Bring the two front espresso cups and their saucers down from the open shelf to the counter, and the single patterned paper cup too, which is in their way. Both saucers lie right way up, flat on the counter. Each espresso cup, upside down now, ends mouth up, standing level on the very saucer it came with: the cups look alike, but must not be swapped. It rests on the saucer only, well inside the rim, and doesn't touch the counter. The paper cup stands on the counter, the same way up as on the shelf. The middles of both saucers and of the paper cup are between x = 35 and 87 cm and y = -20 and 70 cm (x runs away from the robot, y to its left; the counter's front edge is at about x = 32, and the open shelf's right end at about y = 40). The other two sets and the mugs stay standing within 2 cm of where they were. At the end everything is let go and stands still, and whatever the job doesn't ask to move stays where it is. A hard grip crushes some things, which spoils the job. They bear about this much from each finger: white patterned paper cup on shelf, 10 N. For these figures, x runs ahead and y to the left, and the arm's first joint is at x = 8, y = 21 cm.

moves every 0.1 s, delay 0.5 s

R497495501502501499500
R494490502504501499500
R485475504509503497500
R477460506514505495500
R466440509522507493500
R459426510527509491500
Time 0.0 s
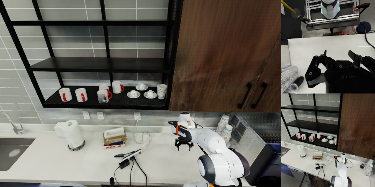C530 R588754439507596474401509508088e589651342

R455417510530510490500
R454413510532511490500
R456412511532511489500
R458413512532512488500
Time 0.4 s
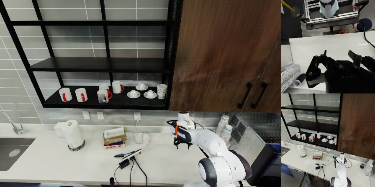C530 R584749440509598480401511511088e589652337

R458414514531512488500
R458415516531512489500
R458414518531512489500
R459413520530512489500
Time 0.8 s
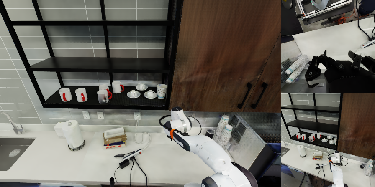C530 R569726443517598507404515523088e586656322

R458413524530512489500
R458412528529512489500
R461416540527512490500
R463419551525512491500
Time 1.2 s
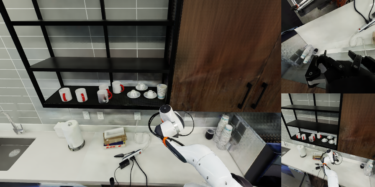C530 R553698446531587539409514540088e581661313

R469429568521510494500
R475437580517509496500
R482448591513507498500
R487455597510505500500
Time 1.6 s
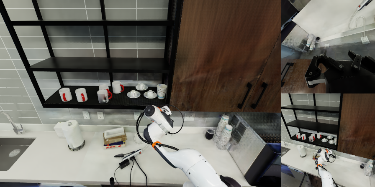C530 R540673451545566560415510552088e571663315

R492462588507503502500
R495465576505502503500
R497469553504501503500
R496473534504501502500
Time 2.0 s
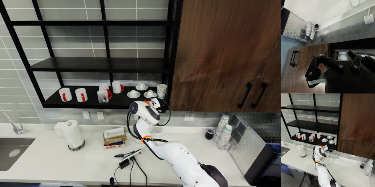C530 R532657467555549567421506560088e560662327

R495480516
R494487505
R495491500
R497493499
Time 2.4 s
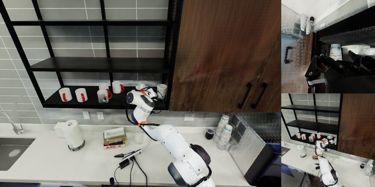C530 R530650493558543569423503564088e554660351

R499495499
R501496499
R501497499
R500498499
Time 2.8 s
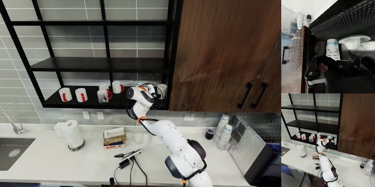C530 R529645500558542570423499564088e552661359

hold
hold
hold
hold
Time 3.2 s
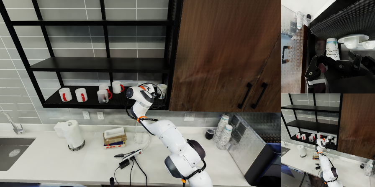C530 R529644500558541570423499564088e552662360

hold
hold
hold
R506502503500502500500
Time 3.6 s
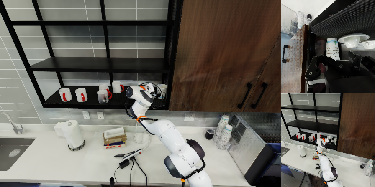C530 R529644499558542570423500564088e551662360

R511504506500505500500
R519506511500508500500
R523507515500509500500
R524506518501508500500
R522504518501505499500
R519502518501503499500
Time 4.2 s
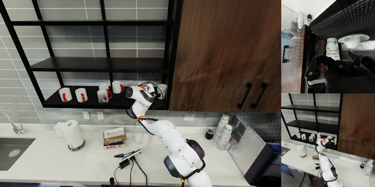C530 R530644500559542569424500565088e551662361

R516501518
R512500518
R510499519
R505498515502497500500
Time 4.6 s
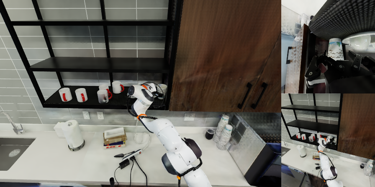C530 R538647505565543563430501572088e549664365

R500497511502497500500
R497497508502497500500
R495498506502497500500
R495498506502497500500
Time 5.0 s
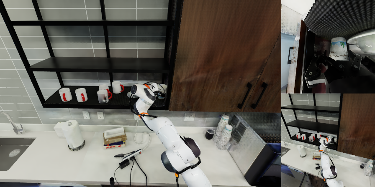C530 R543648508567543561432501574088e549665368

R496497506502497500500
R497498505
R499500503
R501501502
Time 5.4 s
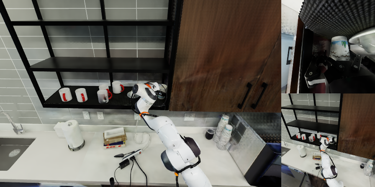C530 R545648509567543561432501574088e549665369

R502501501
R502501501
R502501500
hold
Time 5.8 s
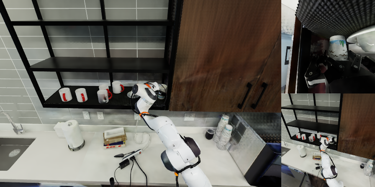C530 R543647511565542563431500572088e549665369

hold
hold
hold
hold
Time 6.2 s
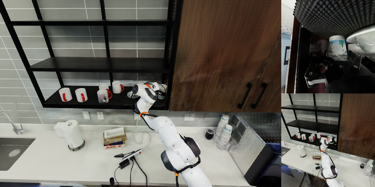C530 R543648511565542563430500572088e549665369

hold
R499500499500500500491
R500500499500500500491
R500500499500500500493
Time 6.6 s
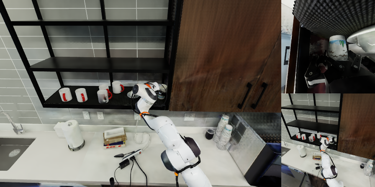C530 R544648511565542563430500572088e549665369

hold
hold
hold
hold
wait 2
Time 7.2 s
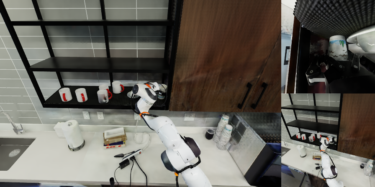C530 R544648511565542563430500572079e549665369

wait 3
R500495500
R500490500
R501482500
R501475499
R501474499
R499477498
R498486498497501500500
R498493497497502499500
R497498497497502499500
R497500497497502499500
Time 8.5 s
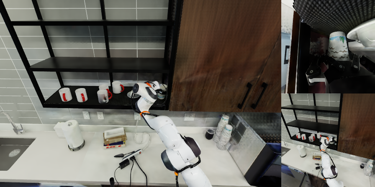C530 R544643511565541564430499571079e549665369

R497501497497502499500
R498501497497502499500
R498500498
R498499499
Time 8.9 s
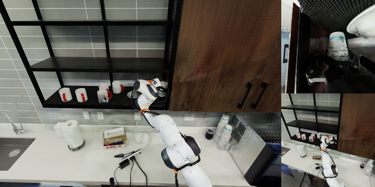C530 R544639511564541565429498571079e550665372

hold
hold
hold
hold
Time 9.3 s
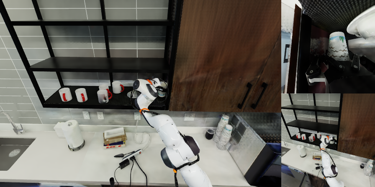C530 R544639511564543564430499571079e549666373

hold
hold
hold
R498500495
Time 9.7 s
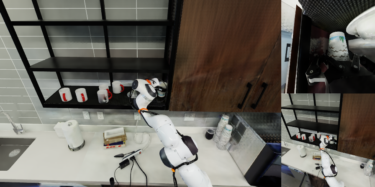C530 R544639511566542563431501572079e548667374

R495499490
R489498479
R485496470
R473496458500495500500
R465498452501491500500
R462501441501488500500
R463506436500487501500
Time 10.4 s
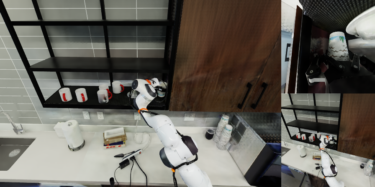C530 R543638510565542563431501572079e548667373

R478511428499492501500
R493514424499498501500
R506518428500500500500
R513518433502499499500
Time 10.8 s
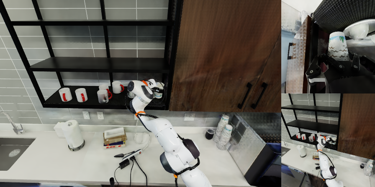C530 R533635498562541566427501568079e548665364

R515524448503490498500
R514531461503482499500
R511541478503469499500
R512548488503461500500
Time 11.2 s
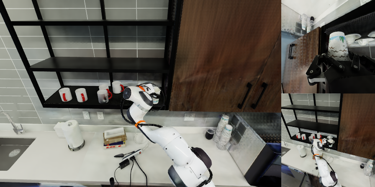C530 R524634474555544571421500561079e555660344

R512554494502456500500
R511559496502454501500
R507561495501452501500
R503563494500451501500
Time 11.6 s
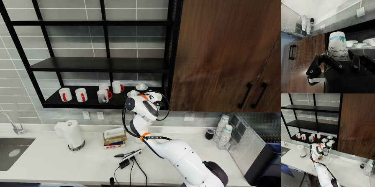C530 R524638458546544577414501551079e565660325

R498564493500450501500
R494565492500449502500
R491567491499448502500
R488569490499447502500
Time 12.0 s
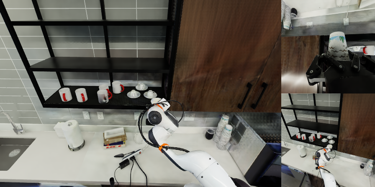C530 R526648458510542590401501511079e586663310

R485574490499447502500
R482577488499447503500
R481585487499447503500
R480591486499448504500
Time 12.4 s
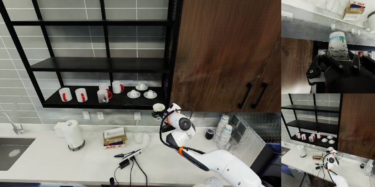C530 R529664458463542583409502458079e617666315

R480597486499455503500
R480597487499462504500
R481594492499474503500
R482593497500484502500
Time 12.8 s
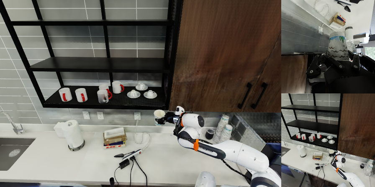C530 R530681462433544560434502424079e644673336

R482594501500491501500
R482595504501496500500
R481595505
R480595505501500500500
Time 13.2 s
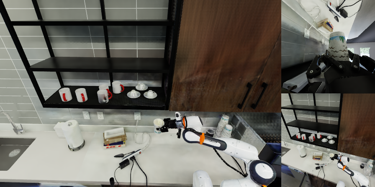C530 R530708465414543529469500405079e662692360

R479595506
R479595507502500500500
R479594506
R479593505502499501500
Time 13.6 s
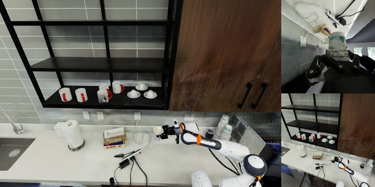C530 R531735470412542522476499403079e665702371

R478591501
R477589498
R476577493501498503500
R475566491502498503500
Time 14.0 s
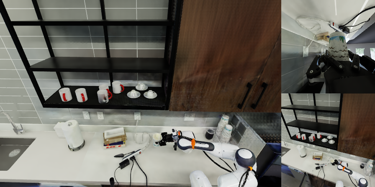C530 R531767477413543524472499404079e663711383

R475548488502498503500
R476535487502498503500
R477523486502498502500
R477517486502498502500
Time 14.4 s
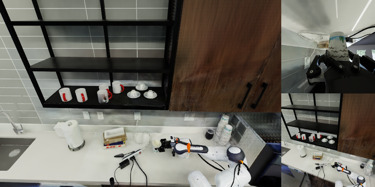C530 R532791480414545525472499404079e661722392

R477511485502498501500
R477507484502497501500
R477504483502497500500
R478502483502497500500
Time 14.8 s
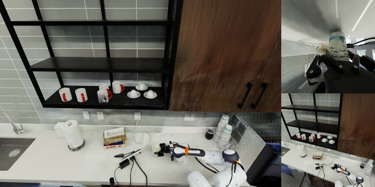C530 R531807481414543525471498404079e660734395

R478502482501497500500
R479502482501497500500
R481501483
R486500487
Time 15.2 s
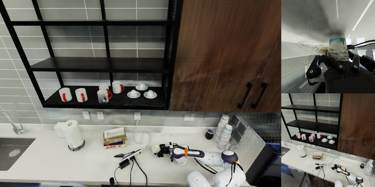C530 R531810482413543526471499404079e660738396

R494499492
R500499497
R504499500
R504499500
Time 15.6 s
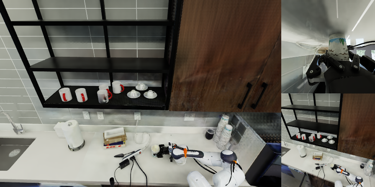C530 R528811480413543525473501404079e659738397

R504499500
R503499500
hold
hold
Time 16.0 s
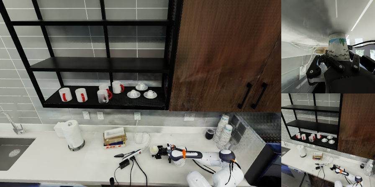C530 R525811478413542524474500404079e658739398

hold
hold
hold
hold
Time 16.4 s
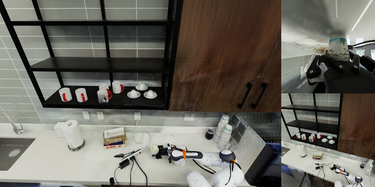C530 R526811478413542525473500404079e658739398

R506499498500499500509
R511498496500499500509
R528496492500499500507
R543494487
R552485484499500500500
R555477481498501500500
R539458482493503499500e519455457
R522444483489505499500e509436472
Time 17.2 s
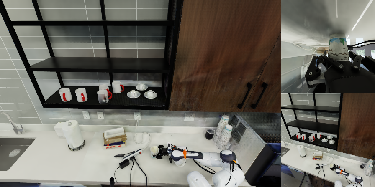C530 R528810478413542525472499404088e661738394

R504427485482508498500
R494418484476509496500
R492415484474511494500
R494416484472512493500
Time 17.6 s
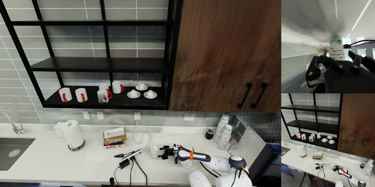C530 R544805475413541527469497405088e667734382

R497419483472514493500
R500421485472516495500
R500420488474519497500
R499418491475520499500
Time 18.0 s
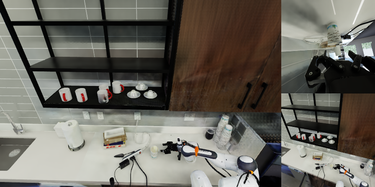C530 R544782473413541528462481409088e668719374

R496415493476522501500
R495412495477524503500
R493408498479526505500
R493404500480527507500
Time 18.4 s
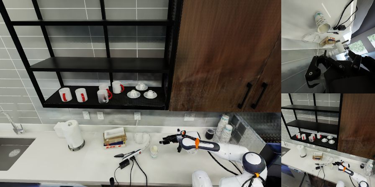C530 R541754469418550527450460423088e662694365

R491401501481528508500
R490398502482529509500
R489396502484531510500
R487394502485533511500
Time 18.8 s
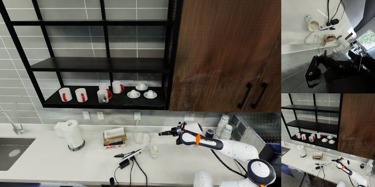C530 R538725465424556533435441451088e652678348

R485393502486534512500
R484392501486535513500
R481393511487539515500
R478394521488543516500e410471487
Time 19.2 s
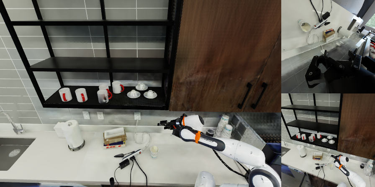C530 R536702463430557543431431479088e642671337

R475407542491546517500e401470507
R473419560493549517500
R473440568495544515500
R475454570498537514500
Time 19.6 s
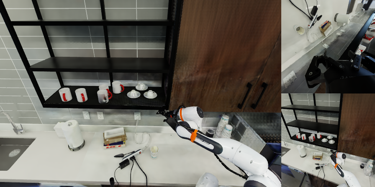C530 R532675462442557558437423513088e626663326

R480463555500526511500
R484465538501518509500
R487466517501509506500
R489466502502504504500
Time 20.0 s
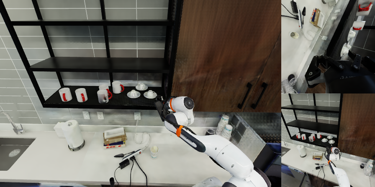C530 R526653474470557577468418548088e600656326

R490467494503501503500
R490470490503500502500
R490472490503499501500
R490474490
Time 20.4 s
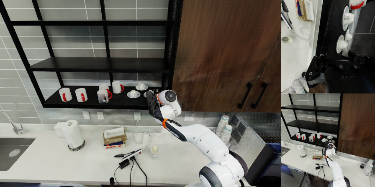C530 R524652491485557581487418555088e586652337

R492477491
R496485493
R499493496
hold
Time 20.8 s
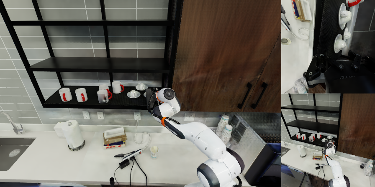C530 R523649492485556581490417555088e585652339

R501502500
R500503500
R499503500
R499503499
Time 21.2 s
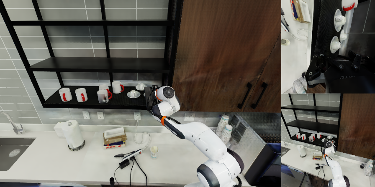C530 R521643490484554583489416553088e585652339

R499503499
R499503500
R499503500
R499502499
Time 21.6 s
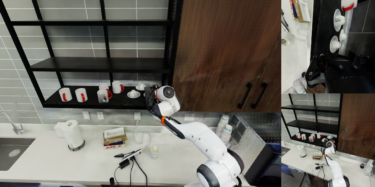C530 R521643490485554583489416553088e585652339

hold
hold
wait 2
R500503502500500500460
R500508505500500500460
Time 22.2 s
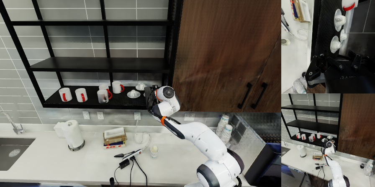C530 R521644490485555582489416554088e585652339

R500515510500500500460
R499521515501500500460
R499523520501499501460
R498524522502499501466
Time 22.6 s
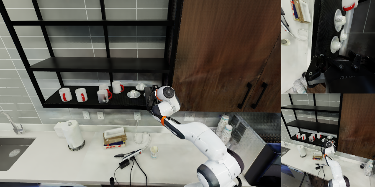C530 R521644490484555582490416554087e585652339

R497520523502500501476
R497515523502500500486
R496509522
R496505521
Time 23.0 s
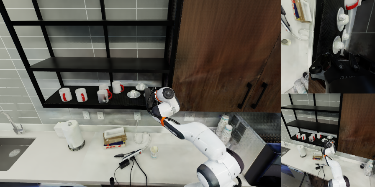C530 R521648491485556581489417555051e585652339

R496502520503500500500
R495500520503501500500
R496498517503501499500
R496498514
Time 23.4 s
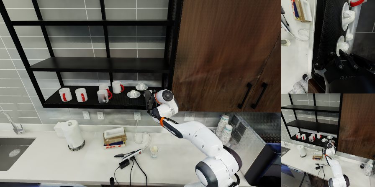C530 R521655496484557581490418556021e584652342

R496498512
R497498510
R497498510
R497498509
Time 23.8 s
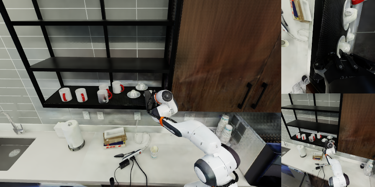C530 R521657499483556581490417555021e584651345

R498498507
R499498504
R499498501
R500498499
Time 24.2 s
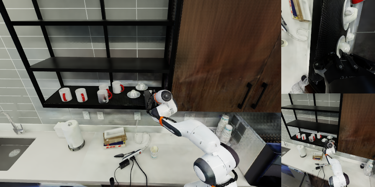C530 R520657500484556582489417555021e583651346

R500498498
R501498497
R501499498
R501499498
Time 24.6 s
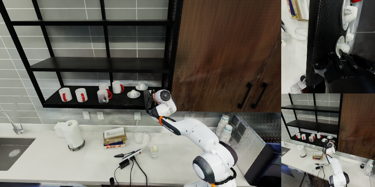C530 R520657503484555582489416554021e583651348

R501499498
R501499498
R501499498
R501499498
R501500498
R501500498
R501501499
R501502499
R501502499
R501502499
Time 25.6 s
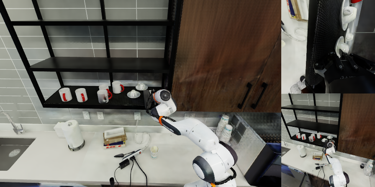C530 R519657503484555582489416553021e583651348

R501502499
R501502499500500500479
R501501499500500500479
R501501499500500500481
R501500500500500501491
R500499500500500501495
R500499500500500501495
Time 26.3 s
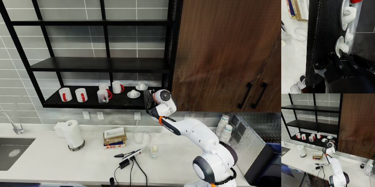C530 R519657503484554582489416553020e583651348

R500499500500500501495
hold
hold
hold
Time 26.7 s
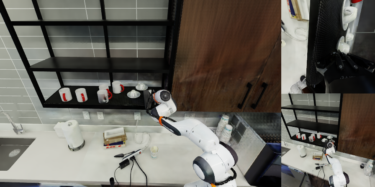C530 R520657502485555582489416554005e583651348

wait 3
R500496499
R499492498
R500487496502499500495
R500481494
R499480494
R499481495502499500495
R498486497
R497490499
R497493501
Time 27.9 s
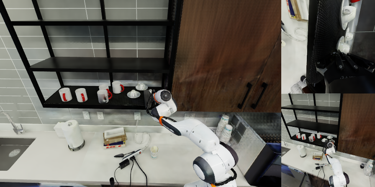C530 R520656502485554583490416553005e583651347

R497495501
R497495502
R497495502
R497495502
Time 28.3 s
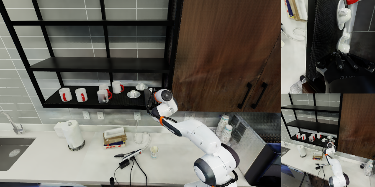C530 R521652500485552584491415551005e584651345

R497496502
R498499502
R498501502
R498502501
R499502501
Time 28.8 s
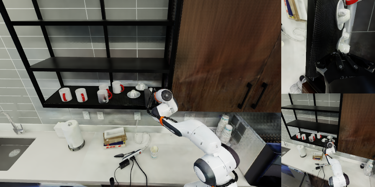C530 R521651500484552584491414551005e584651345

hold
hold
hold
hold
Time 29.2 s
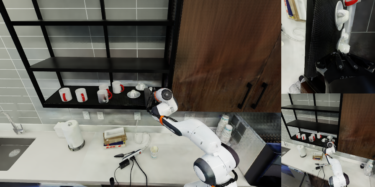C530 R520650500484552584490415551005e584651346

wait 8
R501499493
R500499487
R500499469
R501499452500499500495
R503500429500497500495
R506501412500494500495
R512503400500484499495
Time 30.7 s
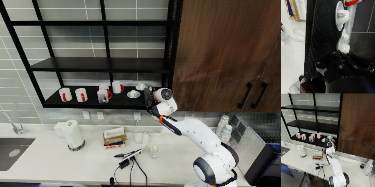C530 R520650500484552584490415551005e584651346

R518506395501474499495
R525513403501464500495
R528519414501459500495
R526537436500461500495
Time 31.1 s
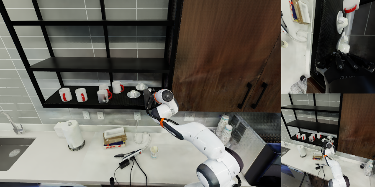C530 R517648486480553583488415551005e588653335

R520551454500464500495
R515572475500469500495
R512587489500473500495e556525512
R512596499501476501495e549523517
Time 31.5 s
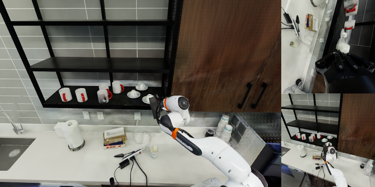C530 R520646461459552575475415546005e603658320

R513597505502478502495
R515595509503480503495
R517592511502481503495
R519588516502484503495
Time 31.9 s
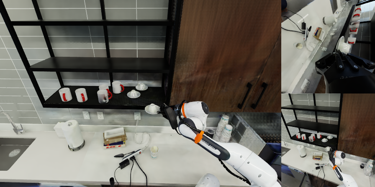C530 R527659448435554554459416535005e628667319

R521584521502486503495
R523580528503489503495
R525578534503492502495
R528577540503495501495e510503547
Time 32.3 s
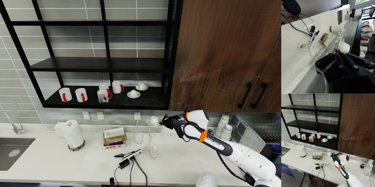C530 R534689451425555537451417525005e640672326

R530577545502496499495e505501551
R532575550502497498495
R532573553502498497495
R532572555502498497495
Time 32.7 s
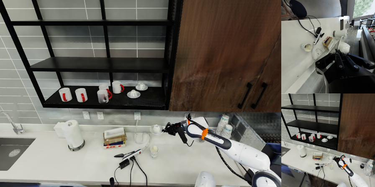C530 R542715457418553524450415517005e649677337

R532572554502498497495
R533573554502498496495
R534573553501497496495
R533571551501496497495
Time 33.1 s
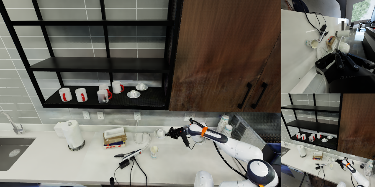C530 R553739469416550520452413514005e654680351

R531570550501495499495
R528572546500495500495
R526575544500495501495
R519580536500495501495
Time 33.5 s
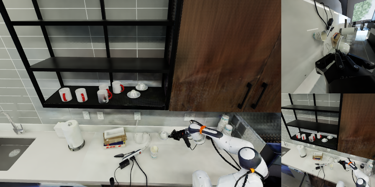C530 R565762484416551520451414513005e656685368

R514583530500495501495
R505575520500496500495
R500567513500497500495
R496547507
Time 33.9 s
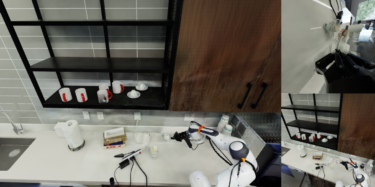C530 R578787500418554519447416512005e656698386

R495531505
R495517504
R495510502
R495504500
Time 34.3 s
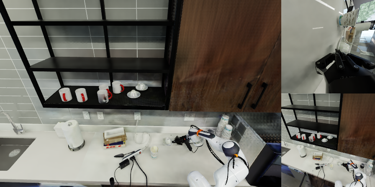C530 R583809507418555517447416511005e657712396

R495501499500498498495
R495500498500498498495
R495500498500498498495
R494500498499498498495
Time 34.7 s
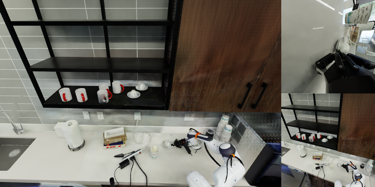C530 R583821508417554517447416511005e656721400

R494500497499498498495
R495500497
R495500497
R497500498
R499500498
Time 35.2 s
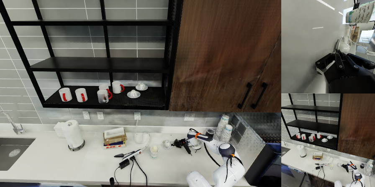C530 R583821509417554517447416510005e656722400

R500500498
R500500498
R500500498
R500500498
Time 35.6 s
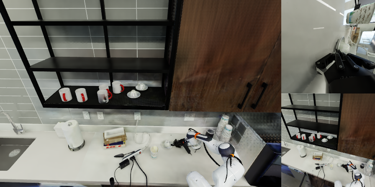C530 R582822509418555515446416510005e656722401

R500500498
R500500498
R500500498
R500500498
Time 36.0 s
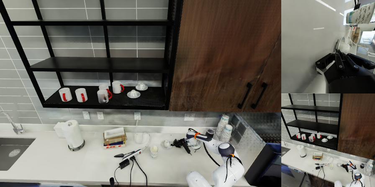C530 R582822509418555515446417510005e656722401

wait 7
R501499500501500500514
R501499500501500500511
R501499501501500500511
R501499502
R501500502
hold
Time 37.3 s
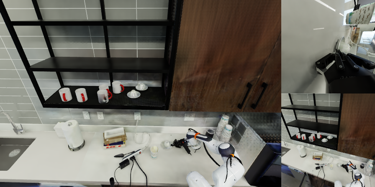C530 R582822508418555515446416511005e656722400

hold
hold
hold
hold
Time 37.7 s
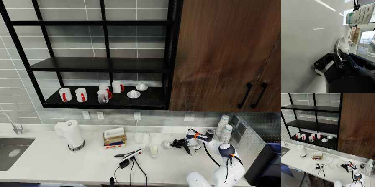C530 R582821508418555515446416510016e656722400

hold
R506497501
R511493500
R517487499505497499500
R520481497509493498500
R514477496522483495500
R507476496533475493500
R498475496545467491500
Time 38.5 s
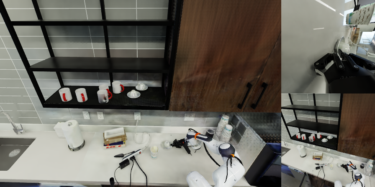C530 R582821508418555515446416510016e656722400

R491475497554461491500
R487475498559458491500
R486476499561456492500
R487478500556461494500
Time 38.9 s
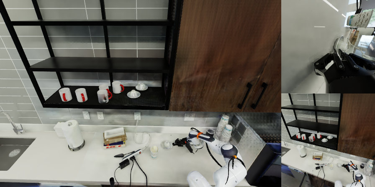C530 R587817508418556516443418493016e658721397

R489480500550465495500
R491485501537474498500
R493489500527481499500
R495493500516489501500e503509496
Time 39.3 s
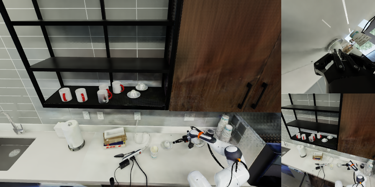C530 R586808508421560514452453426016e661723393

R496495500509494502500e502506497
R497496499504497502500
R497496499502499502500
R497496499
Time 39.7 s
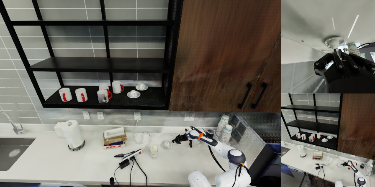C530 R584804508421559514475489404016e663727390

R497496499
R498497500
R498497500
R499498500
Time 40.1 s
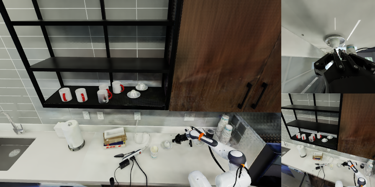C530 R584804508421559514482499402016e664728389

R499499500
R499499501
hold
hold
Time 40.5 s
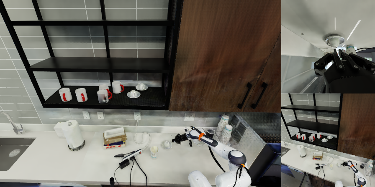C530 R583803508420559514482500402016e664728389

hold
hold
hold
hold
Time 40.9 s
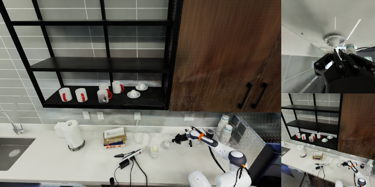C530 R583803508419557515482500402016e664728389

R496505501500500500540
R492508502500500500540
R486515503500500500540
R480520505500500500540
R478525507500500499540e489503519
R477528509501501499531e487502521
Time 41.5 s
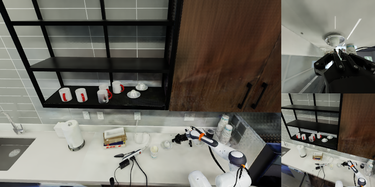C530 R583803508419557515482500402017e664729389

R479528510501501498522
R481527511501502498513
R484526510501502498500
R484525510
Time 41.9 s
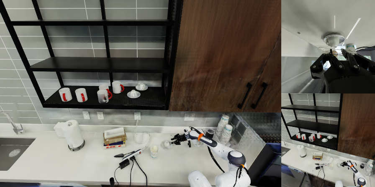C530 R579805507418556513483499401051e663730390

R486524510e487502518
R488523509e487501518
R493518509
R498512508501501497500
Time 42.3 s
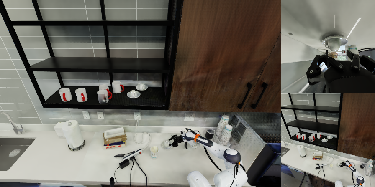C530 R572811508418556513484499401078e660732395

R501508507501501497500
R503506506501501497500
R503506505500501497500
R503506504500501497500
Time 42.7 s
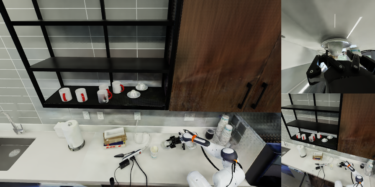C530 R566817509417555514483499401078e658733399

R502506503500501497500
R501505502
R501503501
hold
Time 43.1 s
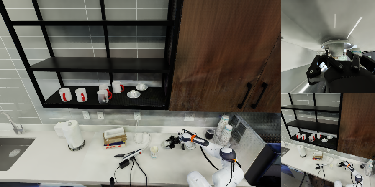C530 R566817510418555514483499401078e657734400

R502499499
R502499499
hold
R499500498
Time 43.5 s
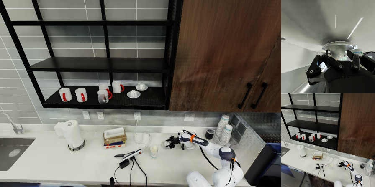C530 R566819511419556515482500402078e656733401

R498500498
R498500498
R498500498
R499499498
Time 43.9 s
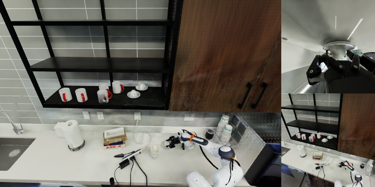C530 R567819512419557515482500402078e656732401

R499499498
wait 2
R500499499500500501460
R500499500500500501460
R500499500500500501460
R500499500500500501460
R500499500500500501460
R500499500500500501460
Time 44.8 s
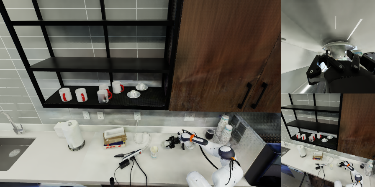C530 R567819511419557514482500402076e656732401

R500499500500500501460
hold
hold
hold
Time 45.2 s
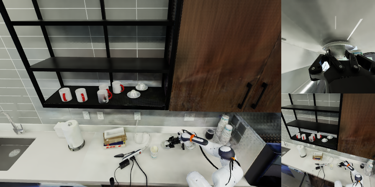C530 R567819511419557515482500402059e656732401

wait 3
R499493500
R499487500
R503479499492505501490
R507472498484511502490
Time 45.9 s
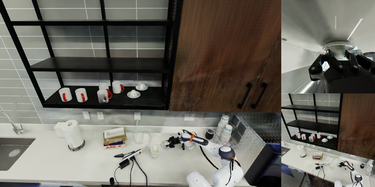C530 R567819511419557515482500402059e656732401

R514473496469521504490
R520477493458528504490
R526481491447534505490
R529485490440537505490
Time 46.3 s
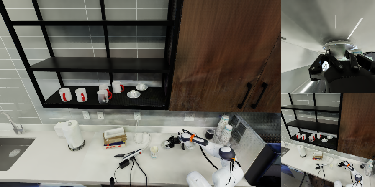C530 R566817512418556515481499402059e656731401

R531490489436540505490
R532493490434541504490
R532497490433541504490
R531500491432541504490
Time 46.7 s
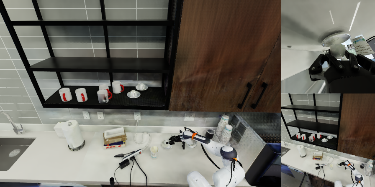C530 R569809512416552517460462417059e657726399

R530503493432542504490
R530504495433542504490e475460509
R531507497433542505490e476467510
R531509498433543506490
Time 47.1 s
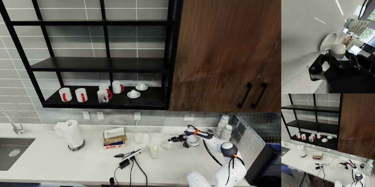C530 R576806510416551517446422469059e656716399

R531512499436542506490
R530513500438541506490
R525514502447534504490
R521516503455529503490
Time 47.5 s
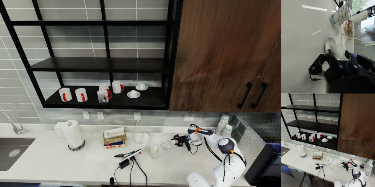C530 R584808507417553516463426556059e651706400

R515515505470519501490e489501512
R511513505482511500490e493505509
R507506506490506499490
R506503507495503499490
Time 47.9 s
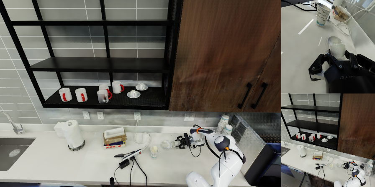C530 R590813505417554516497467594059e648703402

R506501507497501499490
R505500507498501498490
R505500507
R505499507498500498490
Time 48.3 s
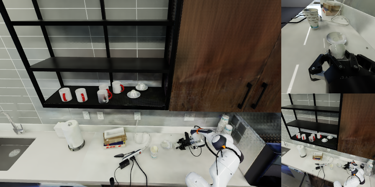C530 R594818504418556515516497599059e646703405

R505499506
R503499503
R502500501
R502500498
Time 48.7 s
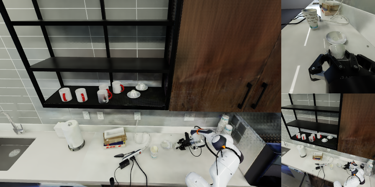C530 R594819504418556515518499598059e646704405

R501500497
R501500497
R501500497
R501499498
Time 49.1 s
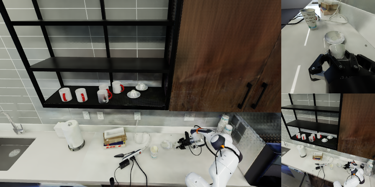C530 R595819507419557515518500598059e645704406

R501499498
R500499498
hold
hold
hold
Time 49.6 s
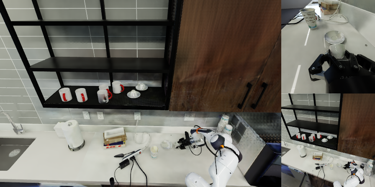C530 R595819506419557515518500598059e645704406

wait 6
R501500500499501497514
R500500501499501495512
R500501501498501487512
R500503502497501480506
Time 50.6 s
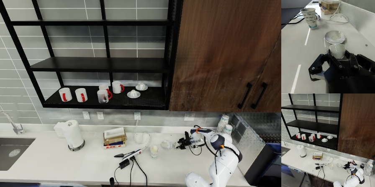C530 R595819506419557514517500599059e644704406

R499506503496500469500
R498506503495500461500
R498504503494500455500
R499501502495500453500e425457512
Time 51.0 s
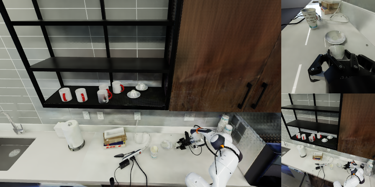C530 R595819505420559513517501598068e643702406

R501499502496500453500e427466509
R502499502496501455500
R504502503498501462500
R503503505499501468500e458497509
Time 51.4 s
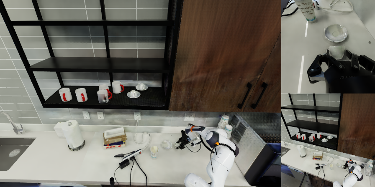C530 R595821505438578508517503599071e633693409

R501504505499500477500
R502505503499500484500
R502505503498499489500e500508506
R499504503498499491500e501508506
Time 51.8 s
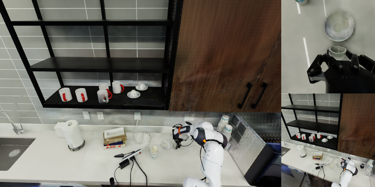C530 R595820505481598500517503598071e613683412

R494503504498498492500e501508506
R490503504498498493500e500508506
R490503504498499493500e501508506
R492503504498499493500e501508506
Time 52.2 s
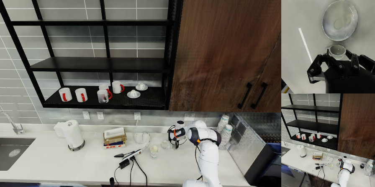C530 R597820505502600500519500598071e604681413

R495503504498500493500e503508506
R498503503498500493500e504508505
R499503503498500493500e504507505
R498502502497500493500e504507505
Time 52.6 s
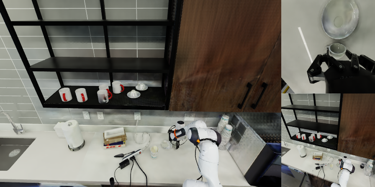C530 R596820505502600500518500598071e604681414

R497501502497500493500e503506504
R497500502497500493500e503506504
R496499502497500493500e503505504
R496499502497500493500e503505504
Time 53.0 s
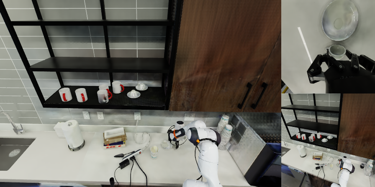C530 R596821505502600501518499598071e603681414

R496499502497500493500e503505504
R496499502497500493500e503505504
R496499502497500493500e503505504
R496499501497500493500e503505504
R496499501497500493500e503505504
R496500500497500493500e503505504
R496500500497500493500e503505504
R496500500497500493500e503505504
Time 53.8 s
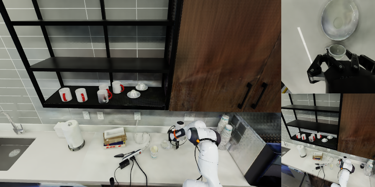C530 R596821506502600501518499598071e603682414

R496500500497500493500e503505504
R496500500497500493500e503505504
R497500500497500492500e503505504
R497500500497500492500e503505504
R497500500497500492500e503505503
R500500499500500500460
R500500499500500500460
R500500499500500500460
R500500499500500500460
R500500499500500500460
R500500499500500500460
hold
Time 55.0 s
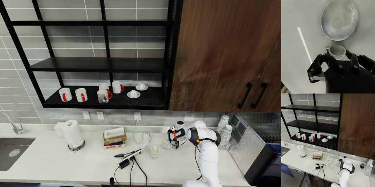C530 R596821506502600501518499598065e603682414

hold
hold
hold
hold
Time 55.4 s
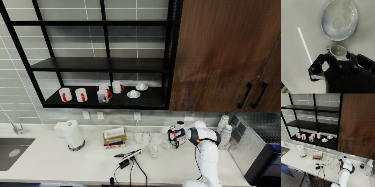C530 R596821506502600501518499598061e604682414

hold
R500496499500500503490
R500492499501500506490
R499481500502500514490
R498470500503500521490e548492478
R491462501505499531490e563495472
R486458500506499537490
R473467501507499543490
R459478503507499545490
R445489506507499547490
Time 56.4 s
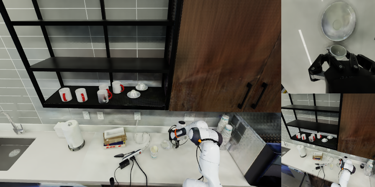C530 R595819506494600502518499598061e608682412

R437496509507499548490
R439501510507499546490e562587501
R445504513506499543490e553594503
R458514513505500535490
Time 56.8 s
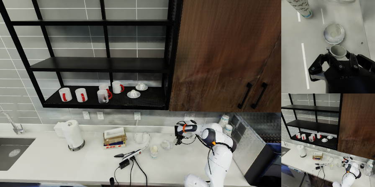C530 R592807507460591509519499598061e627683405

R469523512504501528490
R479525509502501518490
R485522506500500512490
R489515504499499507490
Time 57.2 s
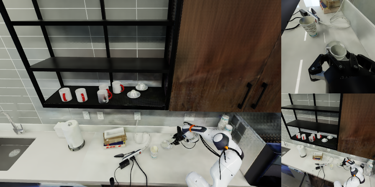C530 R577805508426566513518500598061e644697402

R492511502499498504490
R492507500499498502490
R492506498499497501490
R492505497498497501490
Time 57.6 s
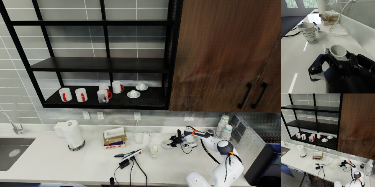C530 R569813510412545518519499598061e653718403

R492505497498497501490
R492505496498497501490
R492505496498498501490
R493506497
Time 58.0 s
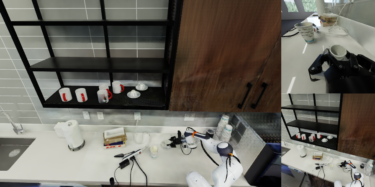C530 R569814512411542519520499598061e654723403

R496505498
R499504498
hold
hold
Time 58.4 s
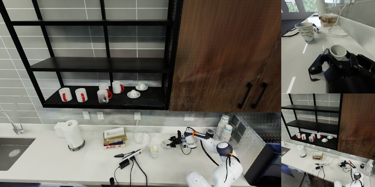C530 R568814511411542517519499598061e653723404

hold
hold
hold
hold
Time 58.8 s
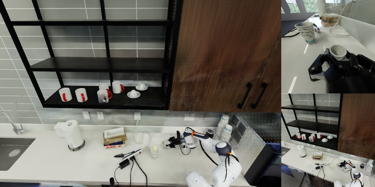C530 R567816511411542516518501598061e653724405

R500499499500499499520
R500499499500499499520
R500499499500500499520
R501499499500500499513
hold
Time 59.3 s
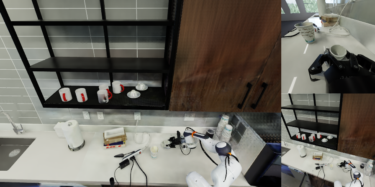C530 R567816511411542516518501598061e652724405

hold
hold
hold
R499501498
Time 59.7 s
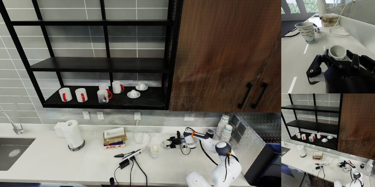C530 R567816511410542516518501598081e652724405

R499501498
hold
hold
R506498499
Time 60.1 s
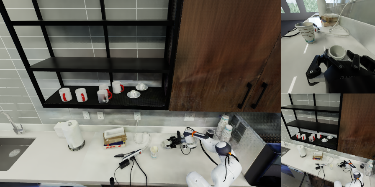C530 R567815511411542516518500598081e652723405

R511494499
R524484496
R535474492
R532461486502498499500
R525451481505496498500
R498443473510493496500
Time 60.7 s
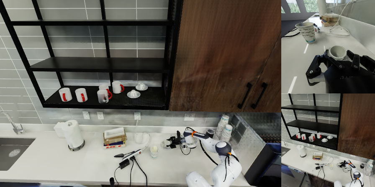C530 R568815511411542516518500598081e653722404

R475439466515490493500
R456435459519488491500
R448435457521488488500
R448434456523488487500
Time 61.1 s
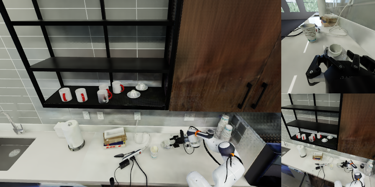C530 R577807509411543517518498598081e656716399

R450435456524488486500
R453435458525489486500
R456434460526489486500
R457433463526490486500
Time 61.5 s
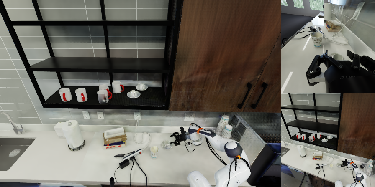C530 R570790501411543514509485598081e657706391

R457431466526491486500
R458428471525492487500
R458425475525494488500
R459421481523497488500
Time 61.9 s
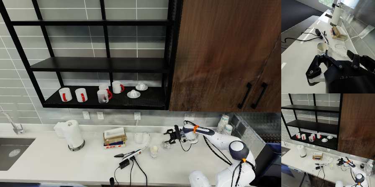C530 R551769488413548512493465593081e654691383

R459417485522499489500
R460413489521501490500
R460410492521502491500
R461406496520504493500
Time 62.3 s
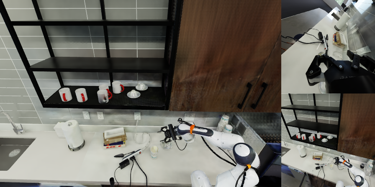C530 R533747474418555513476445580081e648678372

R461401501519506494500e461470467
R462394506518508495500e456471467
R462391508517509495500
R461389510515511496500
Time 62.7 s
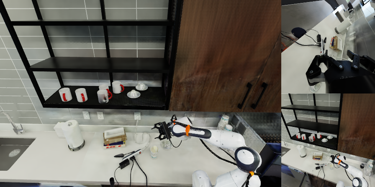C530 R520729466422560518467437570080e642670365

R461387510514511496500
R462384512513513496500
R463381512513514496500
R466381523514519496500
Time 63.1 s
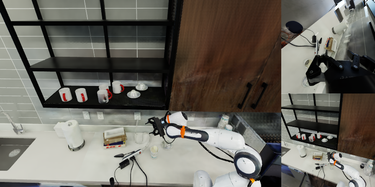C530 R507707461427562529464430561080e632662357

R468382533515525495500
R476394553515533494500e421489511
R482405567516539493500
R490421572515538495500
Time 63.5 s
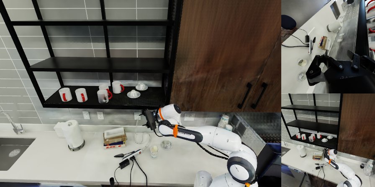C530 R492680461435563542466426558080e615655351

R494432570515536497500
R498439554513527499500
R500441538512520501500
R501441518510512503500
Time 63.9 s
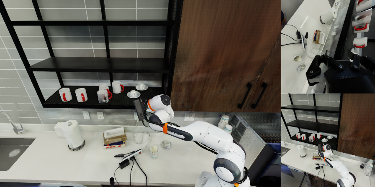C530 R485662469452564560472424558080e600652351

R501440514511507505500
R501440513512503506500
R501440513513502506500
R501440513513501506500
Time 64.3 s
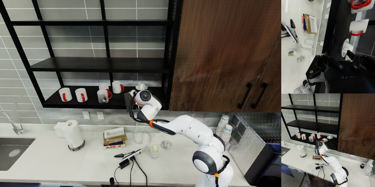C530 R483658488483563576484423561081e581652362

R500440513513501505500
R500440513513500505500
R500440513513500505500
R500440513513500505500
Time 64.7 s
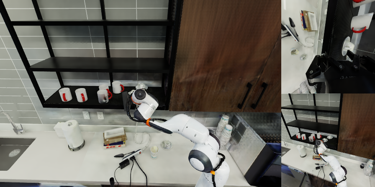C530 R484658488488564576487424563081e578653364

R500440513513500505500
R502458502509500505500
R503476491504500504500
R505480483504500504500
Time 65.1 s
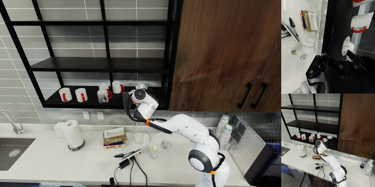C530 R484658488488565575487424563081e578653364

R506483476504500504500
R506470472506500505500
R506454470508499505500
R507438474512499506500
R508428480514499506500
R508426488514499506500
R506427493514499506500
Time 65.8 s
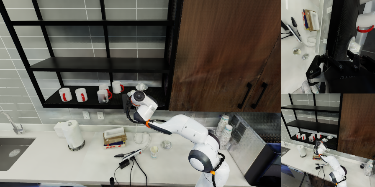C530 R484665487490567573487426566080e578653364

R503432500513499505500
R501436505513499505500
R501442504512499505500
R500445502511499505500
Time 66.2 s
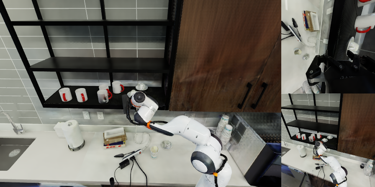C530 R484661484489565575487424564080e580652362

R499447499510498505500
R499446497510498505500
R500446496510498505500
R500446495510498505500
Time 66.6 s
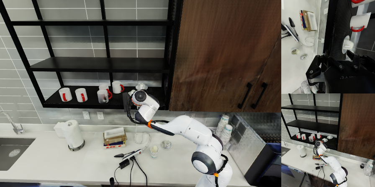C530 R485656485489563577488422561080e580652361

R501454495508499504500
R502470494506499502500
R501486495503499500500
R501498497
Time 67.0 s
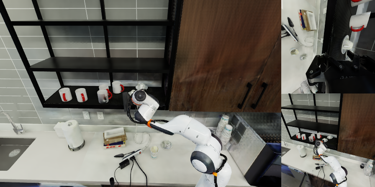C530 R484655486488561578489421560080e580652362

R500504500
R501505501
R501506501
R500505500
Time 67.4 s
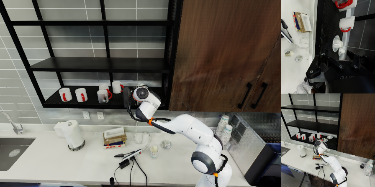C530 R485643486485555582491416554080e580652361

R500503500
hold
hold
hold
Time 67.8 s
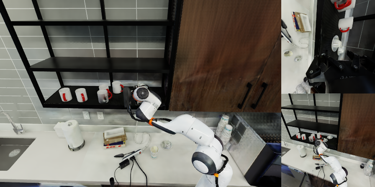C530 R485642485485554583491416554080e581652361

hold
R501502503500498501460
R502504506500495501460
R505510513499490501460
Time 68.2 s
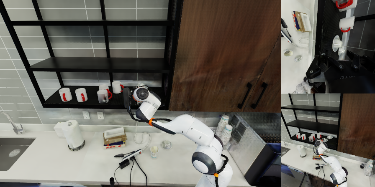C530 R485643485486555582490416554080e581652361

R509515517498485501460
R512517519498482501464
R514518519498481501474
R513518517498481501484
R510519516498480501494
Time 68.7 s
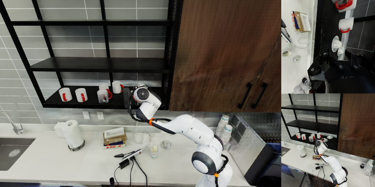C530 R484643487483554583488416552063e581652361

R508518515498481501500
R505517515498482501500
R499515513498485501500
R493513513498488502500
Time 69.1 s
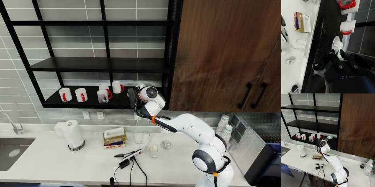C530 R487647494470554579479416549025e584652361

R487511512499492502500
R483509511499495502500
R481507510499497502500
R481504510499497502500
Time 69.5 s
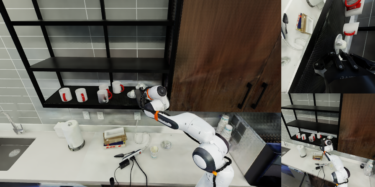C530 R492652501457554572470416546022e585652363

R484500508499498502500
R487498506
R489498503
R490498502
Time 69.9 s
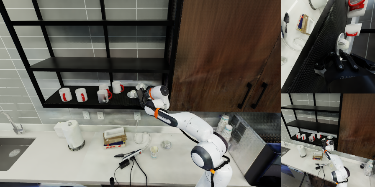C530 R491656504452555569467416544022e584652365

R490498501
R491498502
R492498502
R494499501
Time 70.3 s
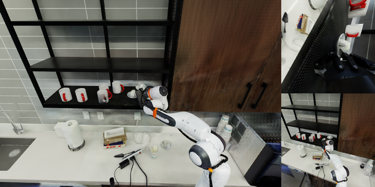C530 R490657506451554568467416543022e583653366

R497500501
hold
hold
R502500498
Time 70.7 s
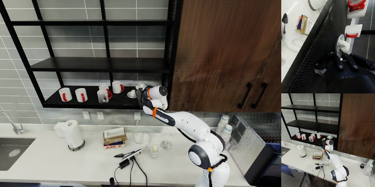C530 R488657506450554568468416543022e582653367

R502500498
R502500498
R502500498
R501500498
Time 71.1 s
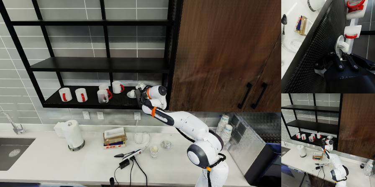C530 R487657507449554568468416543022e581653368

R501501498
R501501498
R501501498
R501501498
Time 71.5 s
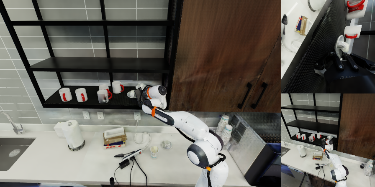C530 R487657507450554567468416543022e581653368

R501501498
R501501498
R501501498
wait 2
R501501499500500500478
R501501499500500500478
R501501499500500500481
R500500500500500500491
R500499500500500500495
R500499500500500500495
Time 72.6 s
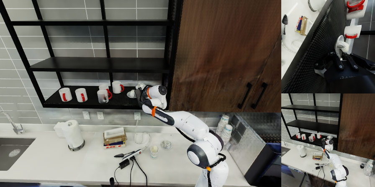C530 R487656507450554567468416544021e581653368

R500499500500500500495
hold
hold
hold
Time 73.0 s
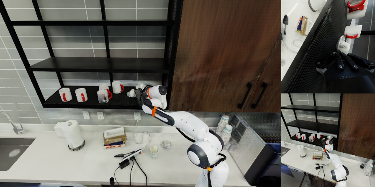C530 R487657507450555567468416544005e581653368

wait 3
R500496499
R501493499
R502487497501500501495
R503481497502500501495
R503479497503500502495
R502479498503500502495
R501484500
R500489501
R499492502
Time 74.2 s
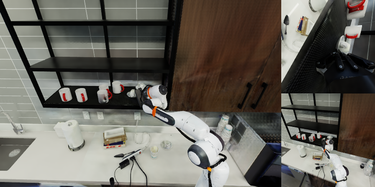C530 R488656506450555567467416544005e582653367

R498494503
R498494503
R498494503
R498494503
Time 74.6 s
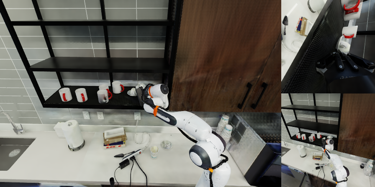C530 R489652504449553567469415543005e583653366

R498494503
R499496503
R499498504
R499500504
R499500504
R499501503
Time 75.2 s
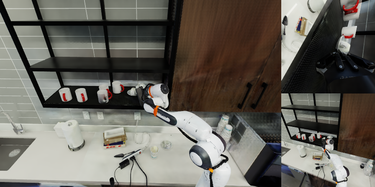C530 R489651504448553567469415543005e583653366

R500500503
hold
hold
hold
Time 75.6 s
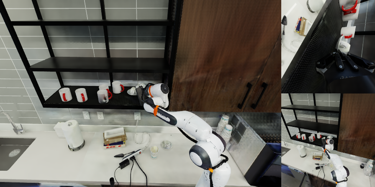C530 R489650504448552568469415542005e583653366

hold
hold
hold
hold
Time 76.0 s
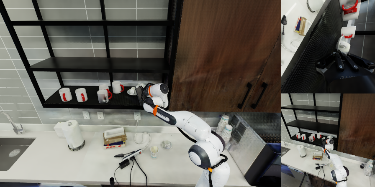C530 R488651505449552568469415542005e582653367

R502500494
R503500488
R508499471
R513499454500499500495
R520499430499498501495
R527500412499496501495
R535503399498489501495
R541507392498481501495
R546514394498471500495
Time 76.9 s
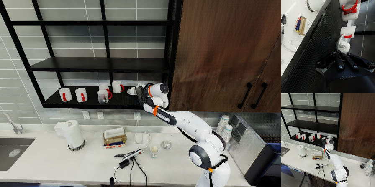C530 R489649503449552568468415541005e585652363

R547520398497462500495
R543536416496462501495e591531478
R536549432495465502495e579532489
R526571454496473502495
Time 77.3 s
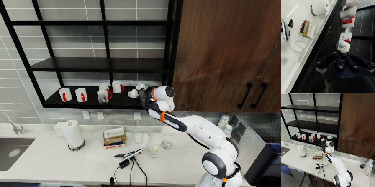C530 R494645481444551565465414537005e599652352

R517587470497479501495
R512599480497483501495
R511603485497485502495
R514601488497486504495
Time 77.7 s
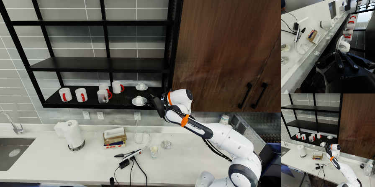C530 R506647460429552547455415525005e619656343

R518598489498486505495
R524593490498486505495
R528589491498485506495e536528514
R534584492498485506495e534528514
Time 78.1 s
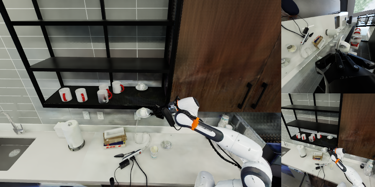C530 R514669455422554532448416517005e633663342

R537580494498484506495
R541576495497483505495
R542572495496482505495
R544570496497482504495
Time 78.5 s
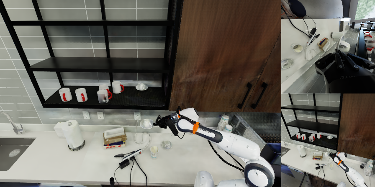C530 R523698457420556523445417512005e642668346

R546568499497481504495
R546566501497481503495
R546566503497481503495
R544565504497481503495
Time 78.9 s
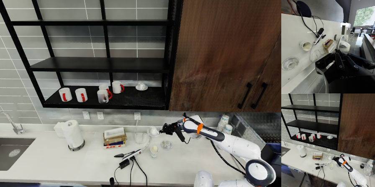C530 R539723462418555514446416506005e648674349

R544566504497481503495
R543566504496480504495
R543567504496480504495
R542567505496480504495e513546553
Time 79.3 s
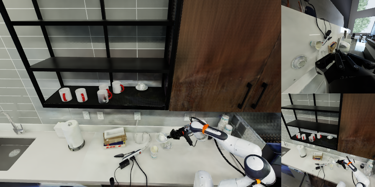C530 R559744466416554504446416500005e654680355

R541568506496481505495
R537571506496482505495
R534575506495482505495
R523581502495484504495
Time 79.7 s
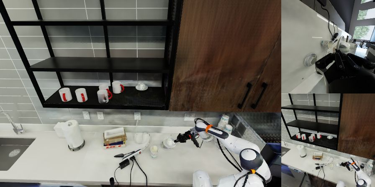C530 R579764471417556493445417492005e658687365

R513586500496486504495
R498579496496489504495
R489571492496490504495
R482552489496492504495
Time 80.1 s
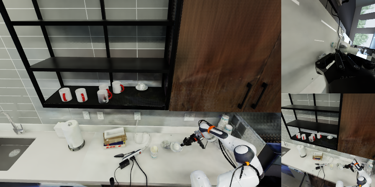C530 R598784476420557483445418485005e661698377

R480537488496493504495e498533515
R479524487496493503495e498524511
R479518486496494503495
R478512485496494503495
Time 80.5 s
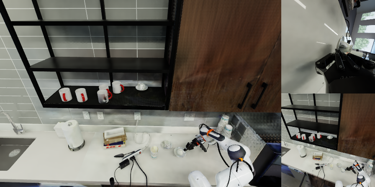C530 R609808479422558477445419481005e662712388

R476508485495494504495
R476507485495494503495
R476507485495494503495
R476507484495494503495
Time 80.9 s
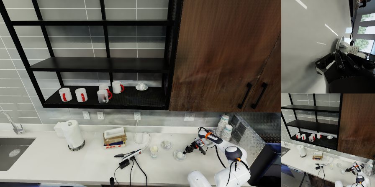C530 R609819480422558476445419480005e662721391

R476507484495494503495
R478506485496495503495
R485505489497496502495
R493503492
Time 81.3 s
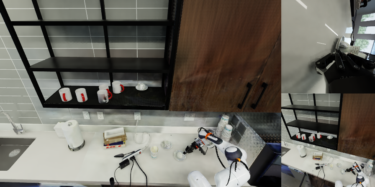C530 R610820480422558476445419480005e662722392

R500502495
R504500497
R504500498
R504500498
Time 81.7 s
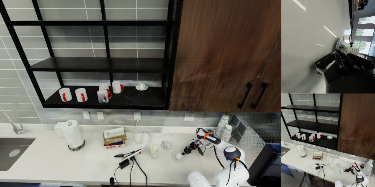C530 R604821478422555471449417480005e661724393

R504500498
R503500499
R502500499
hold
hold
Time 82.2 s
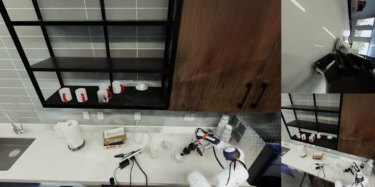C530 R603821477422554469450416480005e661725394

hold
R500500499500500499514
R500500499500500499511
R499500500500500500511
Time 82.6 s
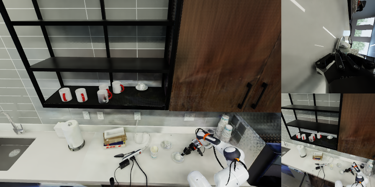C530 R604821476422554469450416480005e661725393

R498499501
R499500502
R498500502
R498500502
R498500502
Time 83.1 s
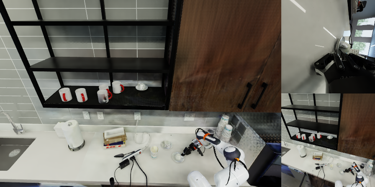C530 R604821476422555469449416480017e661724393

R498500502
R498500502
R498500502
R503497504
R507493506
R514487508505499502500
R519480509510496503500
R516475505522489506500
R511472499532483508500
R505472492545476510500
R499472487555471512500
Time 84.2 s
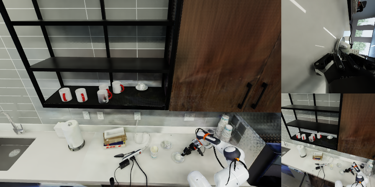C530 R605821476422555469449417480016e661723393

R495473486561470513500
R492473487564469515500
R491476491559473514500
R491478495554477514500
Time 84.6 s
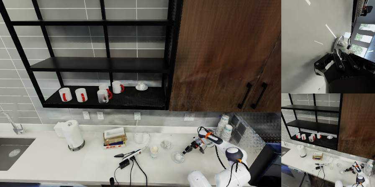C530 R608816479422557474456421457016e663722389

R492482500542483512500
R494486504532489509500e507518474
R496490507520494506500e503511486
R498493508513497503500
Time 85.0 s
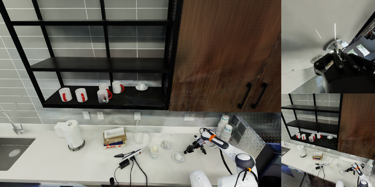C530 R608807473422561483490461408016e669723374

R500493508508499502500
R501493508506500502500
R502493507505501501500
R502494507505501501500
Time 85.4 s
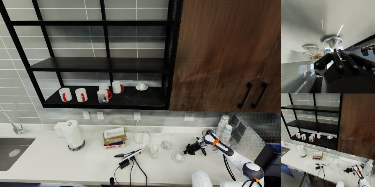C530 R606804471419558490506490401016e672727365

R502494506504501501500
R501496503
R500498501
hold
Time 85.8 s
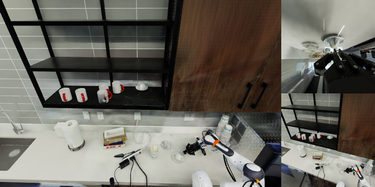C530 R605804472419557491508496400016e672727364

hold
hold
hold
hold
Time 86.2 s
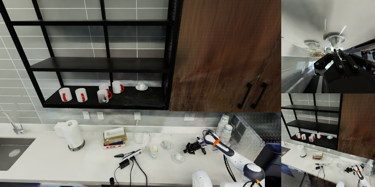C530 R606802473418557493508499400016e672728364

hold
hold
hold
hold
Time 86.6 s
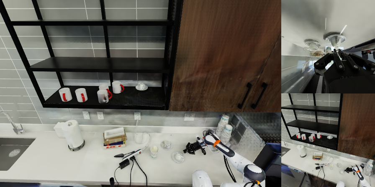C530 R605802473418556494507500400016e672729363

R497505499499500500540
R493509498499500500540
R486515497499500500540
R481520496499500500540e498495509
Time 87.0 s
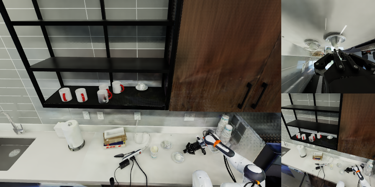C530 R605802473418557494508500400016e672729363

R477524496499500500540e498495511
R477525495499500500531
R479525495499500500522
R481524495499500499512
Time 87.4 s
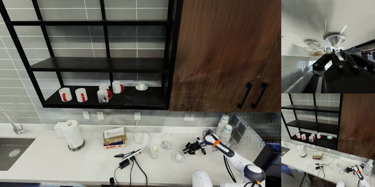C530 R604803473418557494508501400037e672729363

R483524495e497492514
R483524496e496492515
R486523496
R488520496
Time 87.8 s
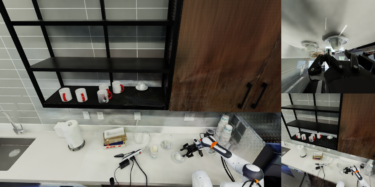C530 R598809472417556494507500400070e672730365

R494514497
R499509497
R503506498
R504506498
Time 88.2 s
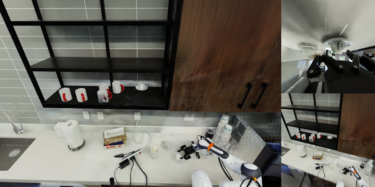C530 R592815471417556495506500400078e672731367

R504506497
R504506497
R504505497
R502503498
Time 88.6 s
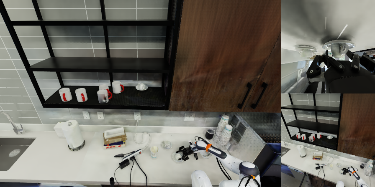C530 R588817471417556495507500400078e671732369

R501500500
hold
R499498500
hold
hold
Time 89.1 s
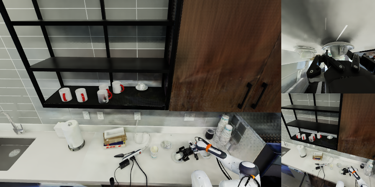C530 R589819470418557494507500400078e671731369

hold
hold
hold
hold
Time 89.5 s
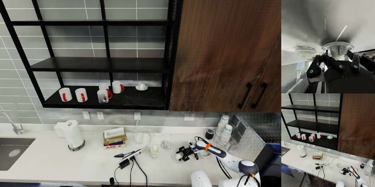C530 R589819470418558494508500400078e671729370

hold
R499499501500500501460
R499499501500500501460
R499499501500500501460
R499499501500500501460
R499499501500500501460
R499499501500500501460
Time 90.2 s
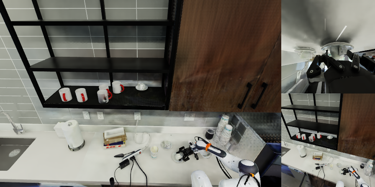C530 R590819470418558493508499400077e671729370

R499499501500500501460
hold
hold
hold
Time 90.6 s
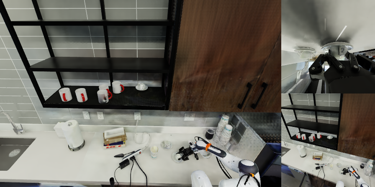C530 R589819470418557493508499400059e671729370

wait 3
R501494500
R501487499
R504479499492505499490
R507472498484510498490
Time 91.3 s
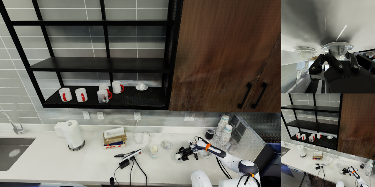C530 R589819470418557494507499400059e671729370

R513473496468520497490
R519476493456527494490
R525481491444534492490
R528484491437538491490
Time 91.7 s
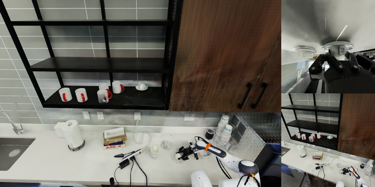C530 R589817472417556495506500400059e671729370

R530489491433539490490
R531494491430540489490
R531499493429540489490
R530501495429540489490
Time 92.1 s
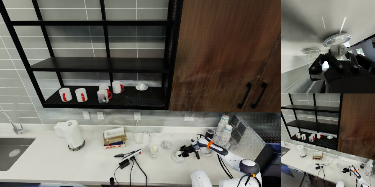C530 R591810473415553497486471405059e671724370

R530503495429541489490
R530505496429541489490
R531508496429541490490e473466526
R531510496430542490490e475474526
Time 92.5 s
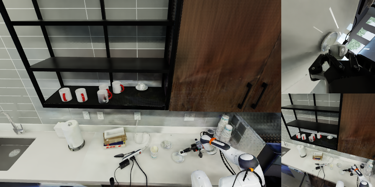C530 R599806473414552498455424454059e668712372

R530511497432541491490
R528513497434540492490
R524515497443534493490
R520517498452529494490
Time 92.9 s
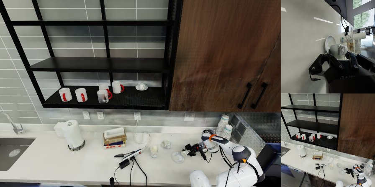C530 R606808473415553497449421533059e662701378

R513516498467519495490
R509514497478511496490
R506507497486505497490
R504502498491503498490e499501503
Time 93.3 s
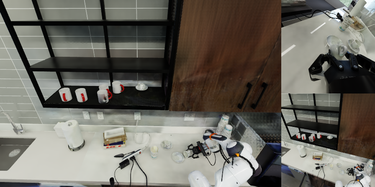C530 R614813473417555497473464589059e658698385

R503498498493502499490e500501501
R503497498495501499490
R503497498495501500490
R502497497495500500490
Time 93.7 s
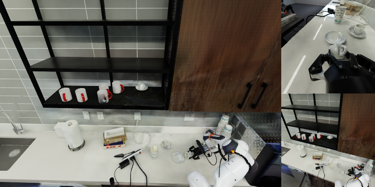C530 R617819473418557496490493599059e655699390

R502498497496500500490
R502499497
R501500498
hold
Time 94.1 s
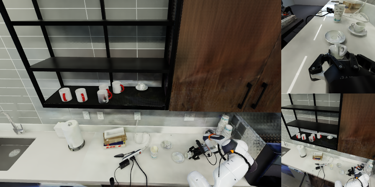C530 R617820473418557495492497600059e655699390

hold
hold
hold
R500500500501500497514
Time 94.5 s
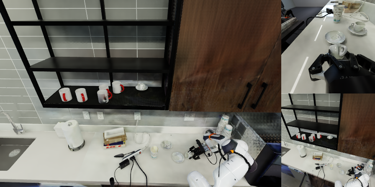C530 R618819473418557494493500600059e655699390

R500500500501500494513
R500501500501500487513
R501502500502501479507
R500504497503500468500
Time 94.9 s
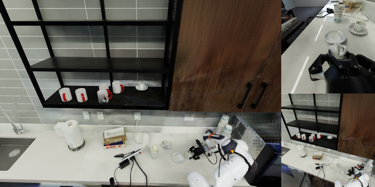C530 R618819472418557493492501600059e655700390

R500503493503500459500
R499501490503499453500
R501498488504499450500
R505497485504499449500e415434507
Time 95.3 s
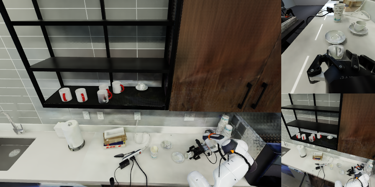C530 R618819474420560493492500600072e654698391

R509495485505499450500
R510493486506500456500
R509491489506500463500
R507491492506500473500e459479497
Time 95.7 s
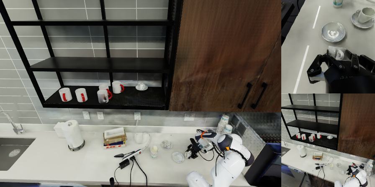C530 R616822476444582495493501600072e644687393

R506491494506500482500e478486494
R507492496506501490500
R508493497505501496500
R505493498504500499500
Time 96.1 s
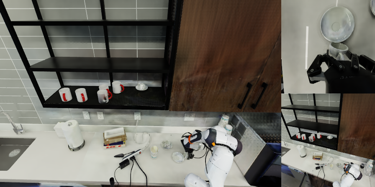C530 R617824474488599495491504600072e624674398

R503493499504499499500
R502493499504499500500
R502494498504499500500
R500495498
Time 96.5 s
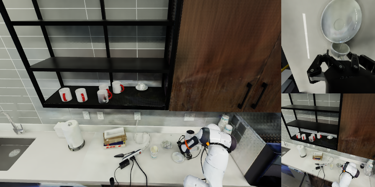C530 R617823473508600497492504600072e616671399

R500497498
R499498499
hold
R499501501
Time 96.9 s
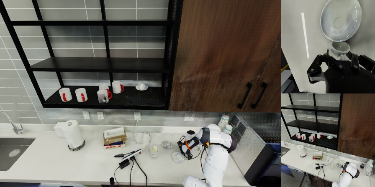C530 R618822473508600499493502600072e615670398

R500502502
R500502502
R500502502
R500502502
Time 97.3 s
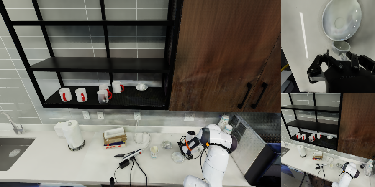C530 R618821472508600501493500600072e614669397

R500502502
R500502502
R500502502
R500502502
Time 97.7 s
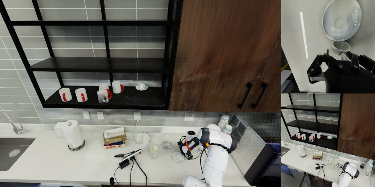C530 R618821472509600501492500600072e614668397

R500502502
R500502502
R500502502
hold
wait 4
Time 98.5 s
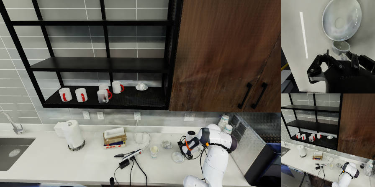C530 R618821472508600501492500600072e614669397

hold
R494499500499503500506
R488498501499505500506
R483498502499508500506
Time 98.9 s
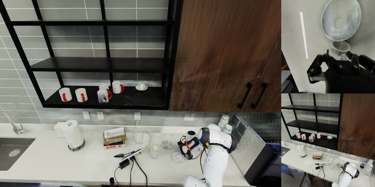C530 R618822473508600501492500600072e614669397

R479498503499510499500e504502500
R483498501499508499500e506502500
R491499500499505499500
R500499498499503498500
R504500497498503498500
R503500497498502498500
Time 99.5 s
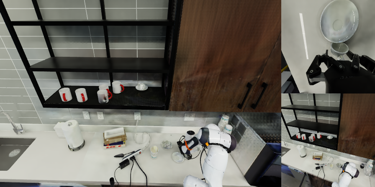C530 R616821474508600501495499600078e614669398

R502500498498502498500
R501499498
hold
hold
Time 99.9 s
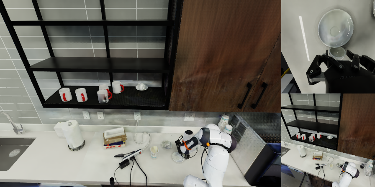C530 R612821474507600501499499600078e615669398

hold
hold
R500500500500500500460
R500500500500500500460
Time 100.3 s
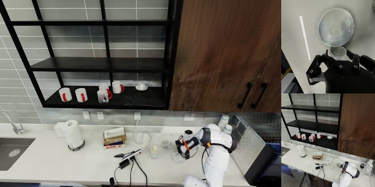C530 R612821474508600500501500600078e615670398

R500500500500500500460
R500500500500500500460
R500500500500500500460
R500500500500500500460
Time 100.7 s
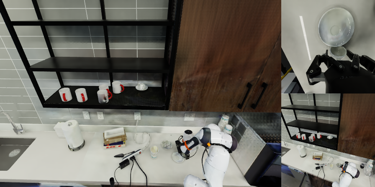C530 R612821474509600499501501600076e615670397

R500500500500500500460
hold
hold
hold
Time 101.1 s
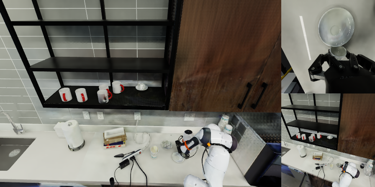C530 R612821474509600499501501600061e616670397

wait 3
R505499500
R510497500
R514492500500500504490
R516486500500499508490e524498482
R510475500500499518490e535496471
R504467500500499526490
R492465500501499536490
R481465500501499542490
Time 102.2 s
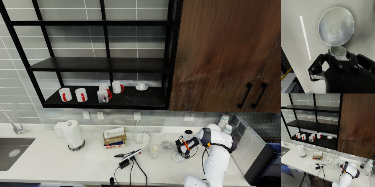C530 R613821474509600499502501600061e617669397

R466474500502499547490
R454482502503499550490
R445489503504500553490
R440492504504500554490
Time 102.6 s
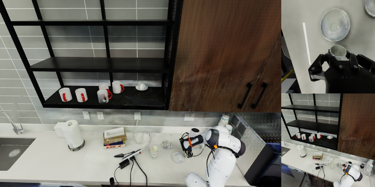C530 R617814473492600499502502600061e625669390

R442495506504501551490
R447497507503502547490
R458507509503502538490
R468517508503502529490
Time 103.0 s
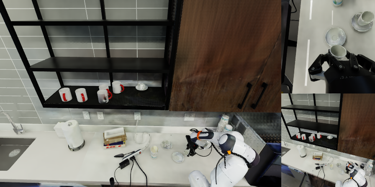C530 R610806470454589497501504600061e641675380

R480521507502501519490
R487520505501501512490
R491516504500500507490
R494512503500499503490
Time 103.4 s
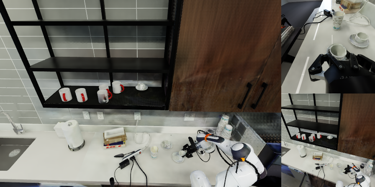C530 R595807469418557499500502600061e660696376

R496508501
R497505499e499502505
R497503498e499501504
R497503497
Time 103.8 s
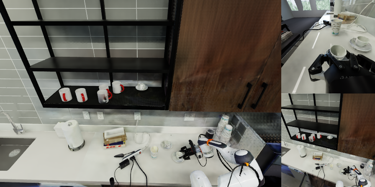C530 R591812471410544501502500600061e666710376

R497503496
R497503496
R497503497
R498503498
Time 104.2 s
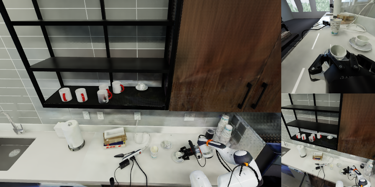C530 R590814472410543502502500600061e666713377

R499503499
R500502499
hold
hold
hold
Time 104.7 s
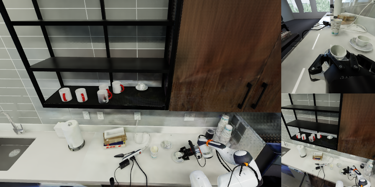C530 R589814471409542501501501600061e666713377

hold
hold
R500499500500501500527
R500499500500501500527
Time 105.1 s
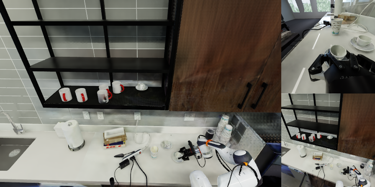C530 R589815471409542500500500600061e666713378

R500499500500501500527
R500499500500501500521
R500499500500501500512
hold
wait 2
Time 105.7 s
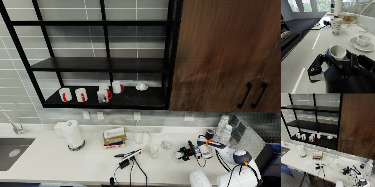C530 R589815471409542500500500600076e666713378

hold
hold
hold
hold
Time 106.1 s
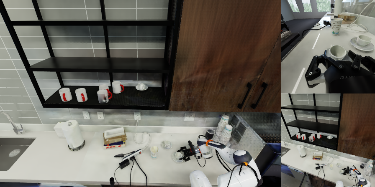C530 R589815471409542500500500600088e666713378

hold
R504497501
R508494501
R521486501
R531479501
R543465499
R551454498
R546449498
R537449498498498499500
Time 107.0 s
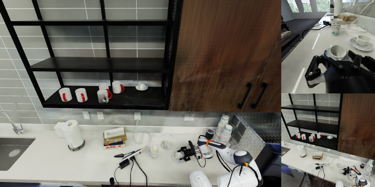C530 R590814471409542501501500600088e667713376

R523460498497497499500
R513471498497497499500
R506484498497498500500
R503492498497498500500
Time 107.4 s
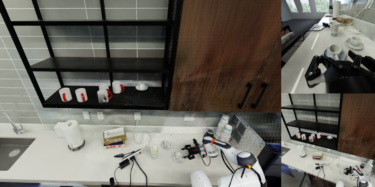C530 R603804471409541504503498600088e667708371

R503496498497499501500
R503497498497499501500
R503497499497499501500
R503497499497499500500
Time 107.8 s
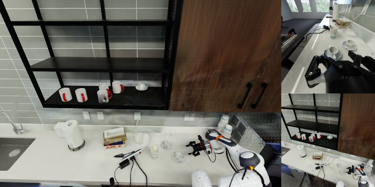C530 R609794471409542503502498600088e666703367

R503497500
R503499500
hold
hold
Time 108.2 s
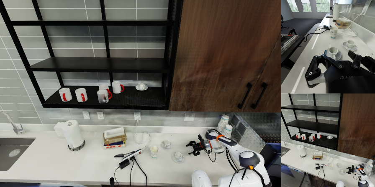C530 R609793471409542502502498600088e666702367

hold
hold
hold
hold
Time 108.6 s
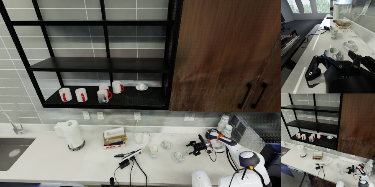C530 R610792471409542501501500600088e665702367

hold
hold
hold
hold
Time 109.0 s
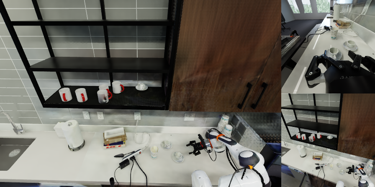C530 R609792471409542501501501600088e665701368

hold
hold
hold
hold
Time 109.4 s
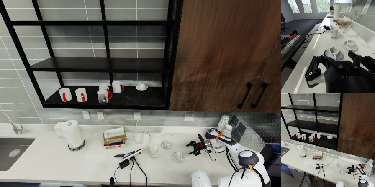C530 R610793471409543500501501600088e665701368

hold
hold
hold
hold
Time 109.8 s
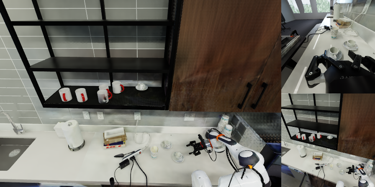C530 R610793471409543500501501600088e665701368

hold
hold
hold
hold
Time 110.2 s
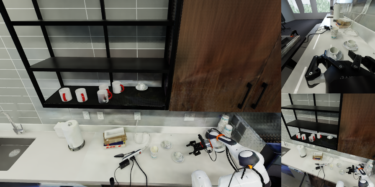C530 R610793471409542500501501600088e665701368

done
